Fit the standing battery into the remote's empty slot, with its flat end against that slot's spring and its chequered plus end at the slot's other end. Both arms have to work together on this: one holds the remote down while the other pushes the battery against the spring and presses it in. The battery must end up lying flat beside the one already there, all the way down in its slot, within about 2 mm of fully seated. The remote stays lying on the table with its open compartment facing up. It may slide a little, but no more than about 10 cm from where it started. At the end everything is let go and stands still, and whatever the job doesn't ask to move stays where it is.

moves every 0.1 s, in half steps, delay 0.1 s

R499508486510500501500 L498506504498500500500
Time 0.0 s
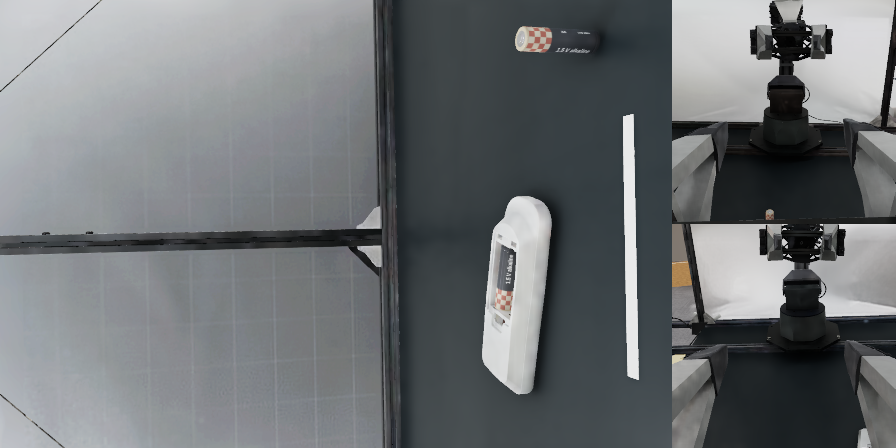C667 R425476285507490401400501493062 L425477203495484599600496504063

R500516474518500501500 L497514508496500500500
R499524456530502502500 L493524516492498500500
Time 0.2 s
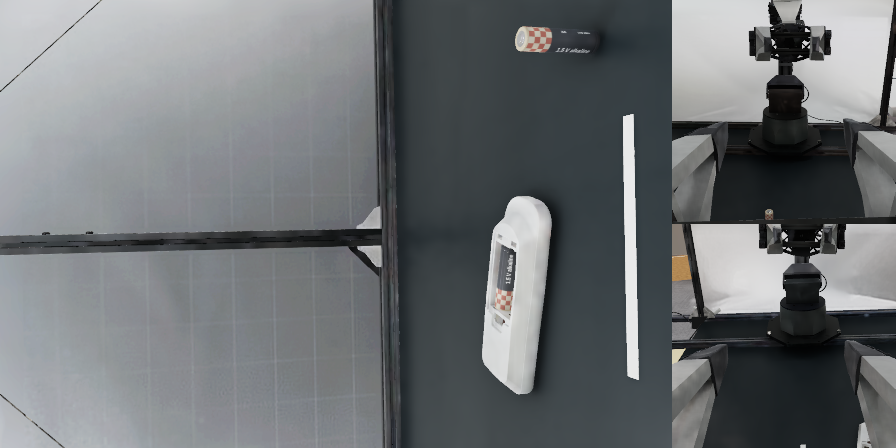C667 R425478284507494400400501493062 L426477204496485599600496504063

R501528446536502504500 L489530523488496501500
R501532444540502504500 L486536527486494501500
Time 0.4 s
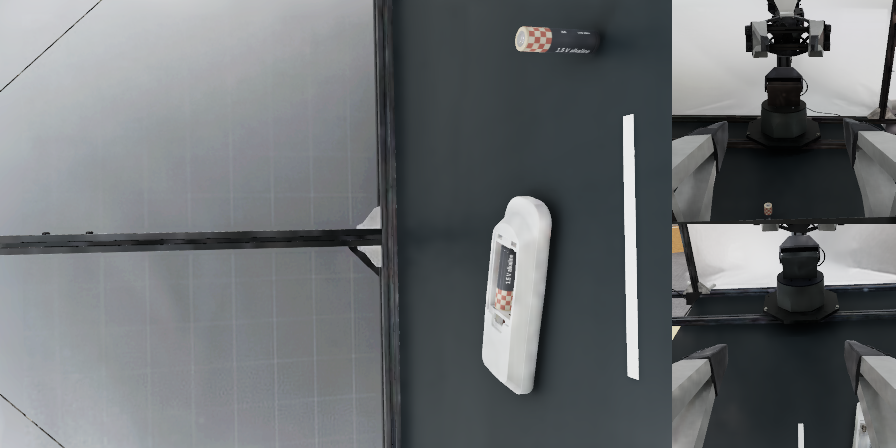C667 R424482280506504400400501494062 L425479205496488599600496504063

R501532446540502502500 L482538527486494503500
R499536448542502501500 L480536527486494503500
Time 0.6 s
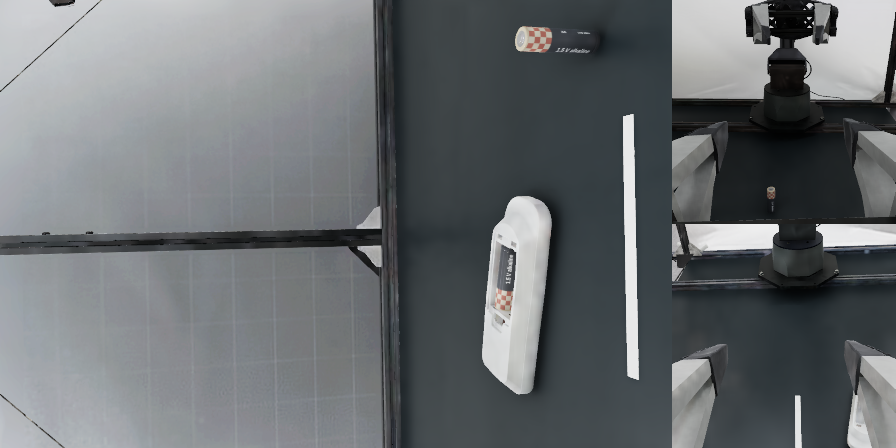C667 R424486276506518402400501494062 L425484207495493600600497505063

R497536452542502503500 L478534527486494503500
R495536456540504505500 L478532527488494501500
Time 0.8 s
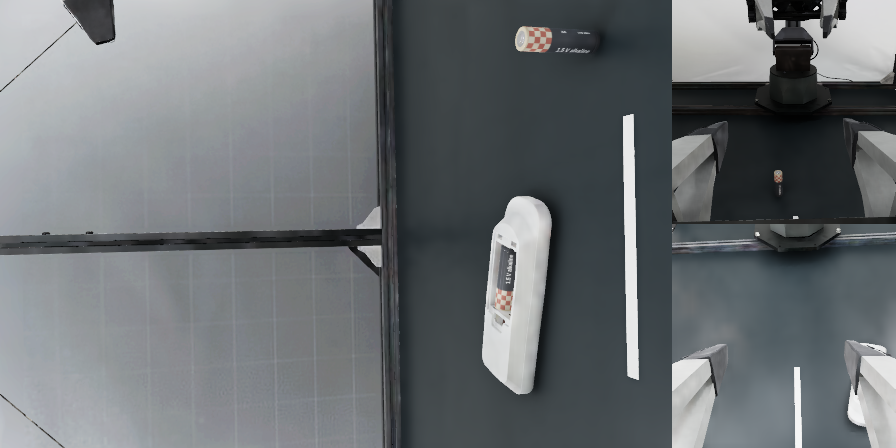C667 R424491271506532405400502495062 L424488209494498600600499506063

R496538460540502505500 L478530527488494503500
R498536464540500505500 L476528526490496503500
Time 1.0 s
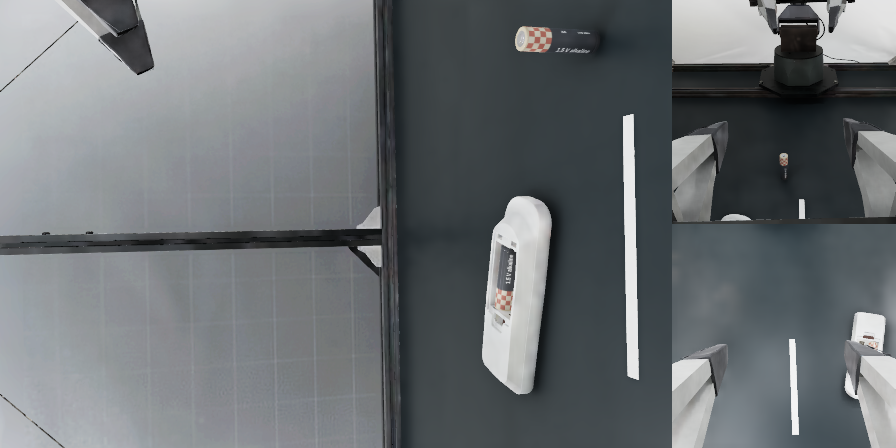C667 R423496268504545411400502497062 L422492211493504600600499507063

R498536466540500504500 L475528524490496503500
R496538470540502502500 L473528522490494503500
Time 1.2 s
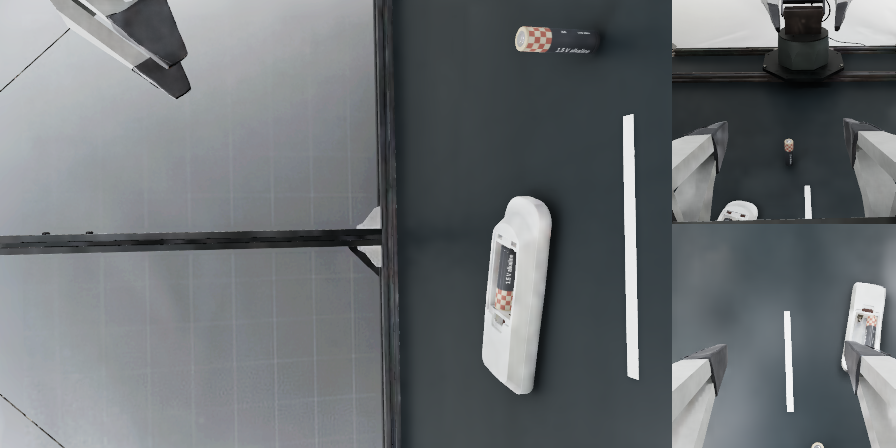C667 R423501265503557418400501497062 L421497213492508599600501508063

R496538472538502502500 L475530520490494503500
R495536476538502502500 L475528520490496501500
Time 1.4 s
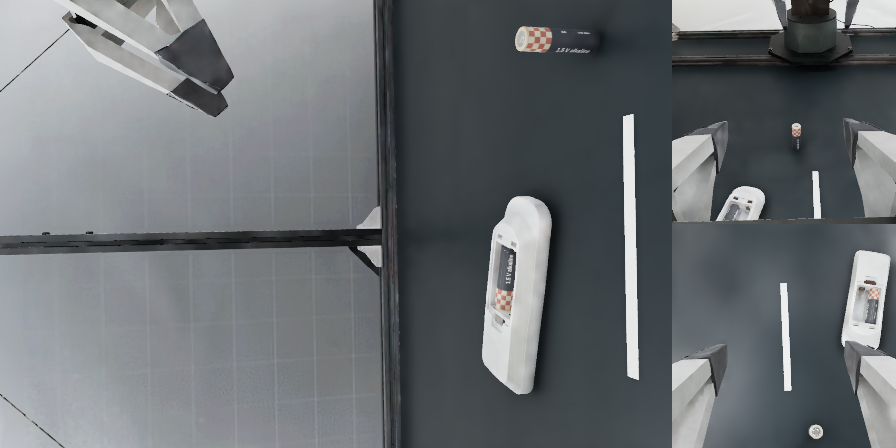C667 R422507263502570429400501498062 L419502215490514599600501510063

R495536480540500502500 L473528518490496503500
R495534482540500502475 L471528518492494500460
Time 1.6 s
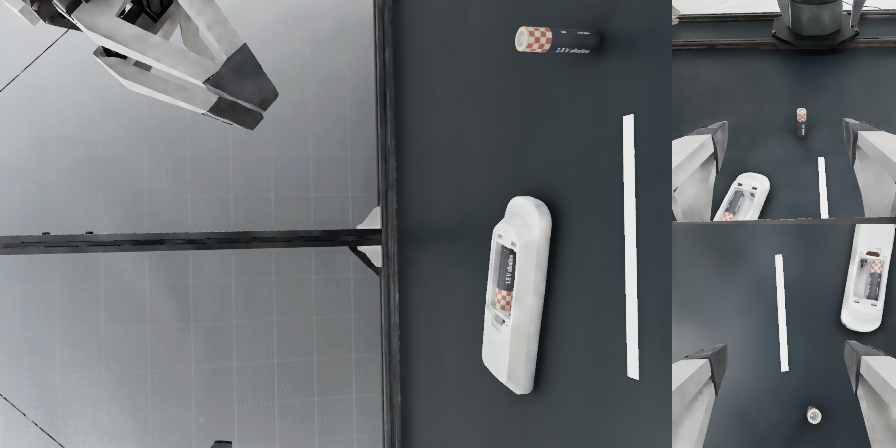C667 R422511262501577436400500499062 L417505216490518598599502510063

R495536486540500502475 L473530516492494500460
R495534490538500502486 L473532514490496501463
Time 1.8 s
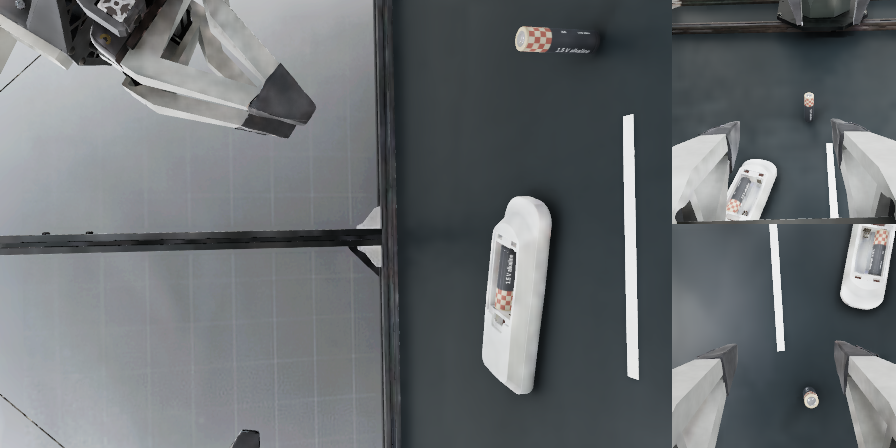C667 R421517261500587451400500500039 L415510217488523597599503511031

R493532490538502502500 L471532512490496501482
R494528494538502500500 L471532512490496501493
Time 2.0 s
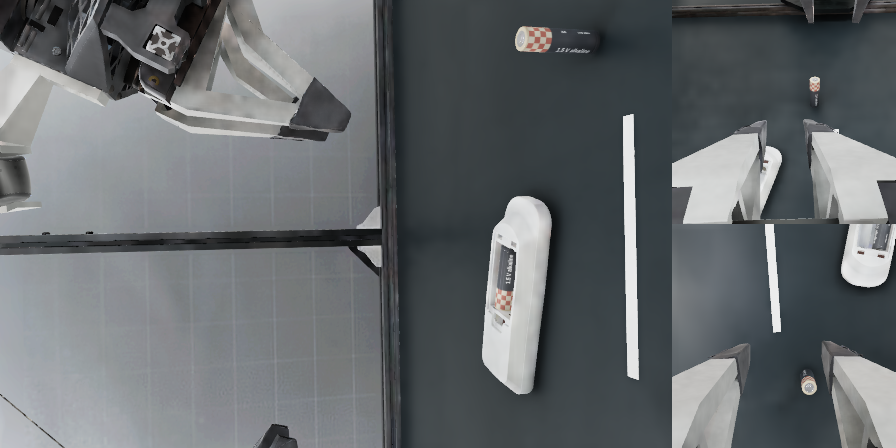C667 R421520260500592460400500500038 L414513218488526596599504511017

R492528497540500500500 L473532510492496499500
R492526500540500500500 L475530510492496499500
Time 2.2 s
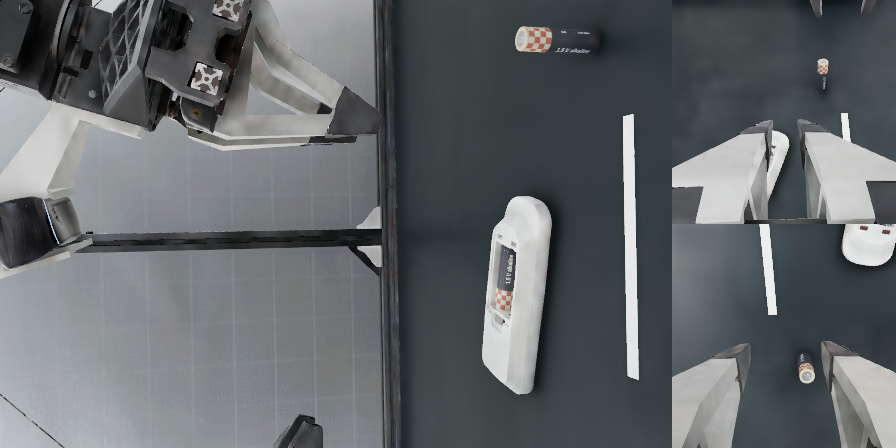C667 R420525260499596473400500501038 L412518218487531594599504512013

R494524502538500500500 L472532508492494499500
R494520504538500500500 L472532508492496499500
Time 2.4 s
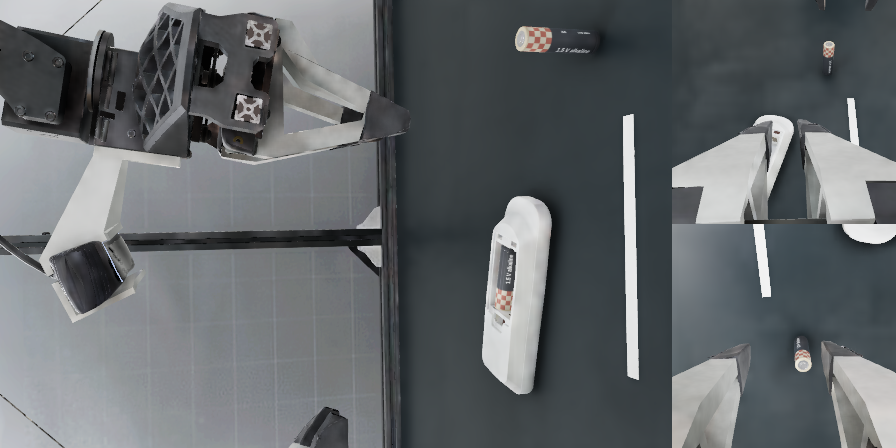C667 R419529261499599486400500502038 L410522219487535593599504513013

R492520504538500500500 L472532506492496499500
R492516506540500500500 L470532504492496499500
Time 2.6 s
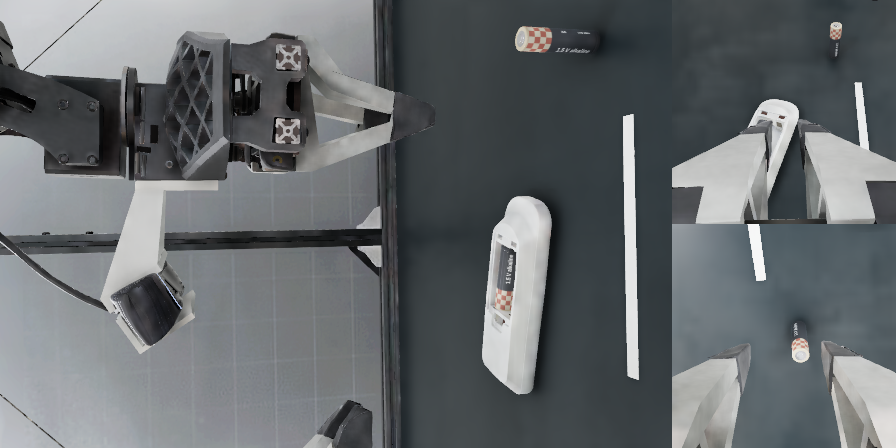C667 R418532262499600500400499502038 L408526219486538591599504513013

R492514506540502500500 L472534502492494499500
R492512506538502498500 L472534500492494497500
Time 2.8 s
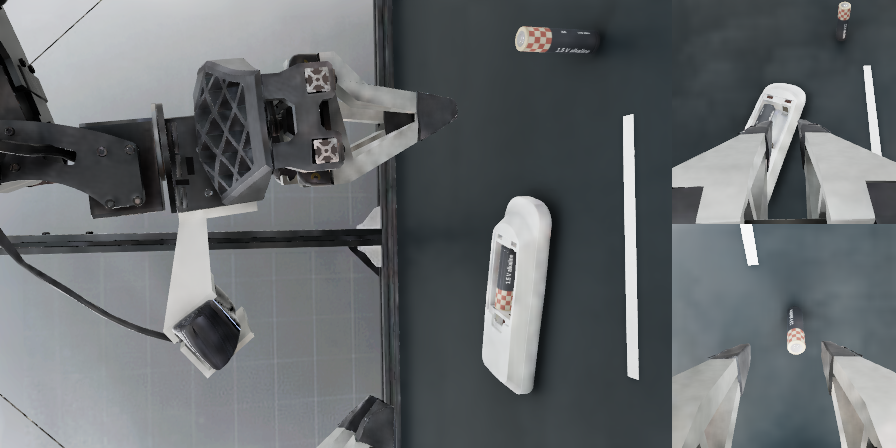C667 R417536263499599514400499503038 L407530218486542590599504514013

R493510508538502498500 L474534500492496497500
R496498504522500499500 L478516501
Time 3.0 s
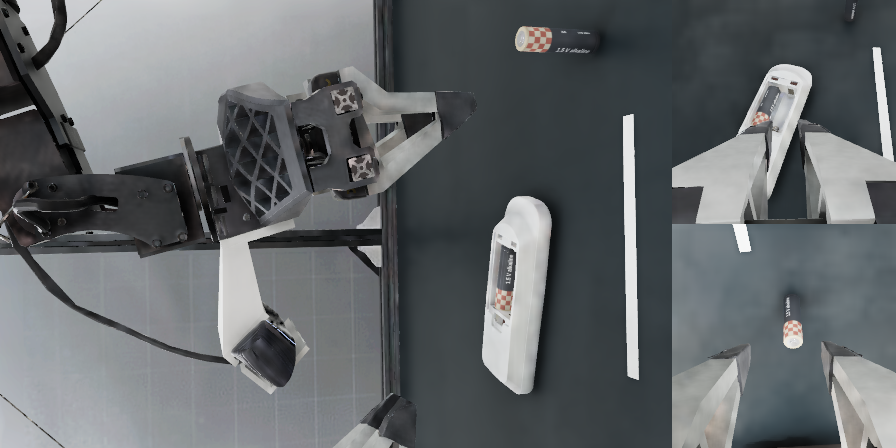C667 R417539265500596527400499504038 L405535218486546588599503514013

R496494504520498499500 L480512501498496498500
R498492502520498497500 L482514501498496498500
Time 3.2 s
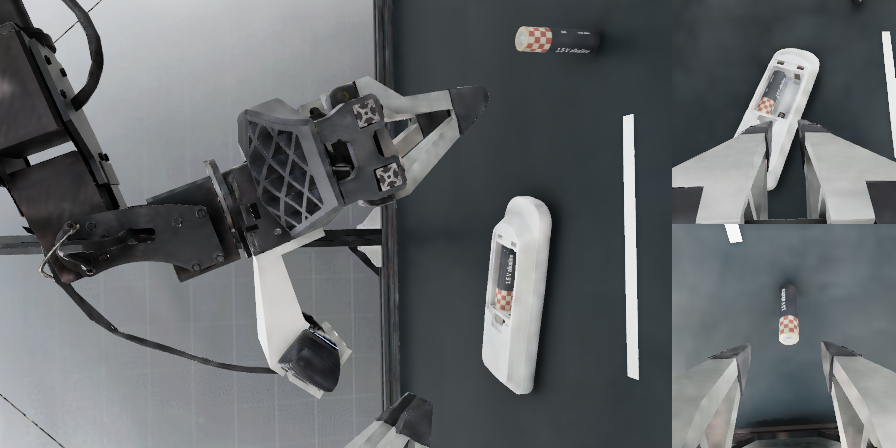C667 R416540266500593536400499504038 L404537217486549586599503515013

R496494504522500497500 L482514501498496498500
R496488500512500497500 L484504503
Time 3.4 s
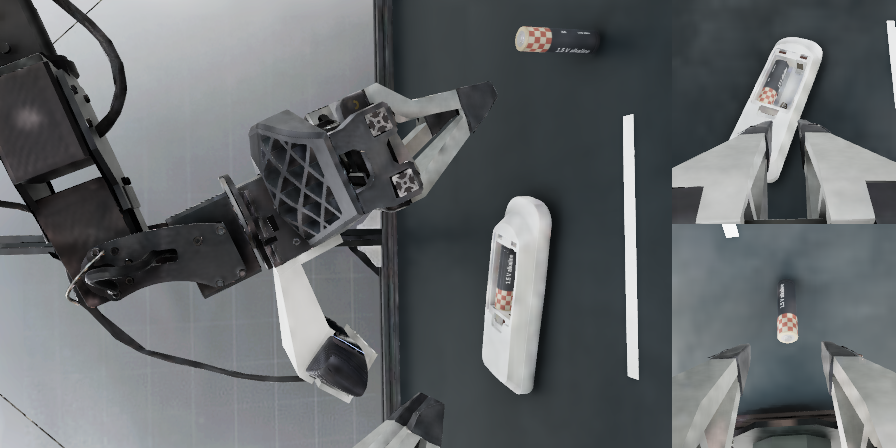C667 R416542266501590543400499504038 L403540217486551585599502515013

R498484498510500499500 L484500503500498500500
R500484498508498500500 L486500503500498498500
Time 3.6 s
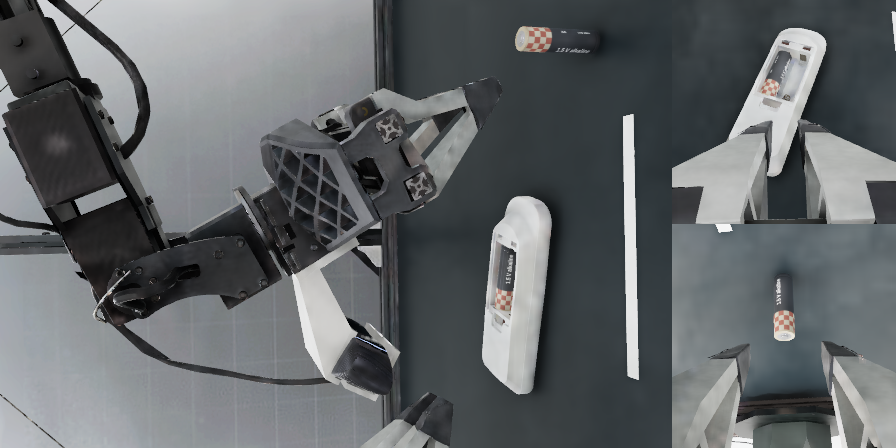C667 R415543267502588548400499505038 L403541217486552584599502515013

R500486500510498497500 L486504501
R498486500510500497500 L484504501500496500500
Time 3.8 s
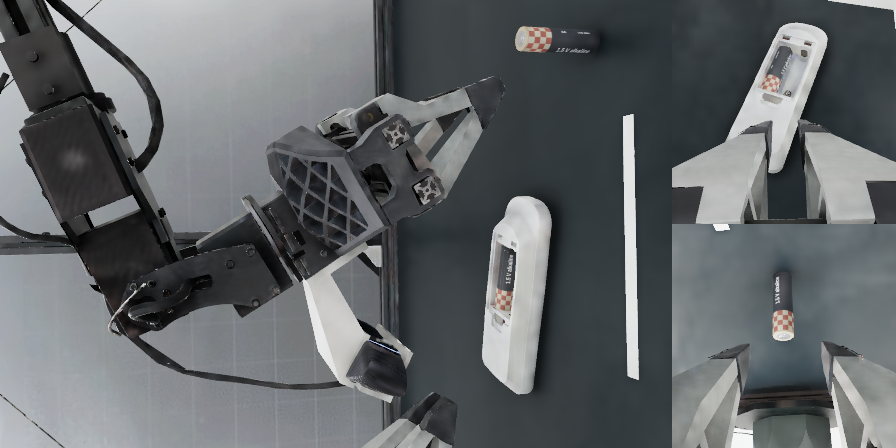C667 R415543267502586552400499505038 L402542216487553584599502515013

R498484500510500497500 L486506501500496500500
R498484498508500500500 L486504501
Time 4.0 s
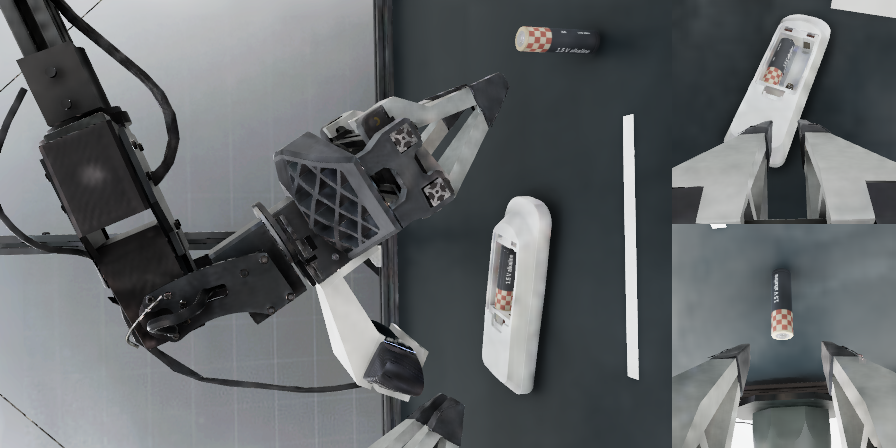C667 R415544268502582557400499505038 L402544216487555583599501515013

R500482498 L486498503
R502480496 L486490505
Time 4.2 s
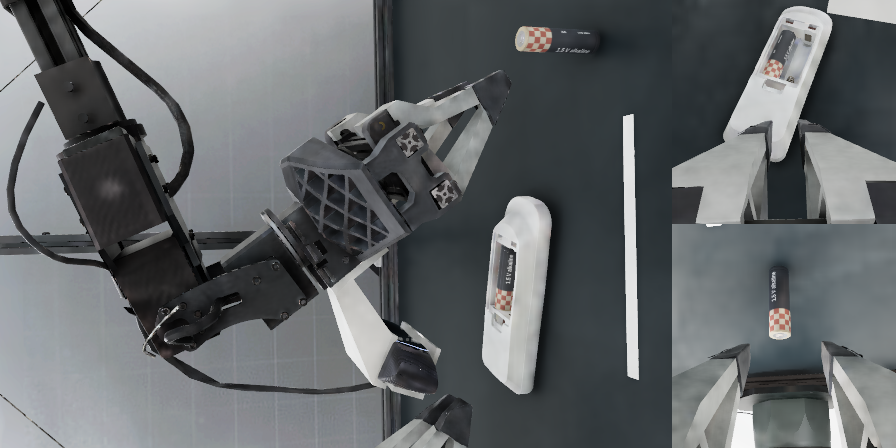C667 R415544269502581559400499506038 L401546216487555582599501515013

R502480494 L488488505
R502480494 L488488505
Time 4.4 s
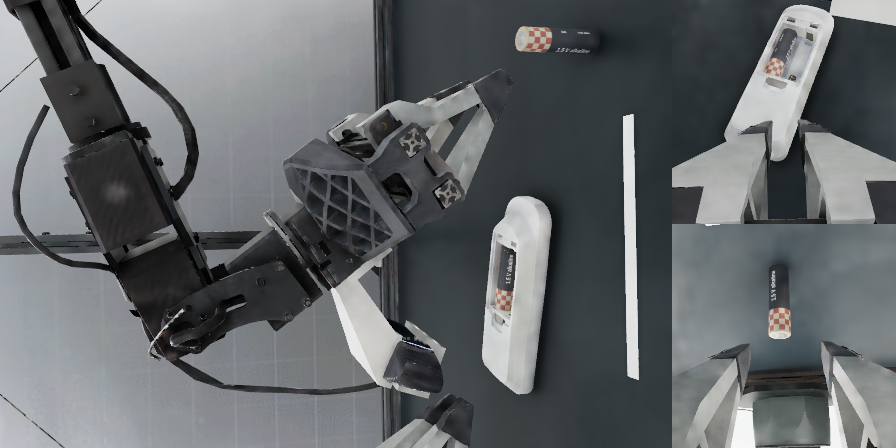C667 R415544269502580559400499506038 L401546216487555582599501515013

R502478494 L490488505
R502478494 L490488507
R502482494 L490488505
R502482496 L494490502
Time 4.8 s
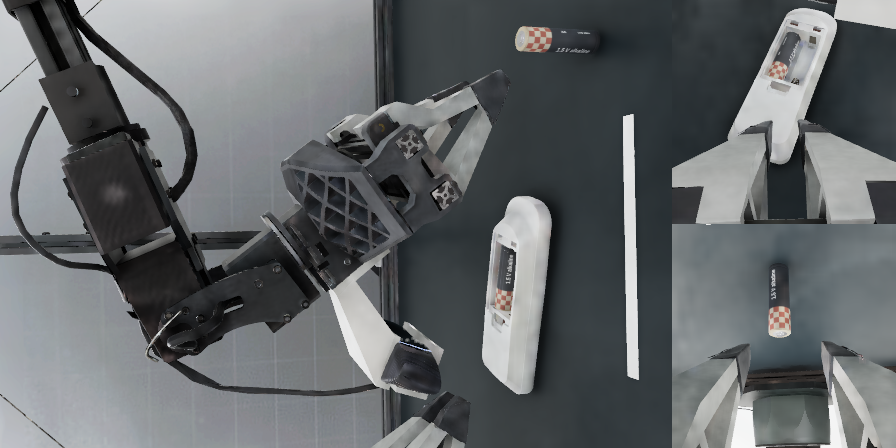C667 R415544268502580559400499506038 L401545216486555583599501516013

R502484496 L496494502
R502488496 L500494502
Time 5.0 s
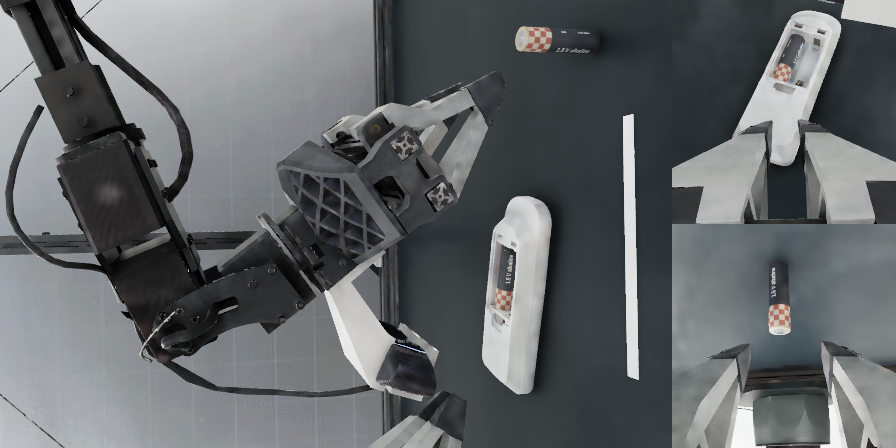C667 R415543268502581559400499506038 L400545216486554583599501517013

R500494498
R500496500
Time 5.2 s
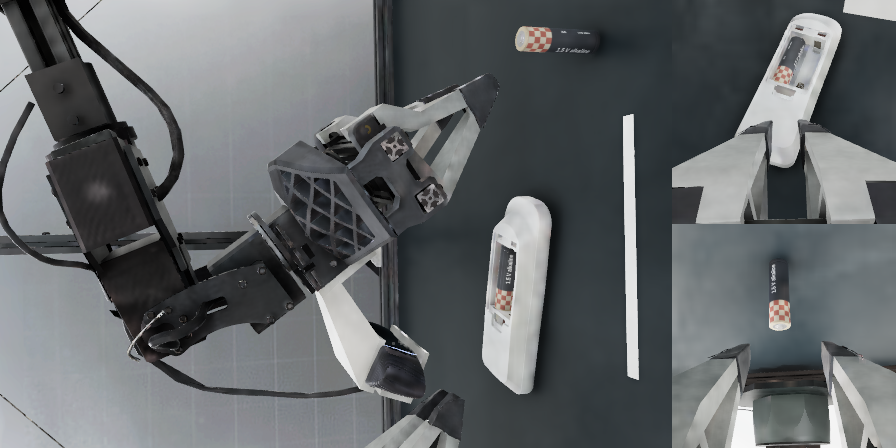C667 R415542268502581558400499506038 L400544216485554583599501517013

hold
hold
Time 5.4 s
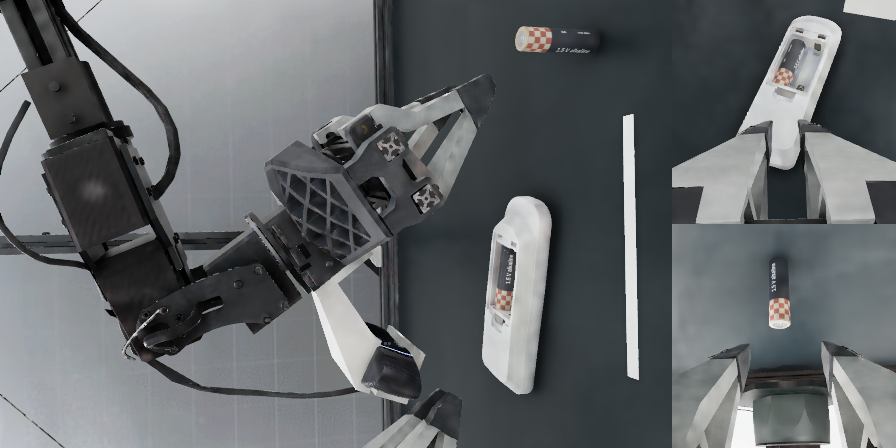C667 R415542268502582558400499506038 L400544216485553583599501517013

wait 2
R505516514
R508528526
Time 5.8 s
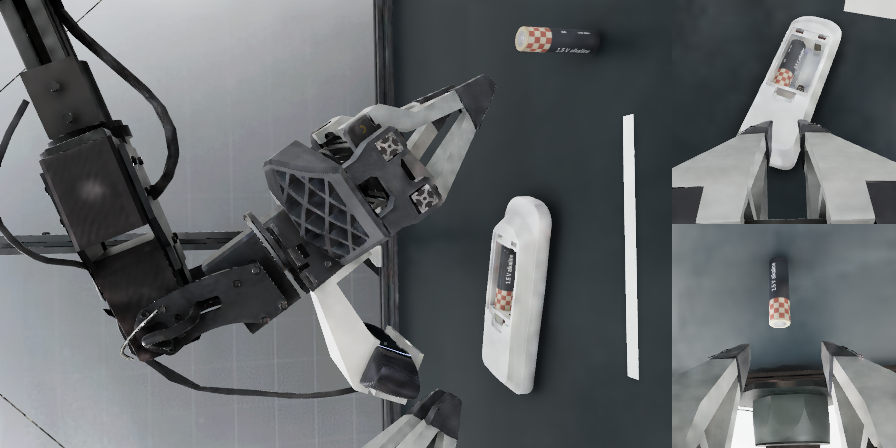C667 R415542268502582557400499505038 L400544216485553583599501517013

R508528526
R507528524
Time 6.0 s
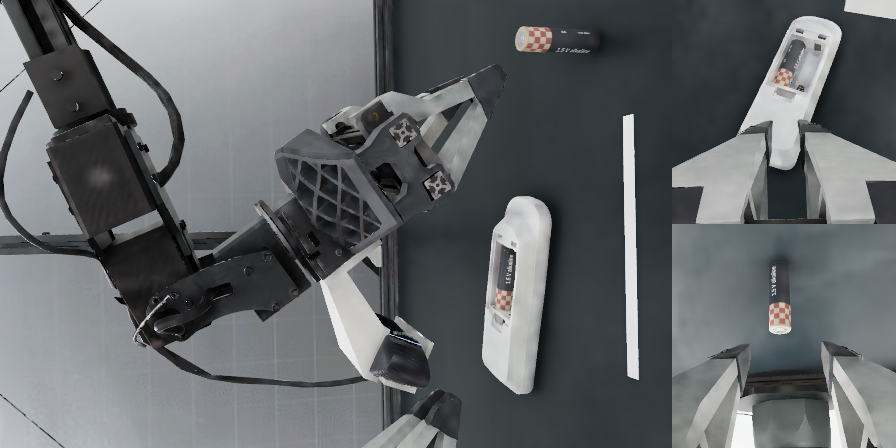C667 R415544270502582557400499505038 L400544216485553583599501517013

R507528524
R507528522
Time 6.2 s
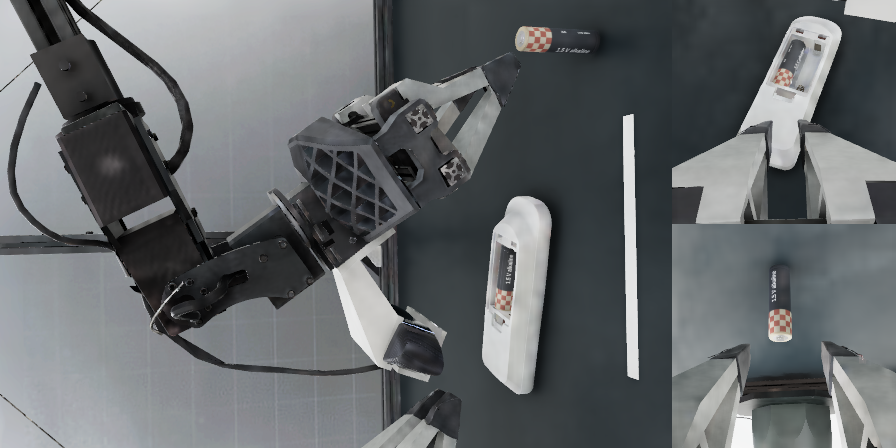C667 R415546271503582557400499505038 L400544216485553583599501517013

R507524522
R507520518
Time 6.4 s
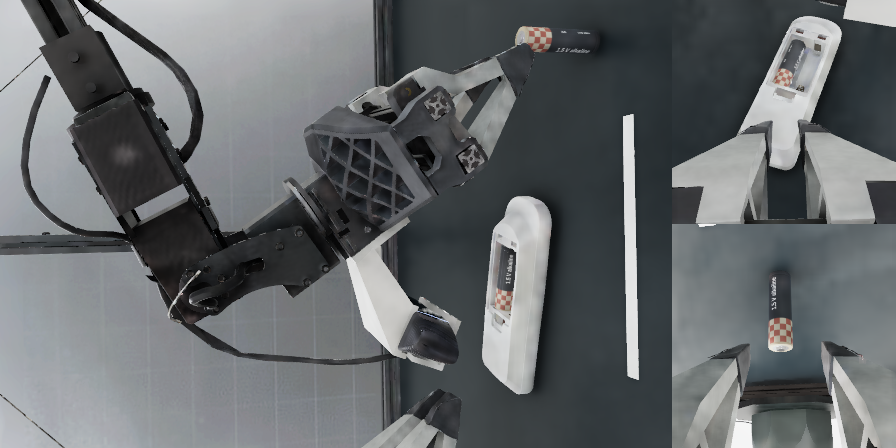C667 R415548272503582557400499505038 L400544216485553583599501517013

R507512514
R507514514
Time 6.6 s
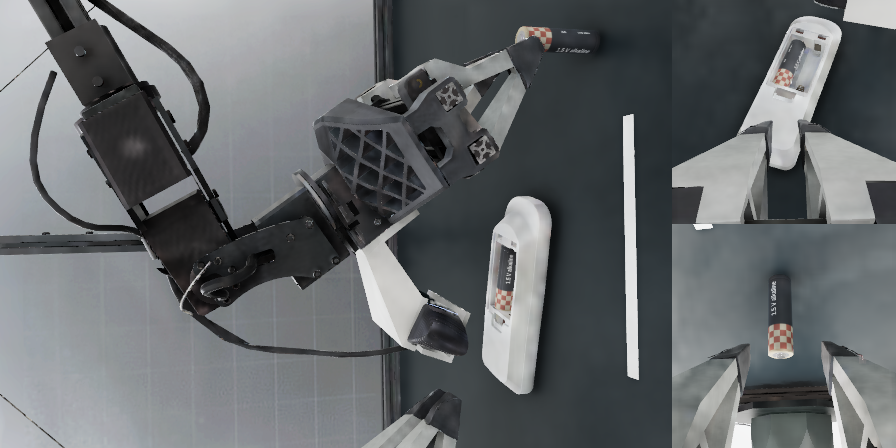C667 R415549273503582557400499505038 L400544216485553583599501517013

R507516516
R507518516
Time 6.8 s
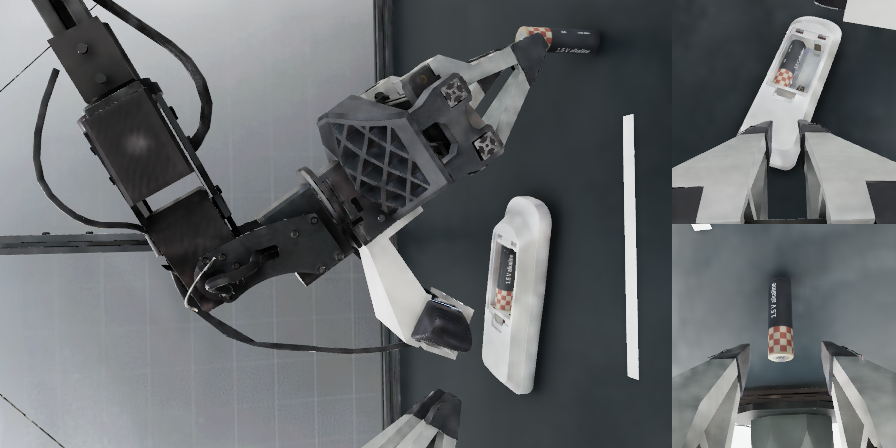C667 R415550274503582557400500505038 L400544216485553583599501517013

R507516516
R507510512
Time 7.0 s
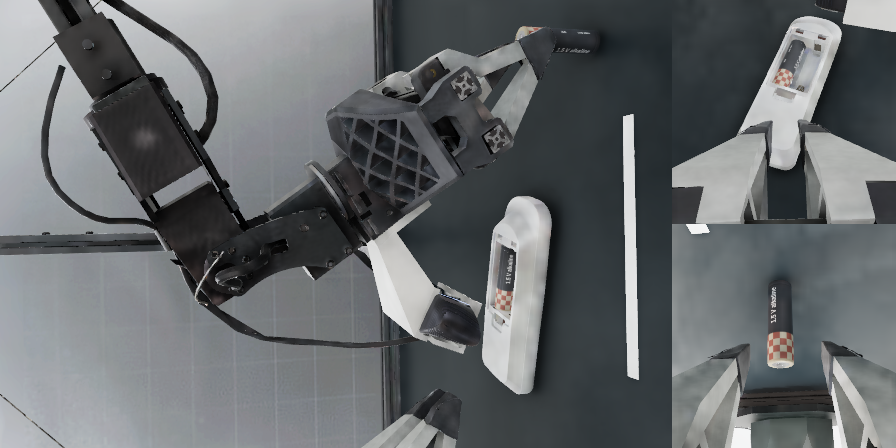C667 R415551275503582557400500505038 L400544216485553583599501517013

R507506510
R506506508
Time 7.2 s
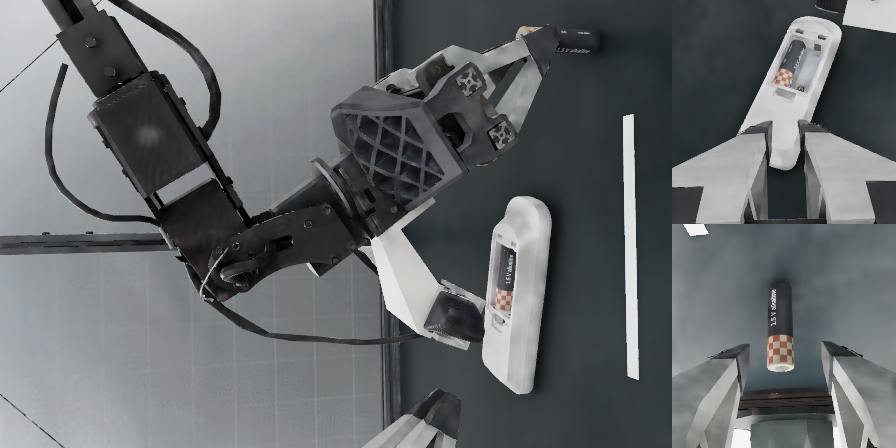C667 R415551275503582557400500505038 L400544216485553583599501517013

R506506508
R506504508
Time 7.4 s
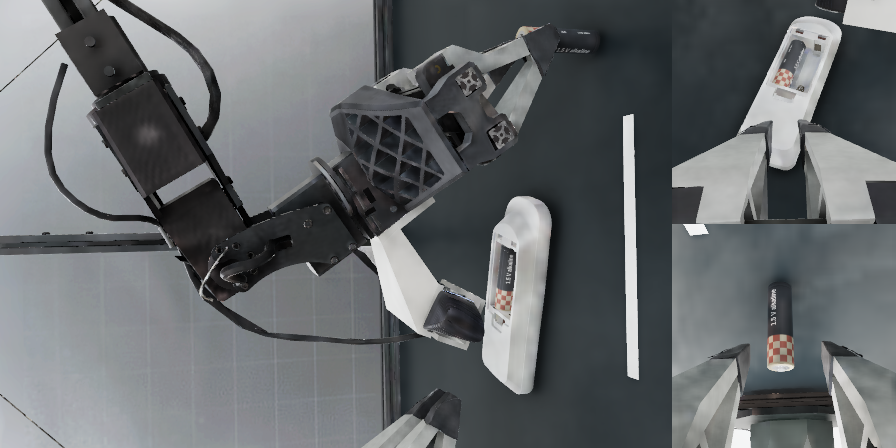C667 R415551275503582557400500505038 L400544216485553583599501517013

R504504506
R502504504
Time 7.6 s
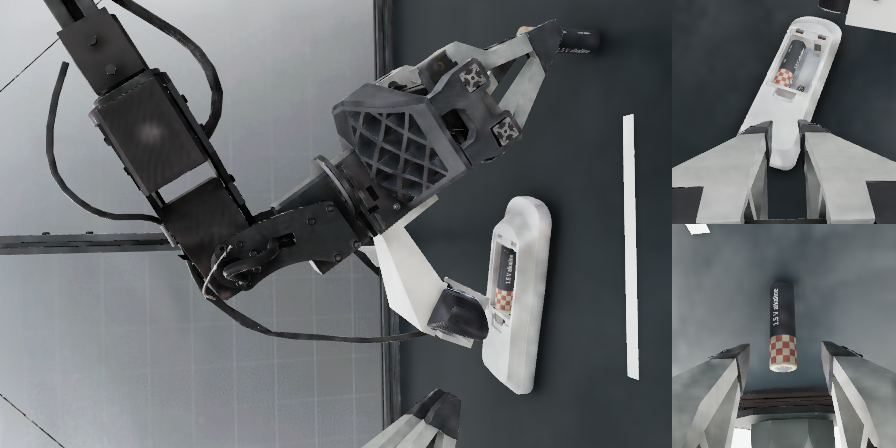C667 R416552276503582557400499505038 L400544216485553583599501517013

hold
hold
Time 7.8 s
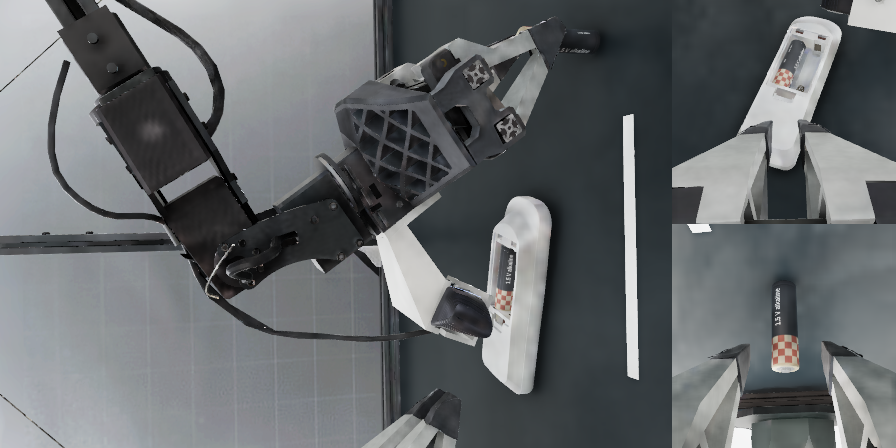C667 R416552276502582558400499505038 L400544216485553583599501517013

hold
R500502500500498500462
R500502500500498500462
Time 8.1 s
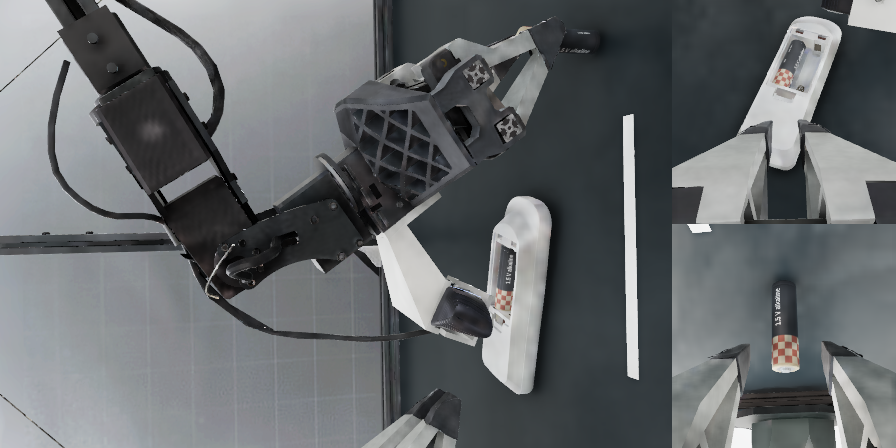C667 R416552276502582558400499505030 L400544216485553583599501517013

R500502500500500500477
R500502500500500500488
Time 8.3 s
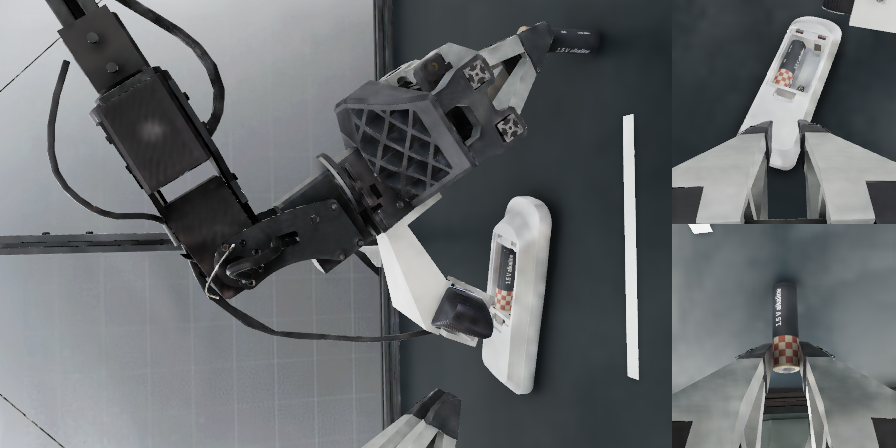C667 R416552276502582557400499505014 L400544216485553583599501517013

R500500502502500500488
R500500502502500500488
R498484494492500500490 L496502506498500498500
R493468486482502501490 L493502512
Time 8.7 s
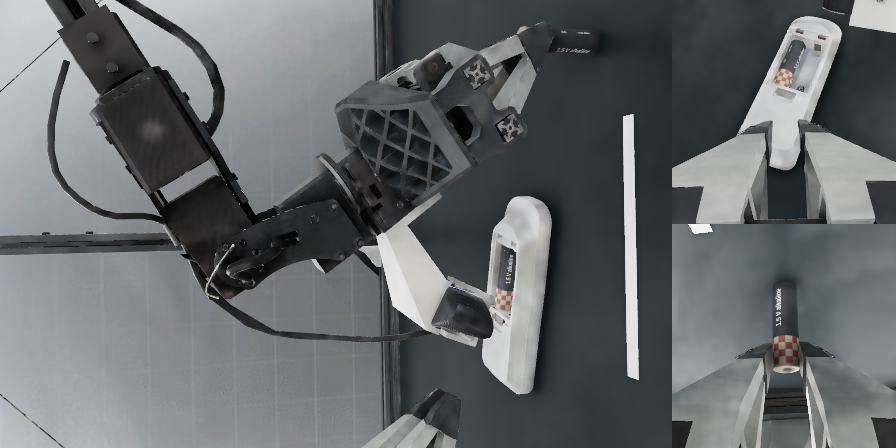C667 R416552276502582557400499505014 L400544216486554583599501517013

R488458475468504504490 L489504521496500498500
R484458469458506505490 L486508525494498498500
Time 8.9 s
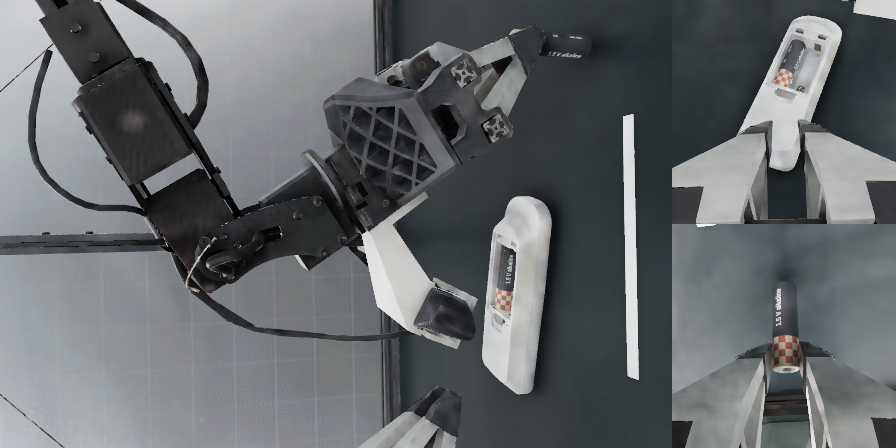C667 R416550275502585553400499505014 L400544217486554583599501517013

R478464461454506505490 L486514525492498499500
R475470457454508507490 L488516525492500499500
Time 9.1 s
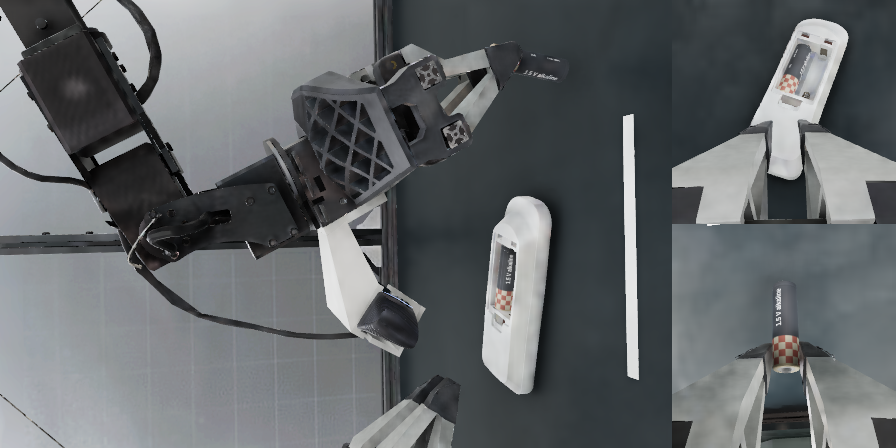C667 R416546272501591542400499506014 L398545219485556581598501517013

R469476454454510507490 L491522523490500499500
R467480452454508507490 L491524521490500499500
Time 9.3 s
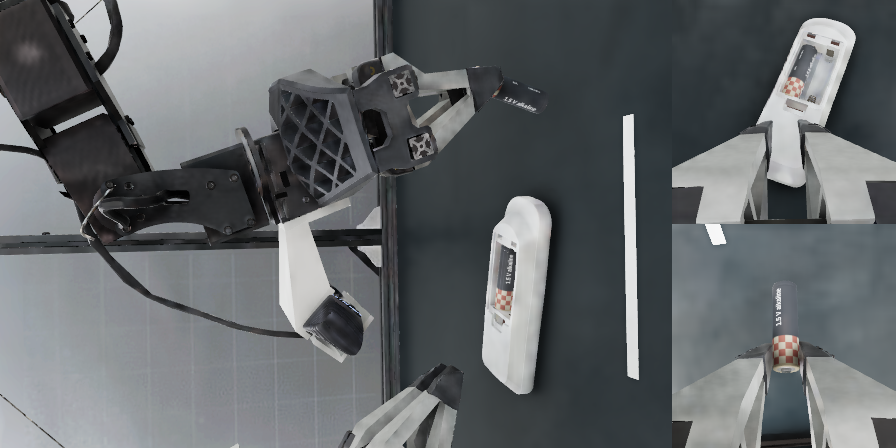C667 R414544268500596529400498508014 L397546221485558580598501518013

R465486448454508505490 L495528516492500499500
R465490446454508505490 L495530512494500498500
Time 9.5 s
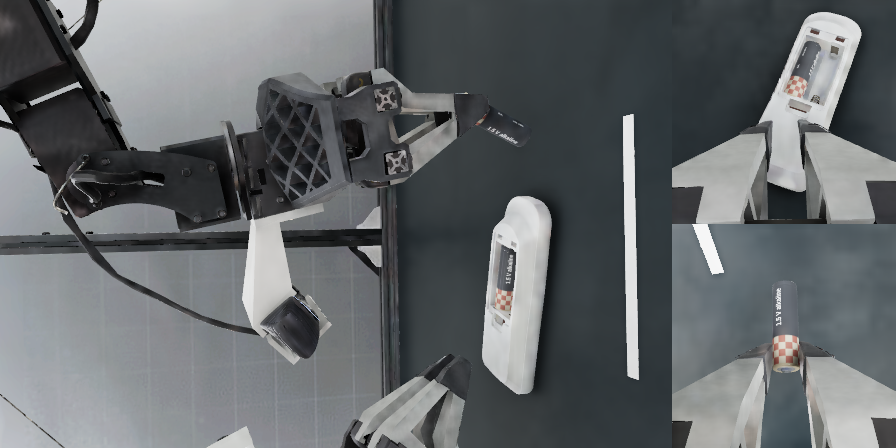C667 R412543264499599516400497509014 L397548222485561578598501518013

R464494442452510505490 L497526510
R464496442452510507490 L499520508
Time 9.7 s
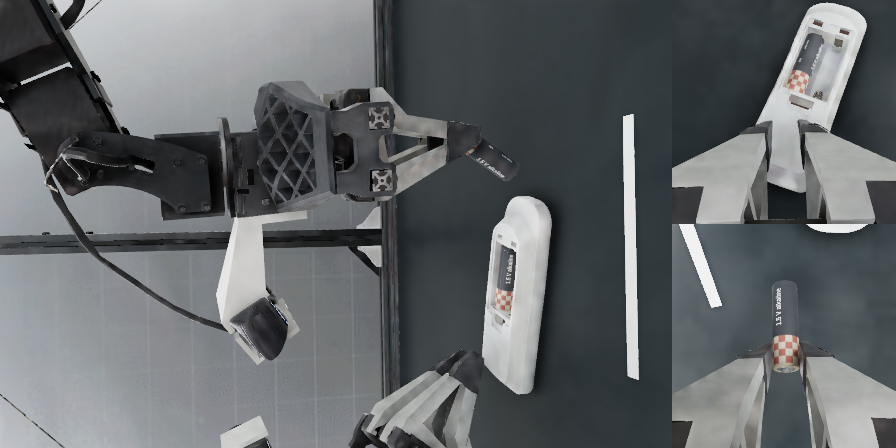C667 R410543260498600503401498511014 L396551222486562577598500518013

R464500442452508507490 L499516508
R465502446456508507490 L498512506
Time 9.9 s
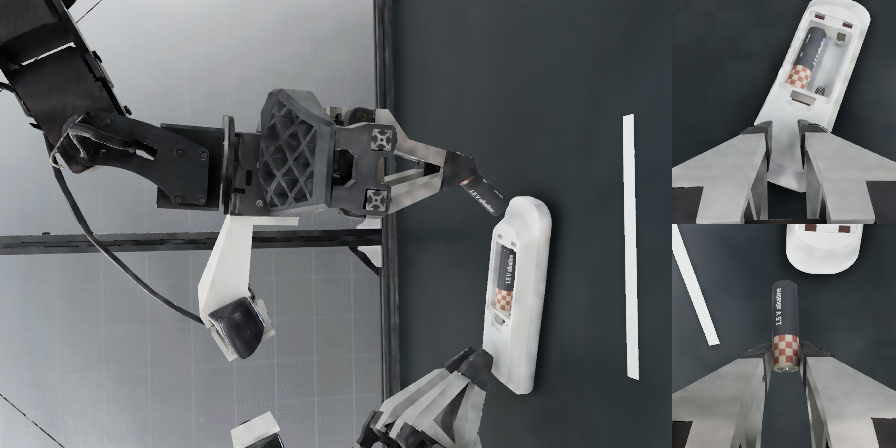C667 R408544255496599489401497514014 L396552223486563577598500518013

R474498462468506504490 L500506506
R474498468472506504490 L500508502
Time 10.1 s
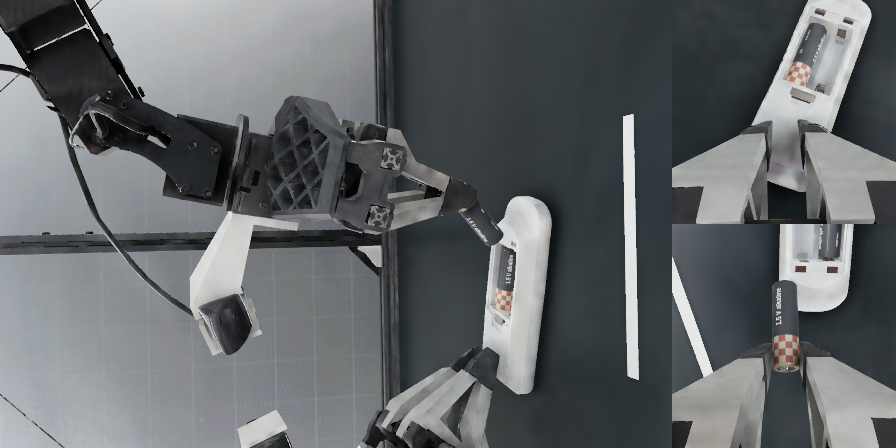C667 R406545251494597478401497515014 L396553223486563577598500518013

R476500469472506504490 L502512498
R476500469472506504490 L502514494
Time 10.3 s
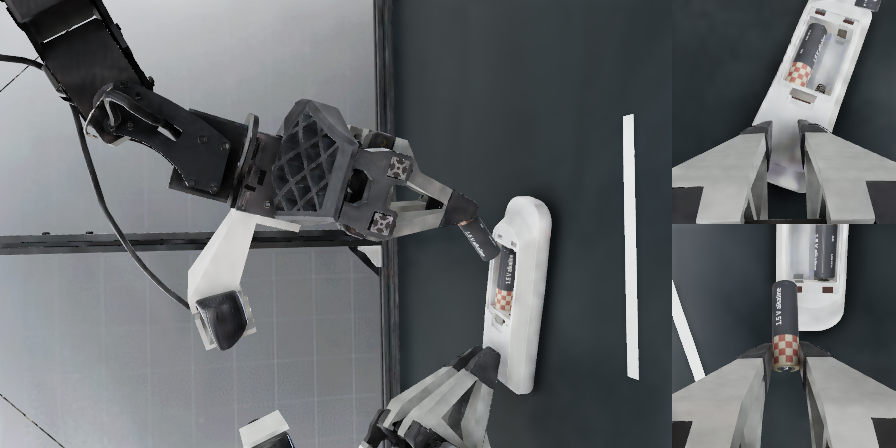C667 R405545248493595469401498517014 L396554223486562577598501518013

R477498477478506503490 L501514492
R481496479480504503490 L503516490
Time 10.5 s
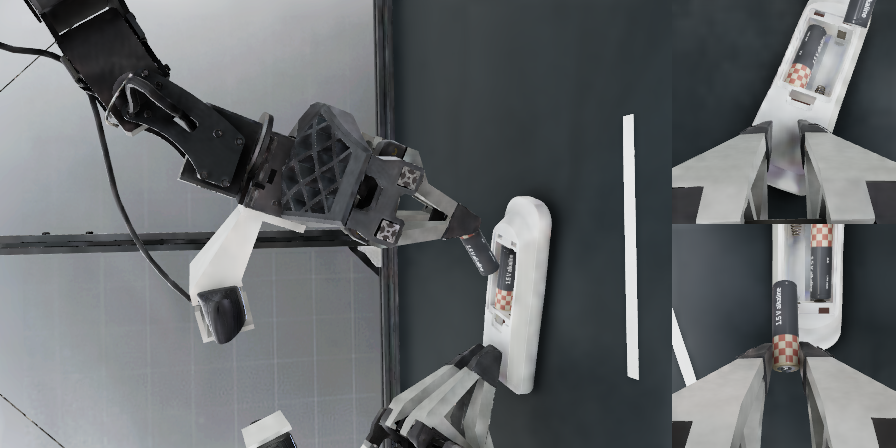C667 R404546246492593465402498517014 L396554223486561578598501518013

R481498481480504501490 L503520488
R479498481478504501490 L503522484
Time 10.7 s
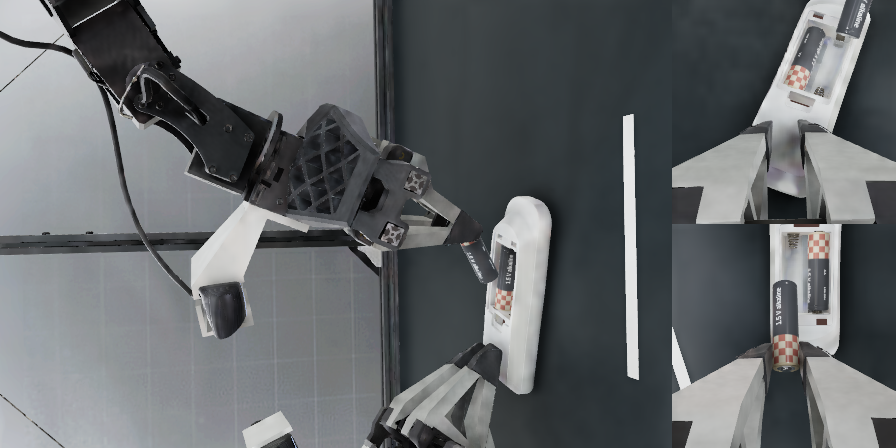C667 R404547245491591459402498518014 L396554224486560579598501517013

R479498481478506503490 L505524482
R481498479478506503490 L505526480494498498500
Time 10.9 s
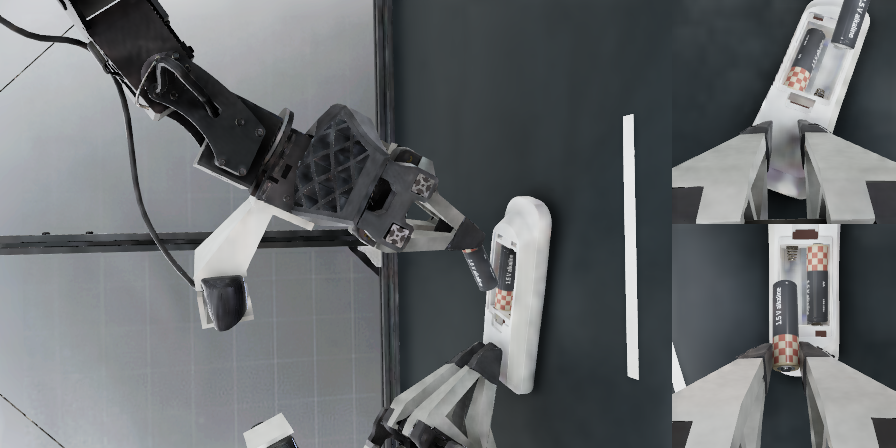C667 R403547244491589456402499519014 L396554224485560579598501518013

R483496485484504503490 L505526480492500499500
R485496491492502500490 L503526480492500499500
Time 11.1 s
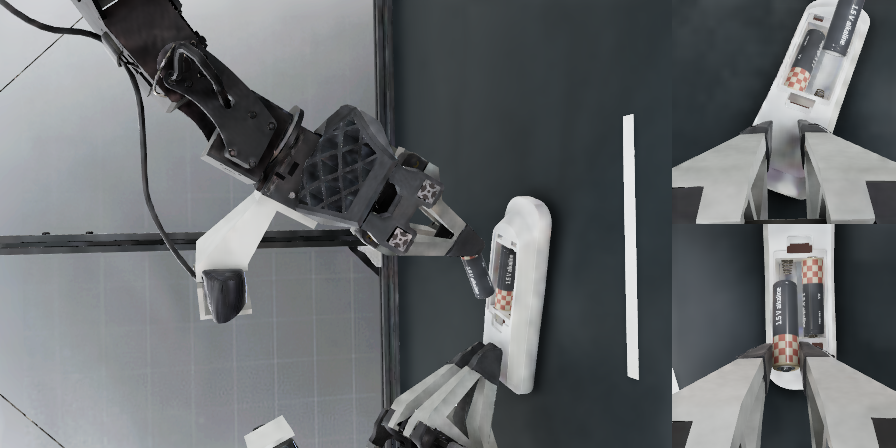C667 R402547242489586450402499520014 L396554224485559580598501518013

R488496495 L503526482492500499500
R488496497 L505526482492500499500
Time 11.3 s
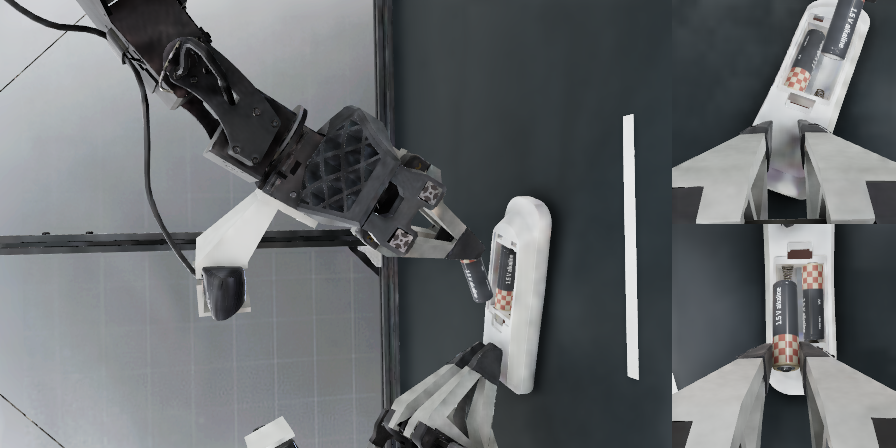C667 R402547242489586450402499520014 L396554224485559580598501518013

R488496497 L505526480490500497500
R488494495 L505524482490500497500
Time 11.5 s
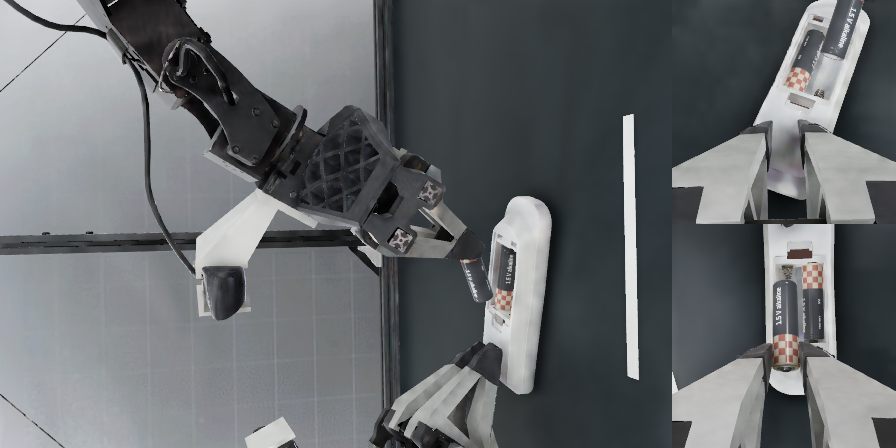C667 R402547242489586450402499520014 L396554224485558580598501518013

R490496497 L503526480490500497500
R494496496 L503524482490500499500
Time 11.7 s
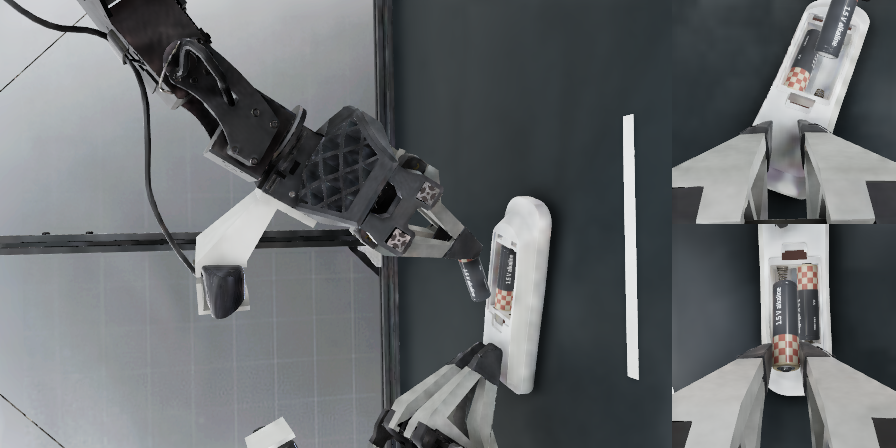C667 R401547242489586450402499521014 L396554223485558580598501517013

R498496496 L503524482490498499500
R500498496 L503526482490498497500
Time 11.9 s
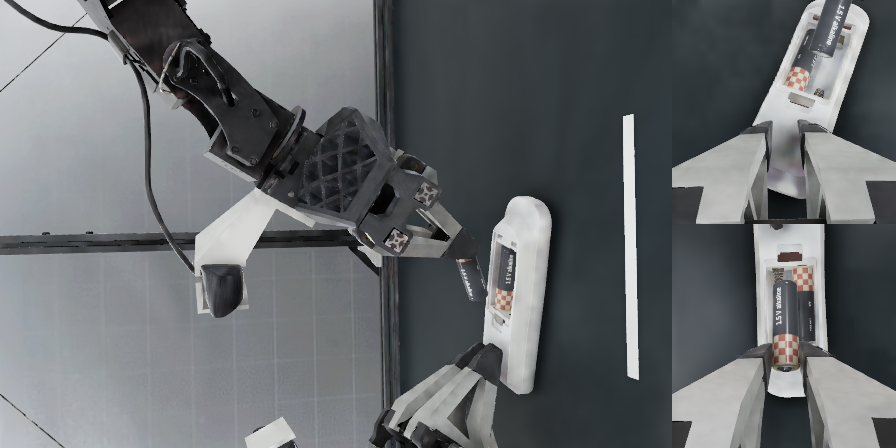C667 R401547242489585449402499521014 L396554223485558580598501517013

R500498496 L505524482492500497500
L505526482492500499500
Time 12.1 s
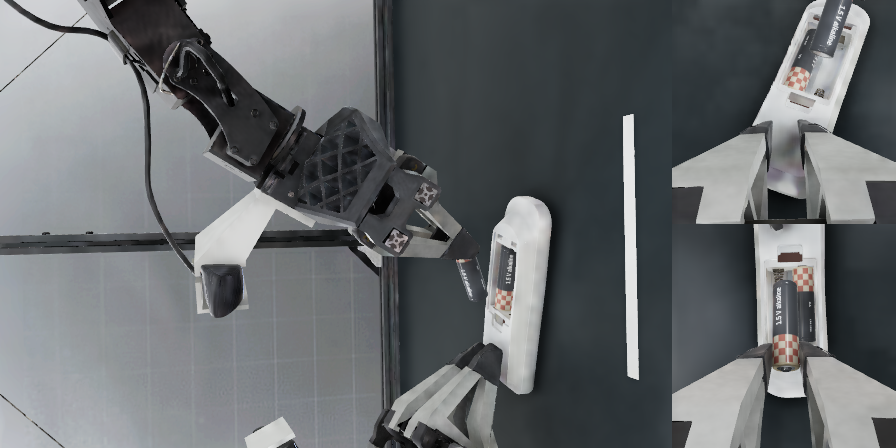C667 R401547242489585449402499521014 L396554223485559580598501518013

L503524482492500499500
L503526482490500497500
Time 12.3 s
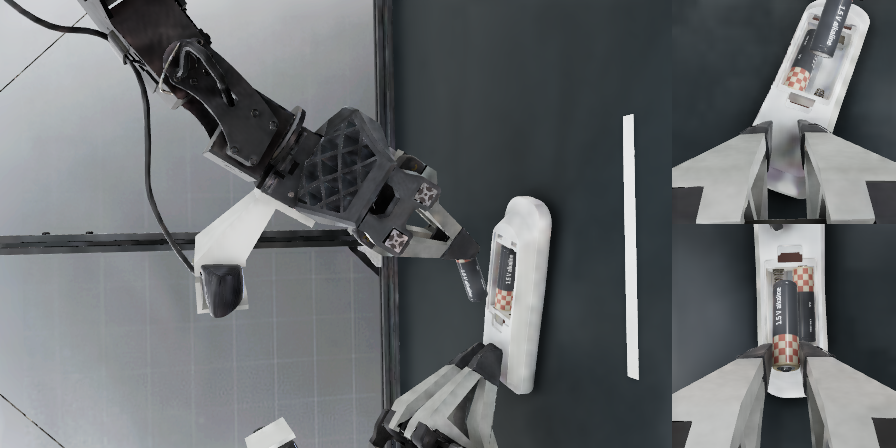C667 R401547242489585449402499521014 L396554223485558580598501518013

L505526482490500497500
L505526482490500497500
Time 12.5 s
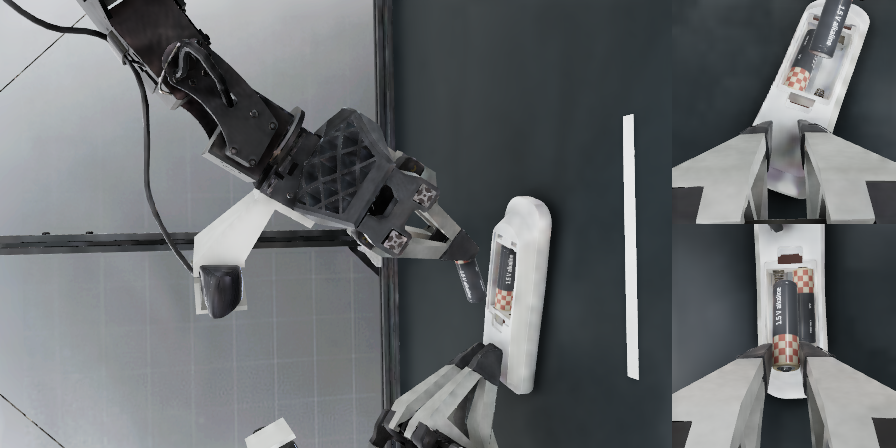C667 R401547242489585449402499521014 L396554223485558580598501517013

L503526480490498497500
L503526480490498497500
R502510500 L503526480490500497500
R506520500502498500490 L505526482490500497500
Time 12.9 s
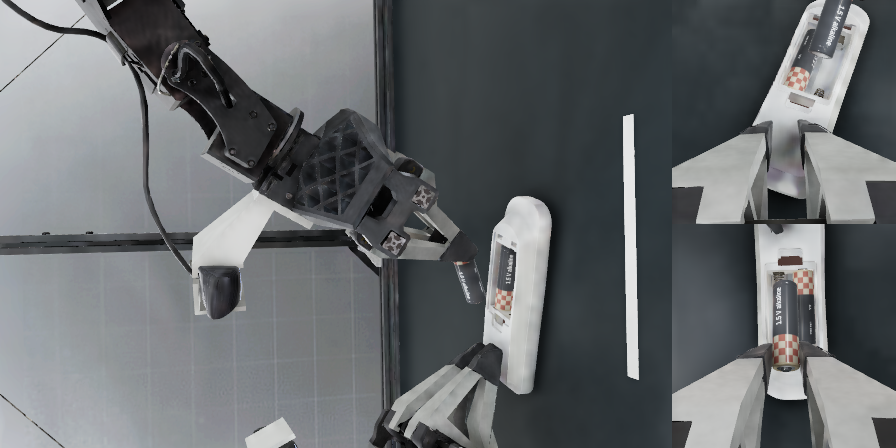C667 R401547242489585449402499521014 L396554223485558580598501517013

R506530500 L505526482490500499500
R506538502506498500490 L503526482490498499500
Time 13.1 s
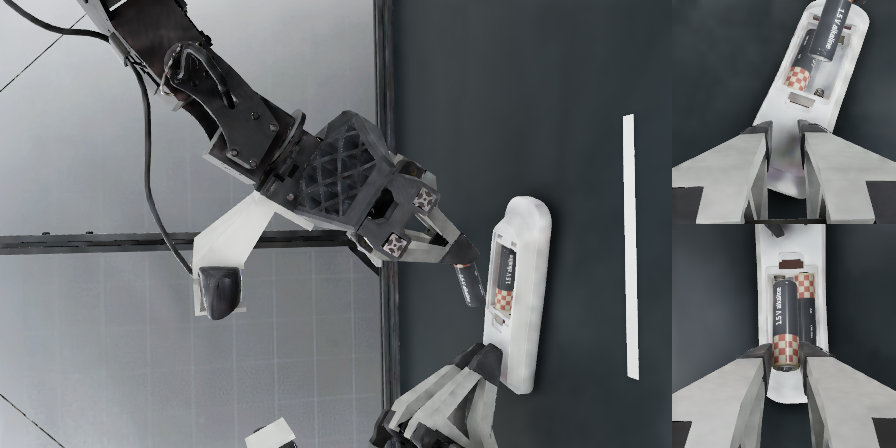C667 R401548241489585448402500520014 L396554223485558580598501517013

R504536502 L505526482490498497500
R504532500 L503526482490500497500
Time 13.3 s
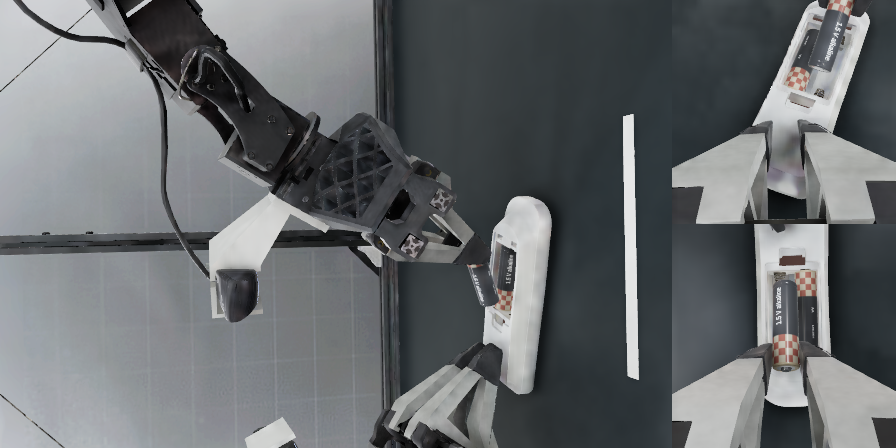C667 R401550241489585449402499520014 L396554223485558580598501518013

R504522498 L505526482490500497500
R504520500 L505526482490500497500
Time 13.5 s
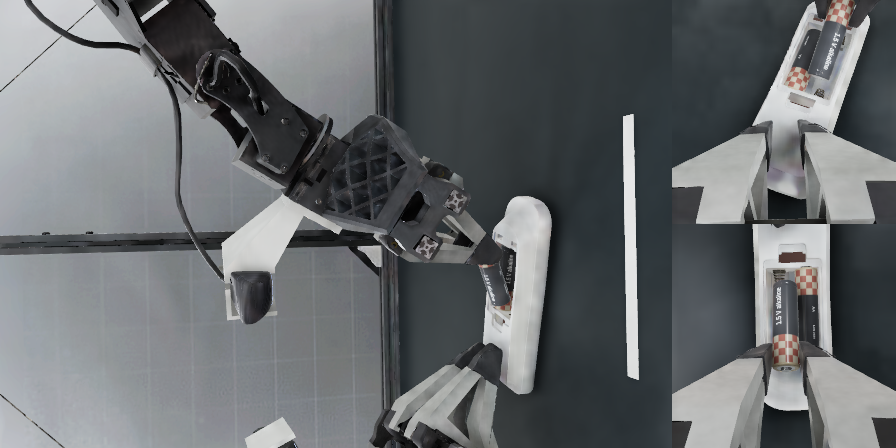C667 R401552241489586450402499520014 L396554223485558580598501518013

R504514500 L505526482490500497500
R504512502 L505526482490500497500
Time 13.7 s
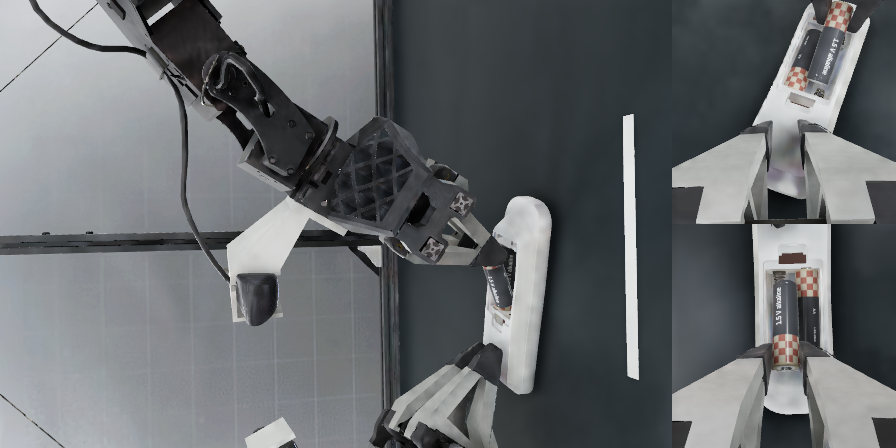C667 R401553241489586450402499520014 L396554223485558580598501518013

R504510502502500498514 L505526482490500499500
R504510502502500498510 L503526482490500499500
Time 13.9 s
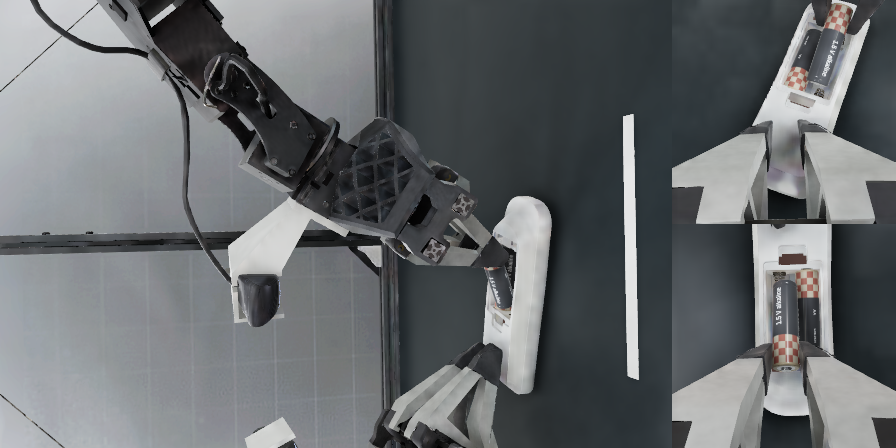C667 R401553241489586450402499520014 L396554223485558580598501518013

R504510504502500500507 L505526482490500497500
R502508502 L505526482490500497500
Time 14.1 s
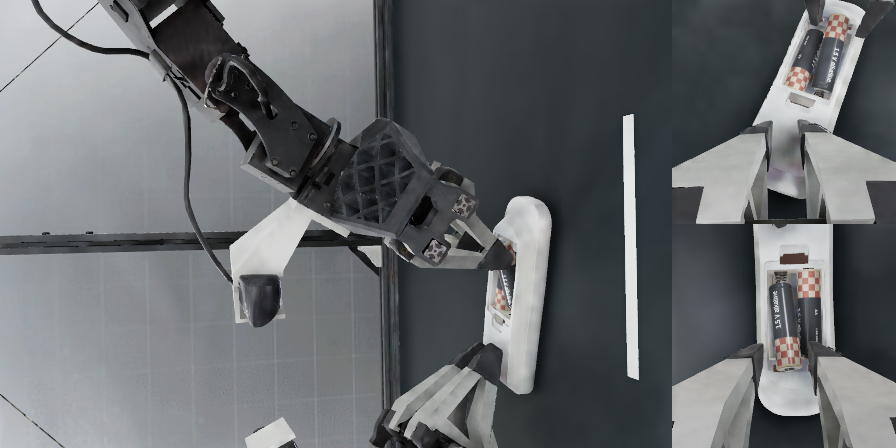C667 R401553241489586450402500520023 L396554223485558580598501518013

R504506502 L503526482490500497500
R504504504 L503526482490500499500
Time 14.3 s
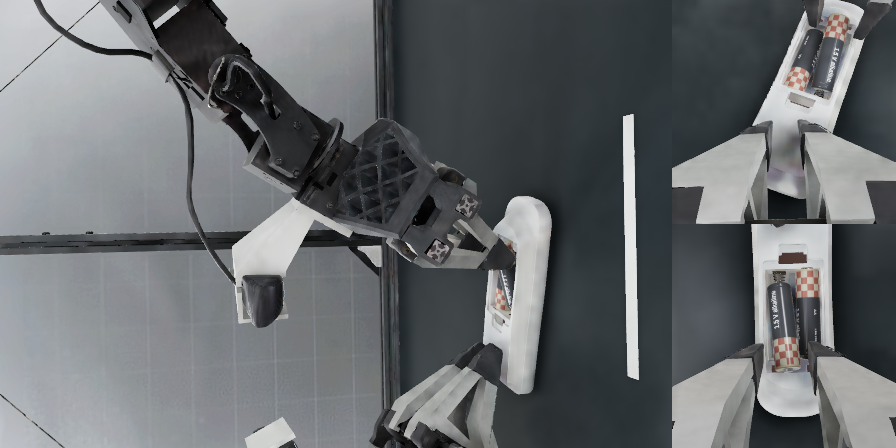C667 R401553241489586450402499520023 L396554223485558580598501518013

R506500508 L505526482490500499500
R507496514 L505526482490498497500
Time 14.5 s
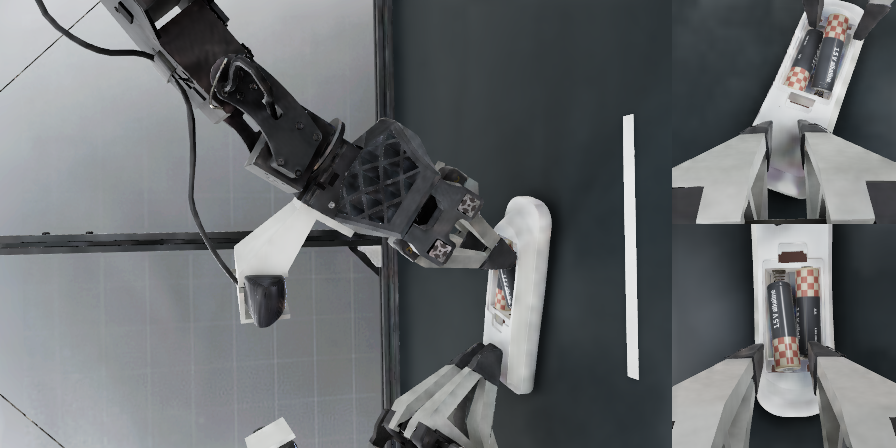C667 R401554241489586450402499520023 L396554223485558580598501517013

R507492518 L503526482490498497500
R507490520 L505524482490500497500
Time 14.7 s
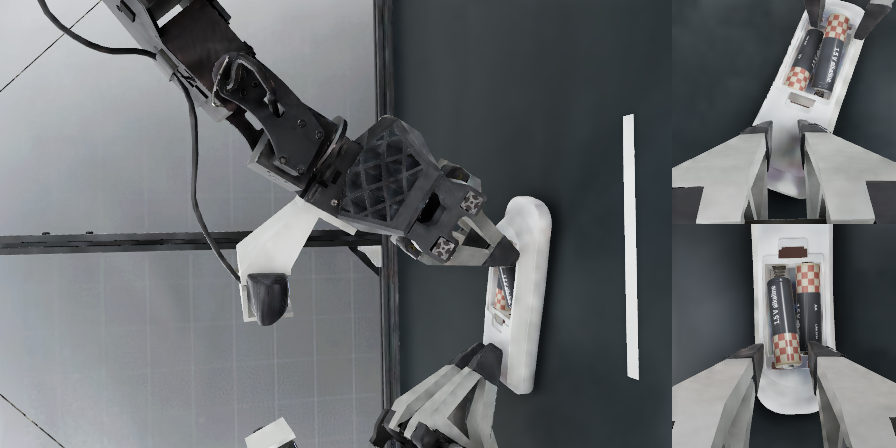C667 R401554242489586451402499520023 L396554223485558580598501518013

R505482518 L505526482490500497500
R507482518 L503526482490500499500
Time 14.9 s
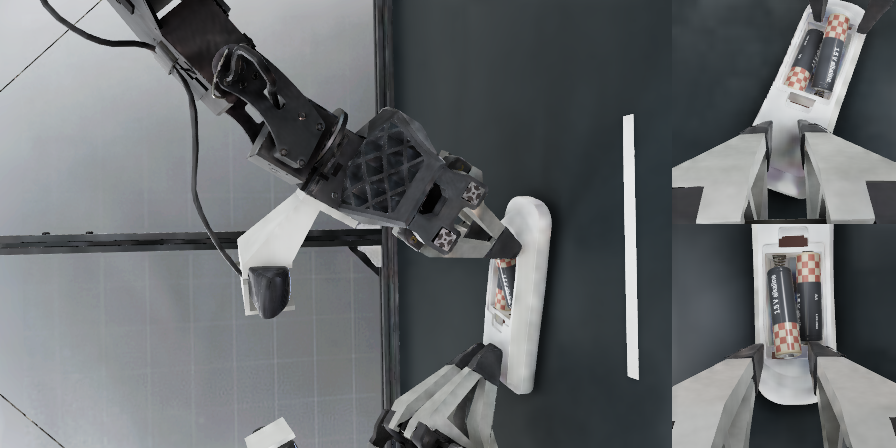C667 R401554243489586451402499520023 L396554223485559580598501518013

R507482514 L503526482490500499500
R507486510 L503526482492500497500
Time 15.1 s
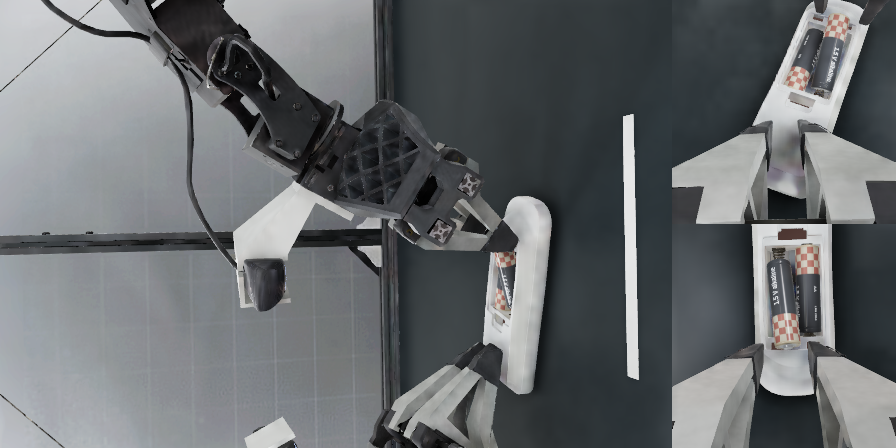C667 R401553244489586451402499520023 L396554223485559580598501518013

R504488508 L503526482492498497500
R502490506 L503526482492498497500
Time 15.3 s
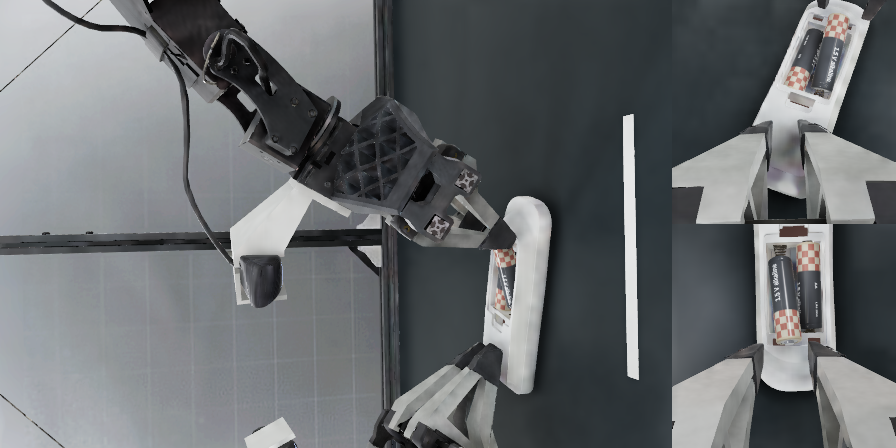C667 R402553244489586451402499520023 L396554223485558580598501517013

R502490506 L505526482490500497500
R502490506 L505524482490500497500
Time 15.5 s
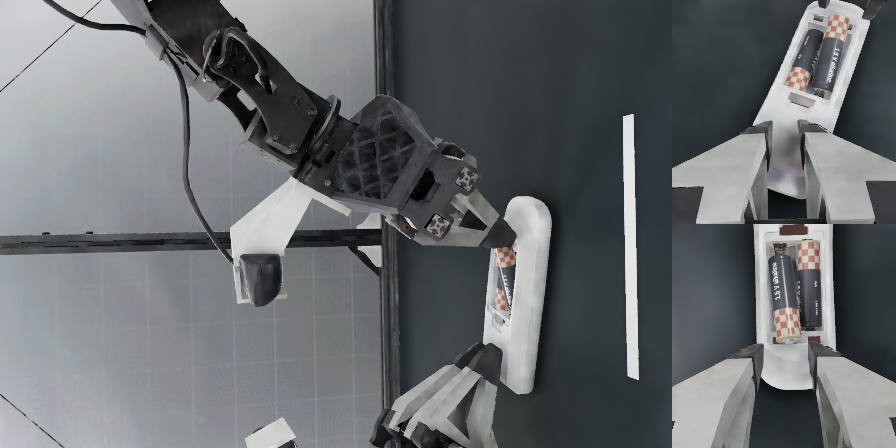C667 R402553244489586451402499520023 L396554223485558580598501518013

R502490506 L503526482490500499500
R502492504 L503526482490500499500
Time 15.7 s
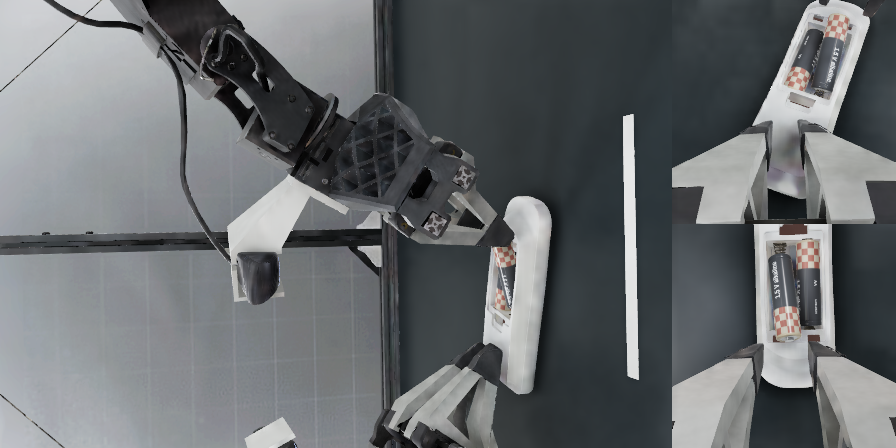C667 R402552245489586450402499520023 L396554223485558580598501518013

R502496502 L503526482490498497500
L503526482490498497500
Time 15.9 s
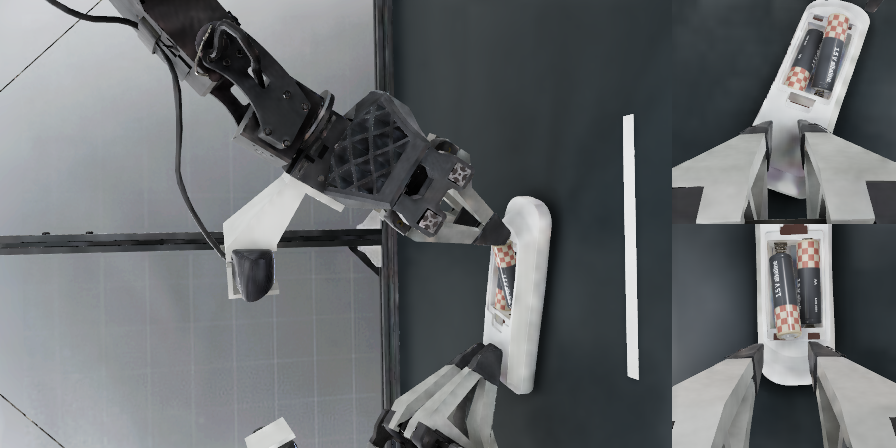C667 R402552245489586450402499520023 L396554223485558580598501518013

L505526482490500497500
L505526482490500499500
R498502498500500500485 L505526482490500499500
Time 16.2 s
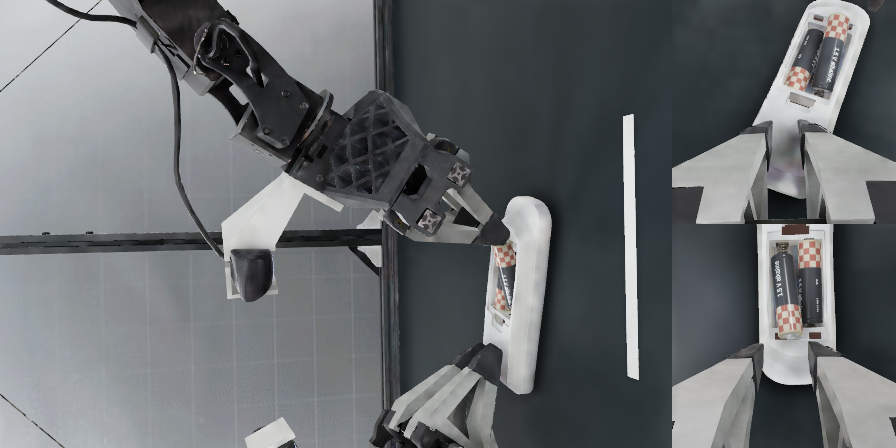C667 R402552245489586450402499520023 L396554223485558580598501518013

R492504495500498500485 L503526482490500497500
R492506493500498500493 L505526482490500497500
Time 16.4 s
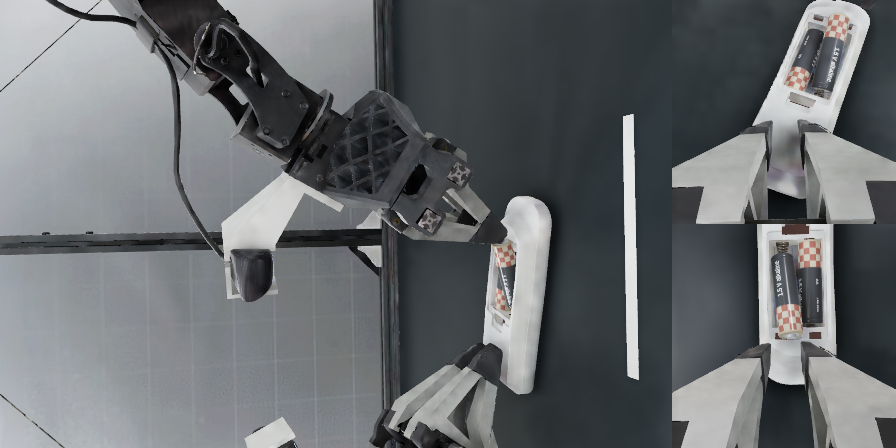C667 R402552245489586450402499520012 L396554223485558580598501518013

R489506489 L505526482490500497500
R491508485 L505526482490500499500
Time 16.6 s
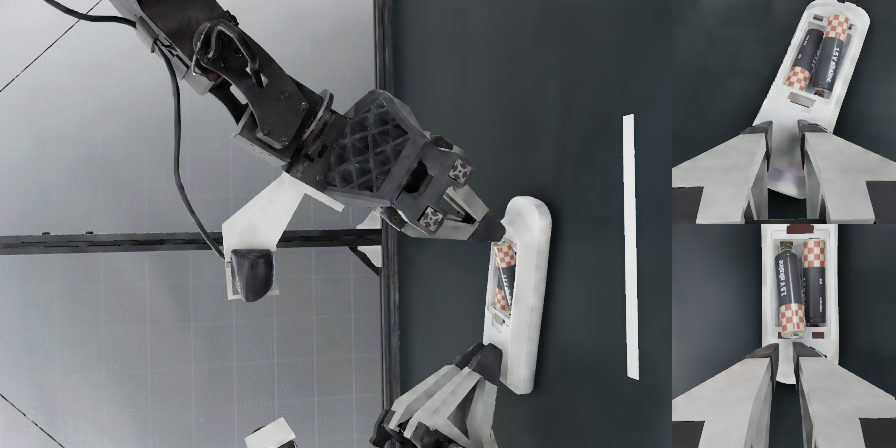C667 R402552245490586450402499518007 L396554223485558580598501518013

R493512484 L505526482490500499500
R495514484 L505526482492500497500
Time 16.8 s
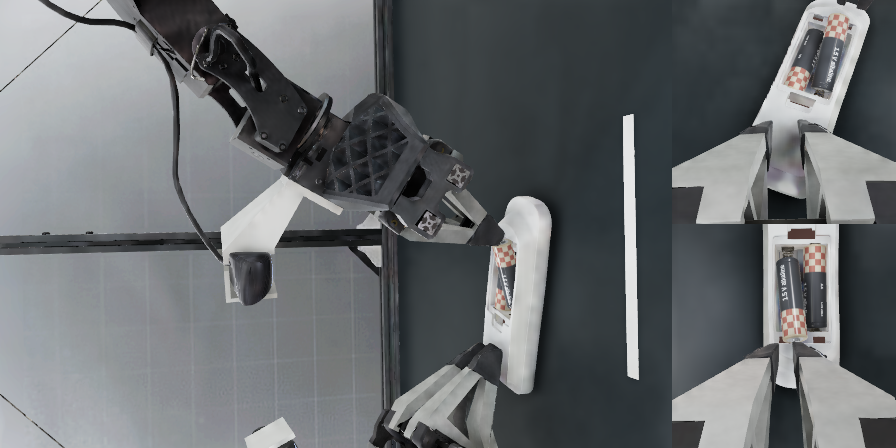C667 R402552244490586450402499518007 L396554223485559580598501518013

R495514484 L503526482492500497500
R495514482 L505524482492500497500
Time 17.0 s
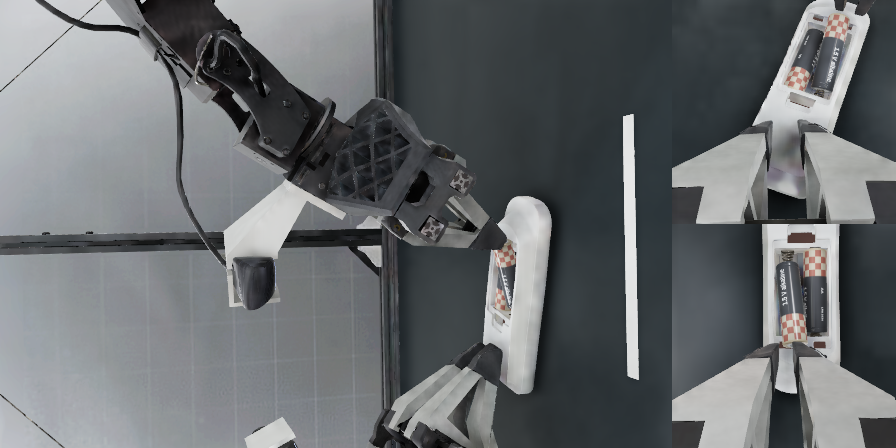C667 R402552243490586450402499519007 L396554223485558580598501517013

R493516484 L503524482490498497500
R495518484 L503524482490498497500
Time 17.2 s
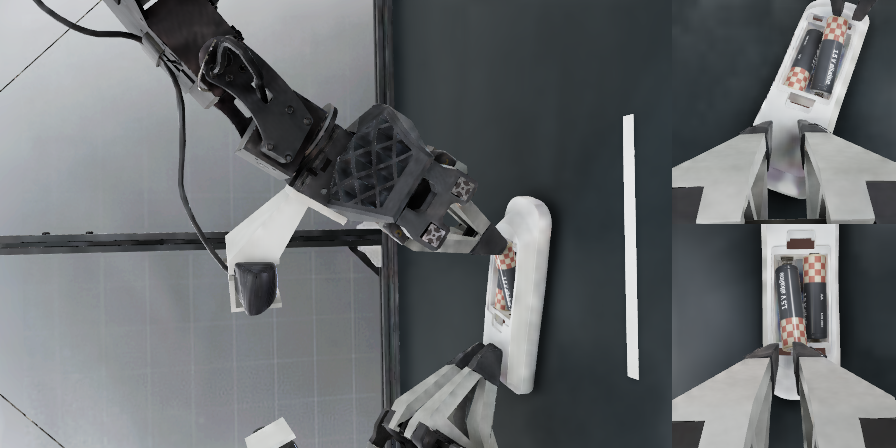C667 R402552242490586450402499519007 L396554223485558580598501517013

R495520486 L503526482490498497500
R493522486502502500493 L505526482492500497500
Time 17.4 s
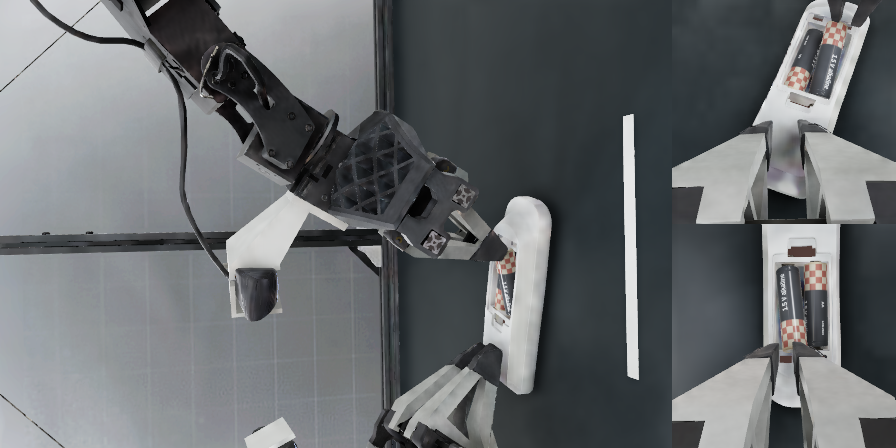C667 R402553241490586450402499519007 L396554223485559580598501517013

R491520487502502500493 L505526482492500497500
R491522489 L505524482492498497500
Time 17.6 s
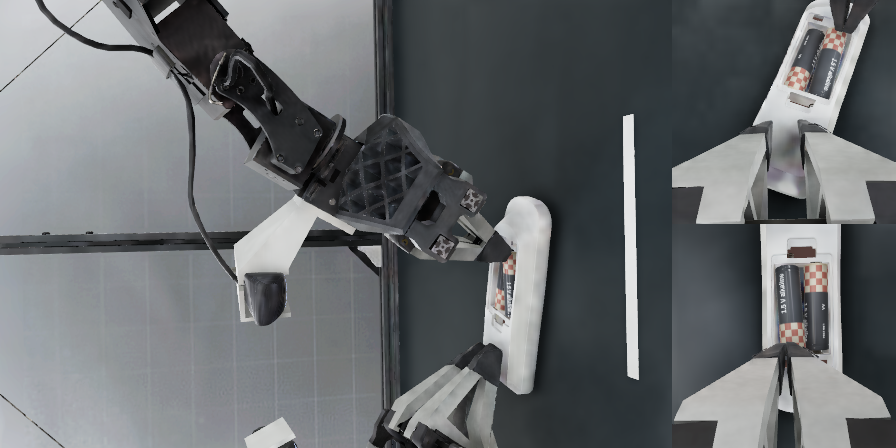C667 R402554241490586450402499519000 L396554223485558580598501517013

R491524489 L505524482490498499500
R492524493 L505526482490498497500
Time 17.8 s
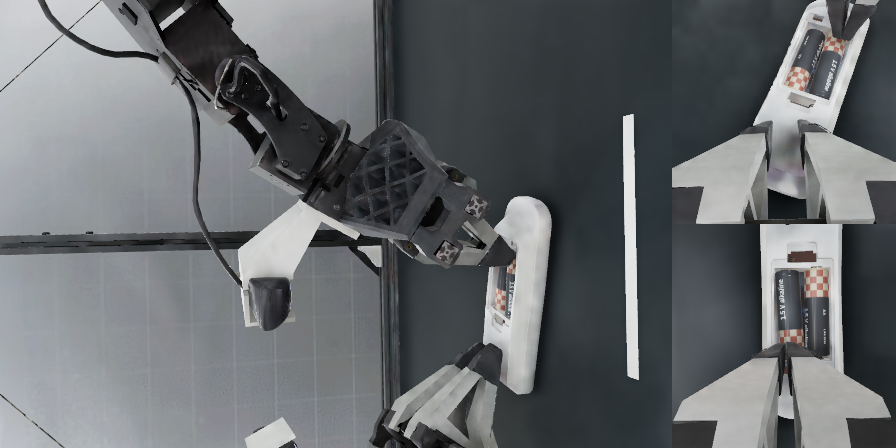C667 R402555240490586450402499519000 L396554223485558580598501518013

R492520497 L505526482490500497500
R492518499 L505526482490500497500
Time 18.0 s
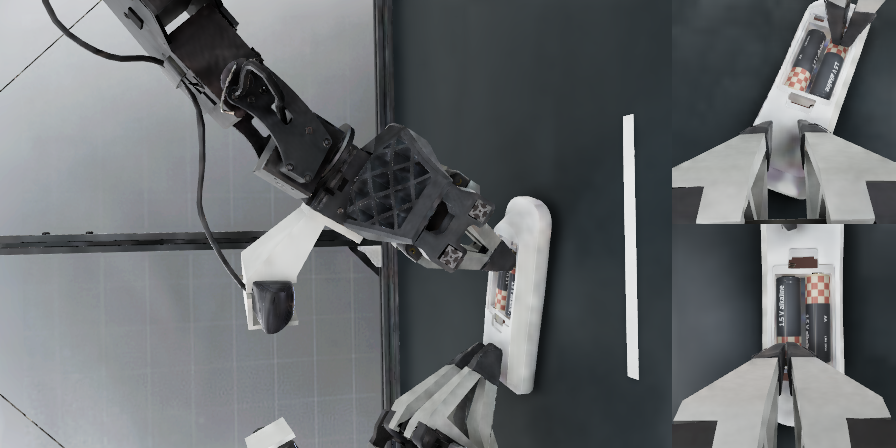C667 R402555239490585449402499519000 L396554223485558580598501518013

R492518499 L505526480490500497500
R492520500 L503526480490500499500
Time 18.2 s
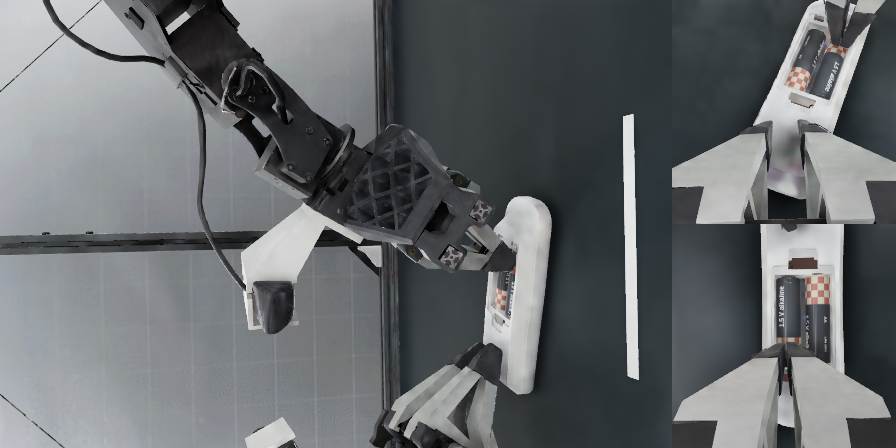C667 R402555239490585449402499519000 L396554223485558580598501518013

R492520500 L505526482490500499500
R494518504 L505526482490500497500
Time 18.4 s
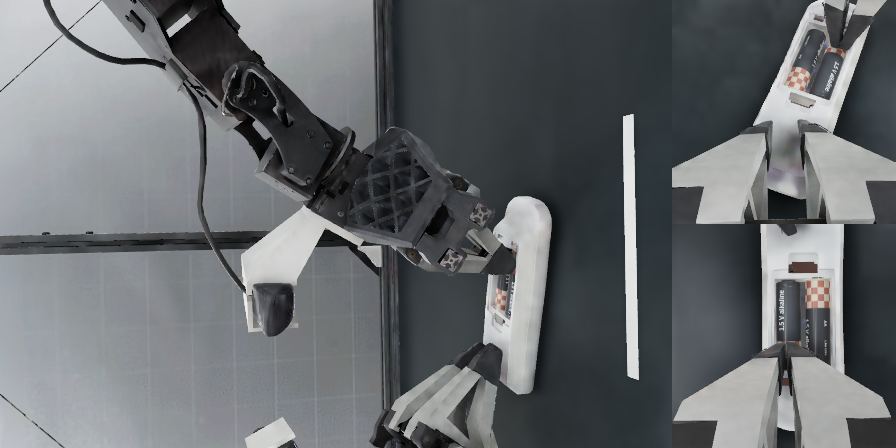C667 R401555239490585449402499519000 L396554223485558580598501518013

R494518504 L505526482490500497500
R494518504 L505526482490500497500
R496502502 L501510490490500499500
R500484500 L500494500490500499500
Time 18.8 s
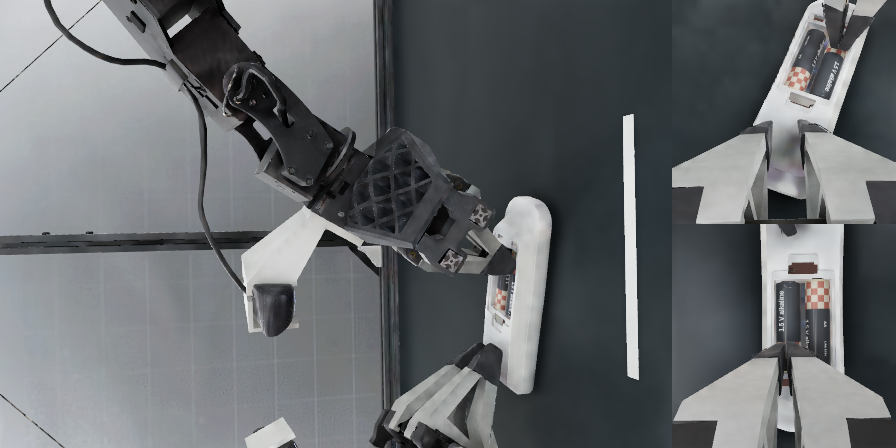C667 R401555239490585449402499519000 L396554223485559579598501518013

R500458504 L504464494498500500500
R500434506 L505434488510500503500
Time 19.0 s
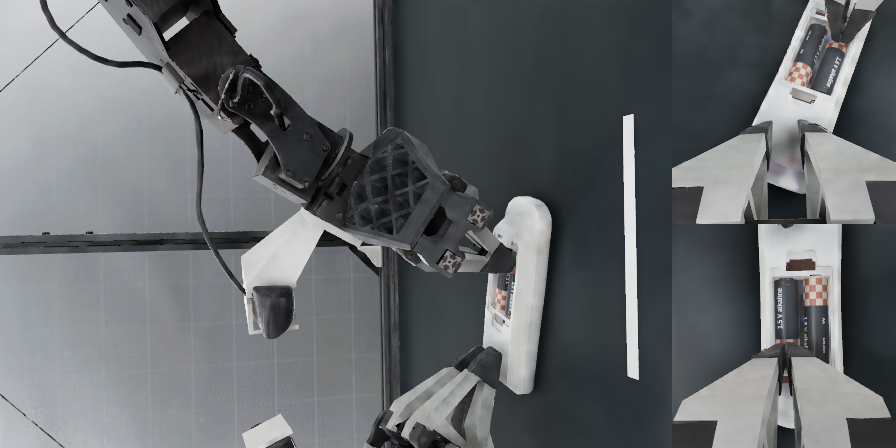C667 R401555240489587451402499520000 L396553223485561578598501518013

R502404508496498500540 L512408469518502507540
R505390514496498500540 L519404451521502509540
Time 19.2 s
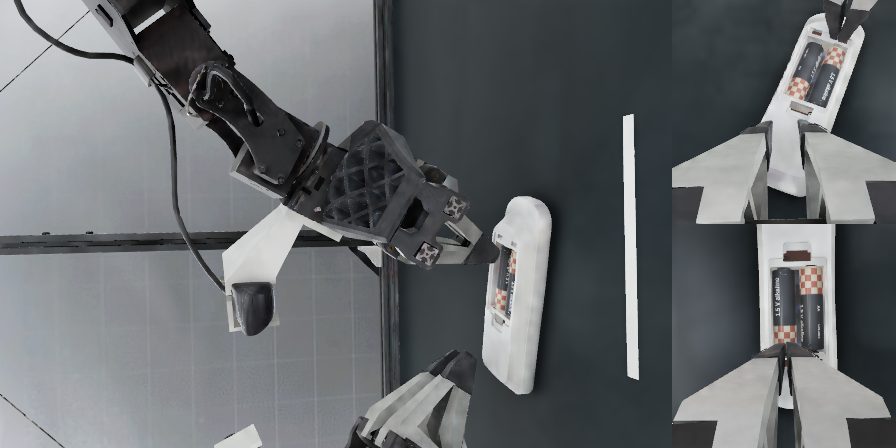C667 R401548242490587452402499520010 L397544221484556581598502518026

R504420508496500500540 L509438459514500505536
R502456500496500500531 L503476478506498502517
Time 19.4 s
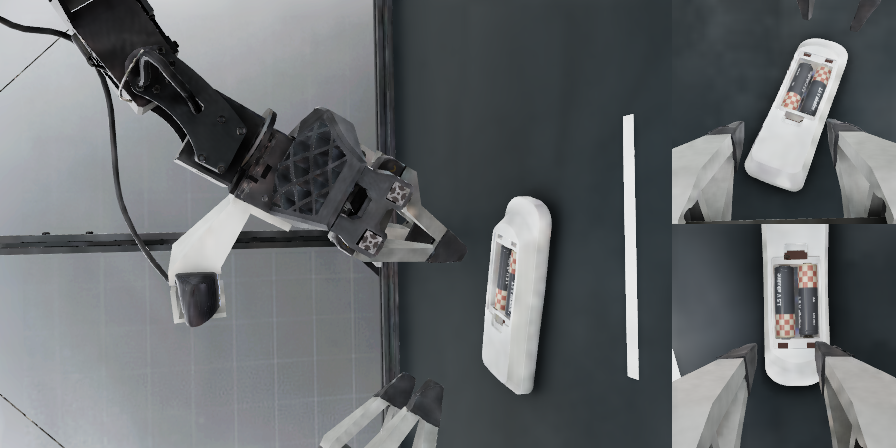C667 R402540243489587452402499520044 L399537217483551584598503518055

R504480494496498500518 L499500490500498500506
R503482492496498500507 L500504494
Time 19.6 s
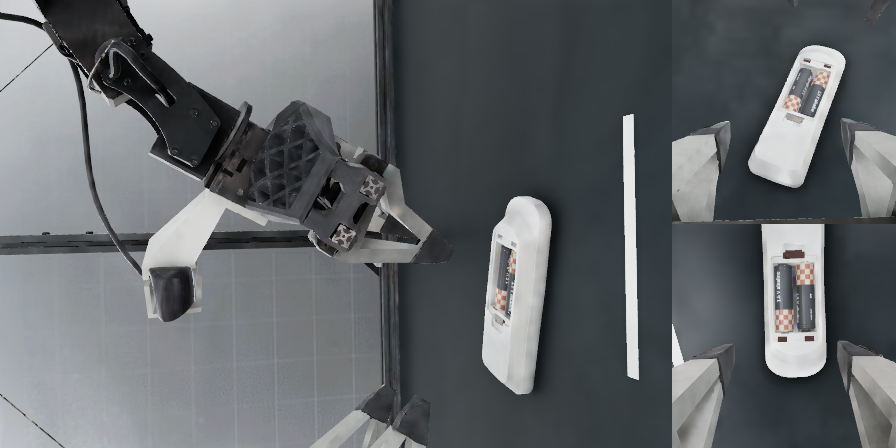C667 R402540244489587452402499520058 L399536217483551584598503518061

R503482492 L500502496
R501484492 L500504496
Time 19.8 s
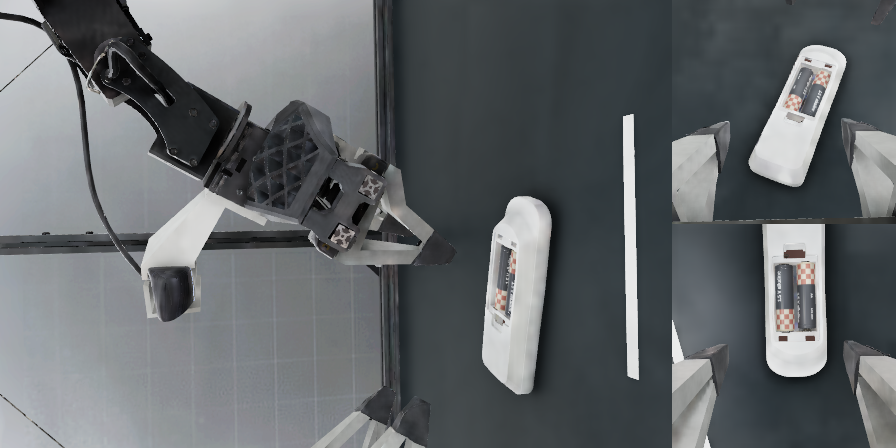C667 R402540244490587452402499520061 L399536216483551584598503518061

R501488492 L500504498
R502492496
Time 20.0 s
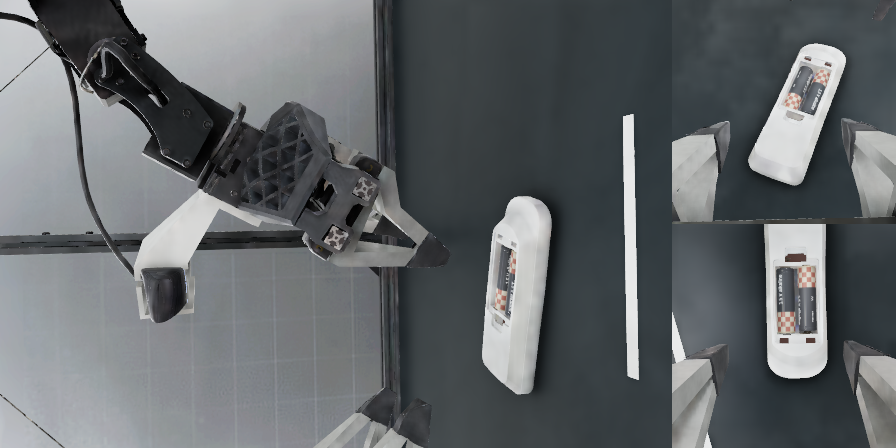C667 R402539243490587451402499520061 L399536216483551584598503518061

R502496498
hold
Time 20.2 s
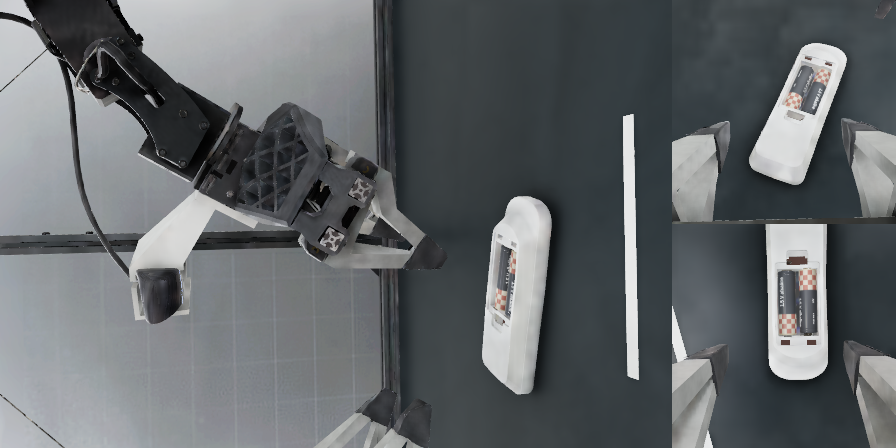C667 R402538243490587451402499520061 L399536216483551584598503518061

hold
hold
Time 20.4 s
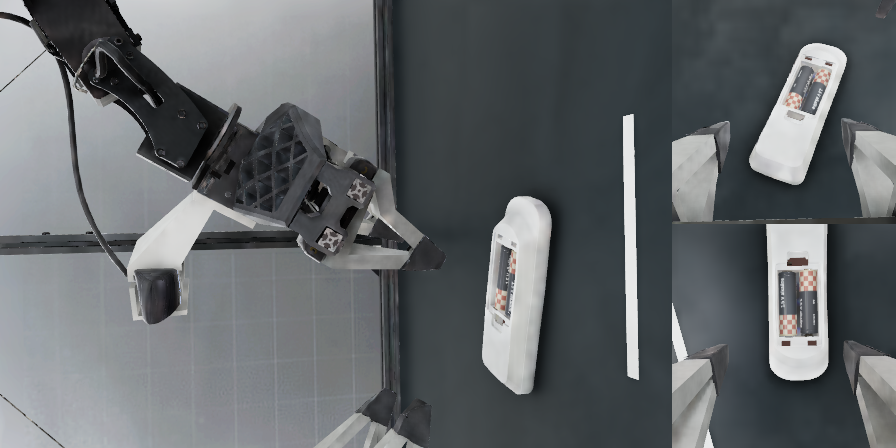C667 R402538243490586451402499519061 L399536216483551584598503518061

hold
hold
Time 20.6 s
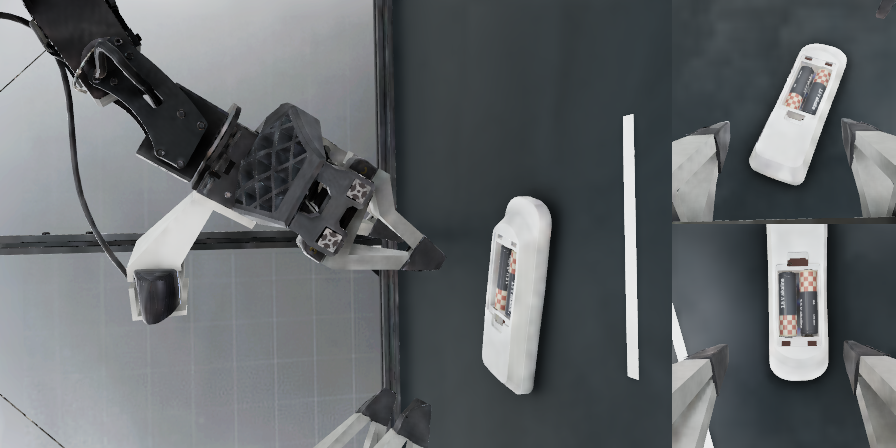C667 R402538243490586451402499519061 L399536216483551584598503518061

hold
hold
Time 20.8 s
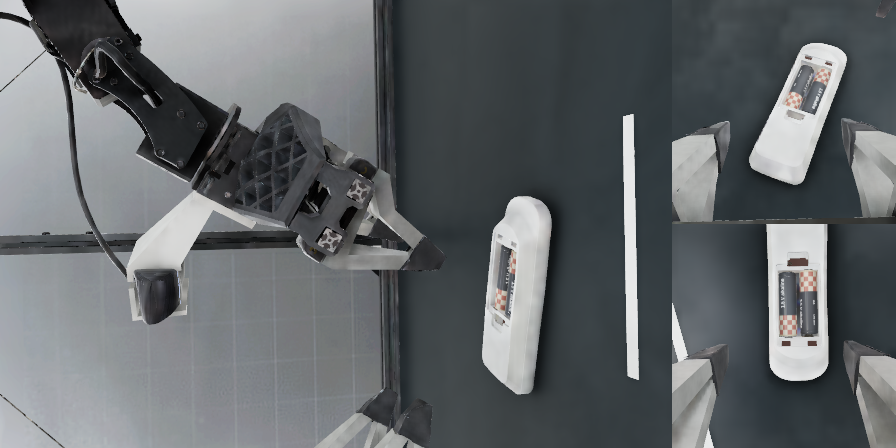C667 R402538243490586451402499519061 L399537216483551584598503518061

hold
hold
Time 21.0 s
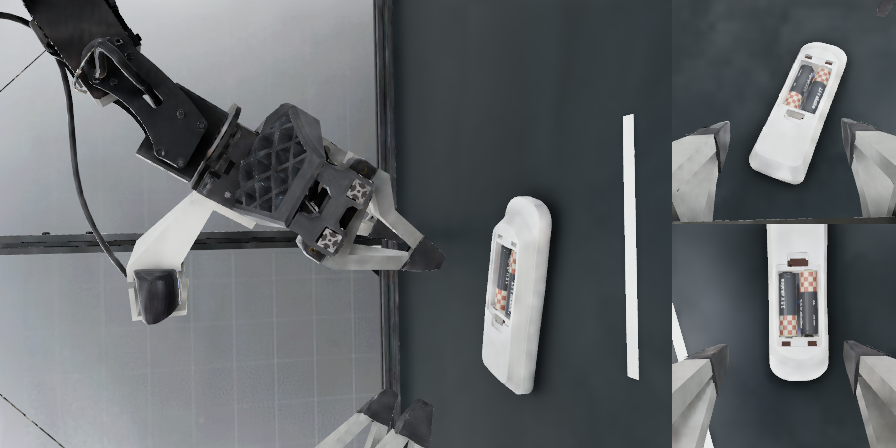C667 R402538243490586451402499519061 L399537216483551584598503518061

hold
hold
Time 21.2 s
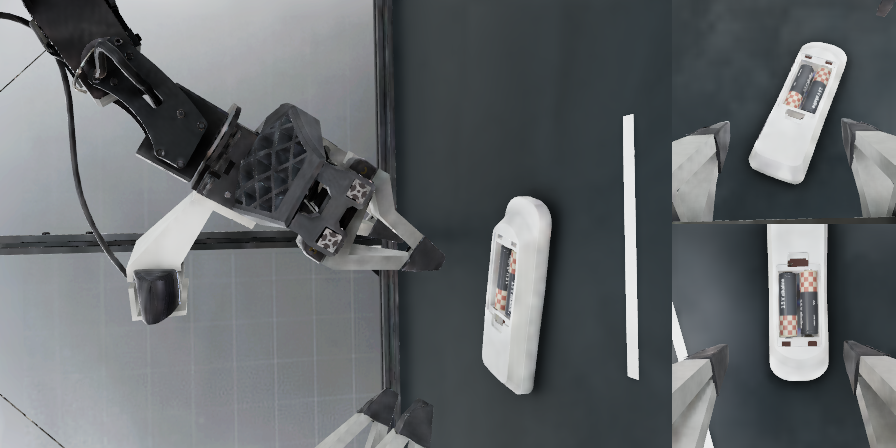C667 R402538243490586451402499519061 L399537216483551584598503518061

hold
hold
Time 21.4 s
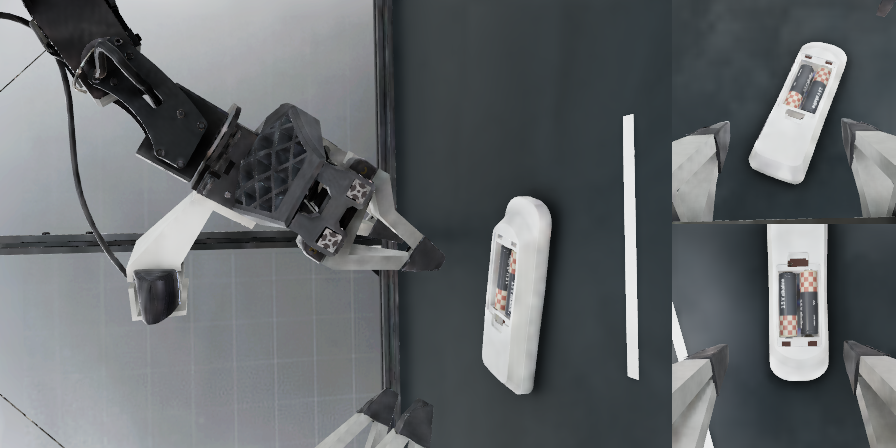C667 R402538243490586451402499519061 L399537216483551584598503518061

done
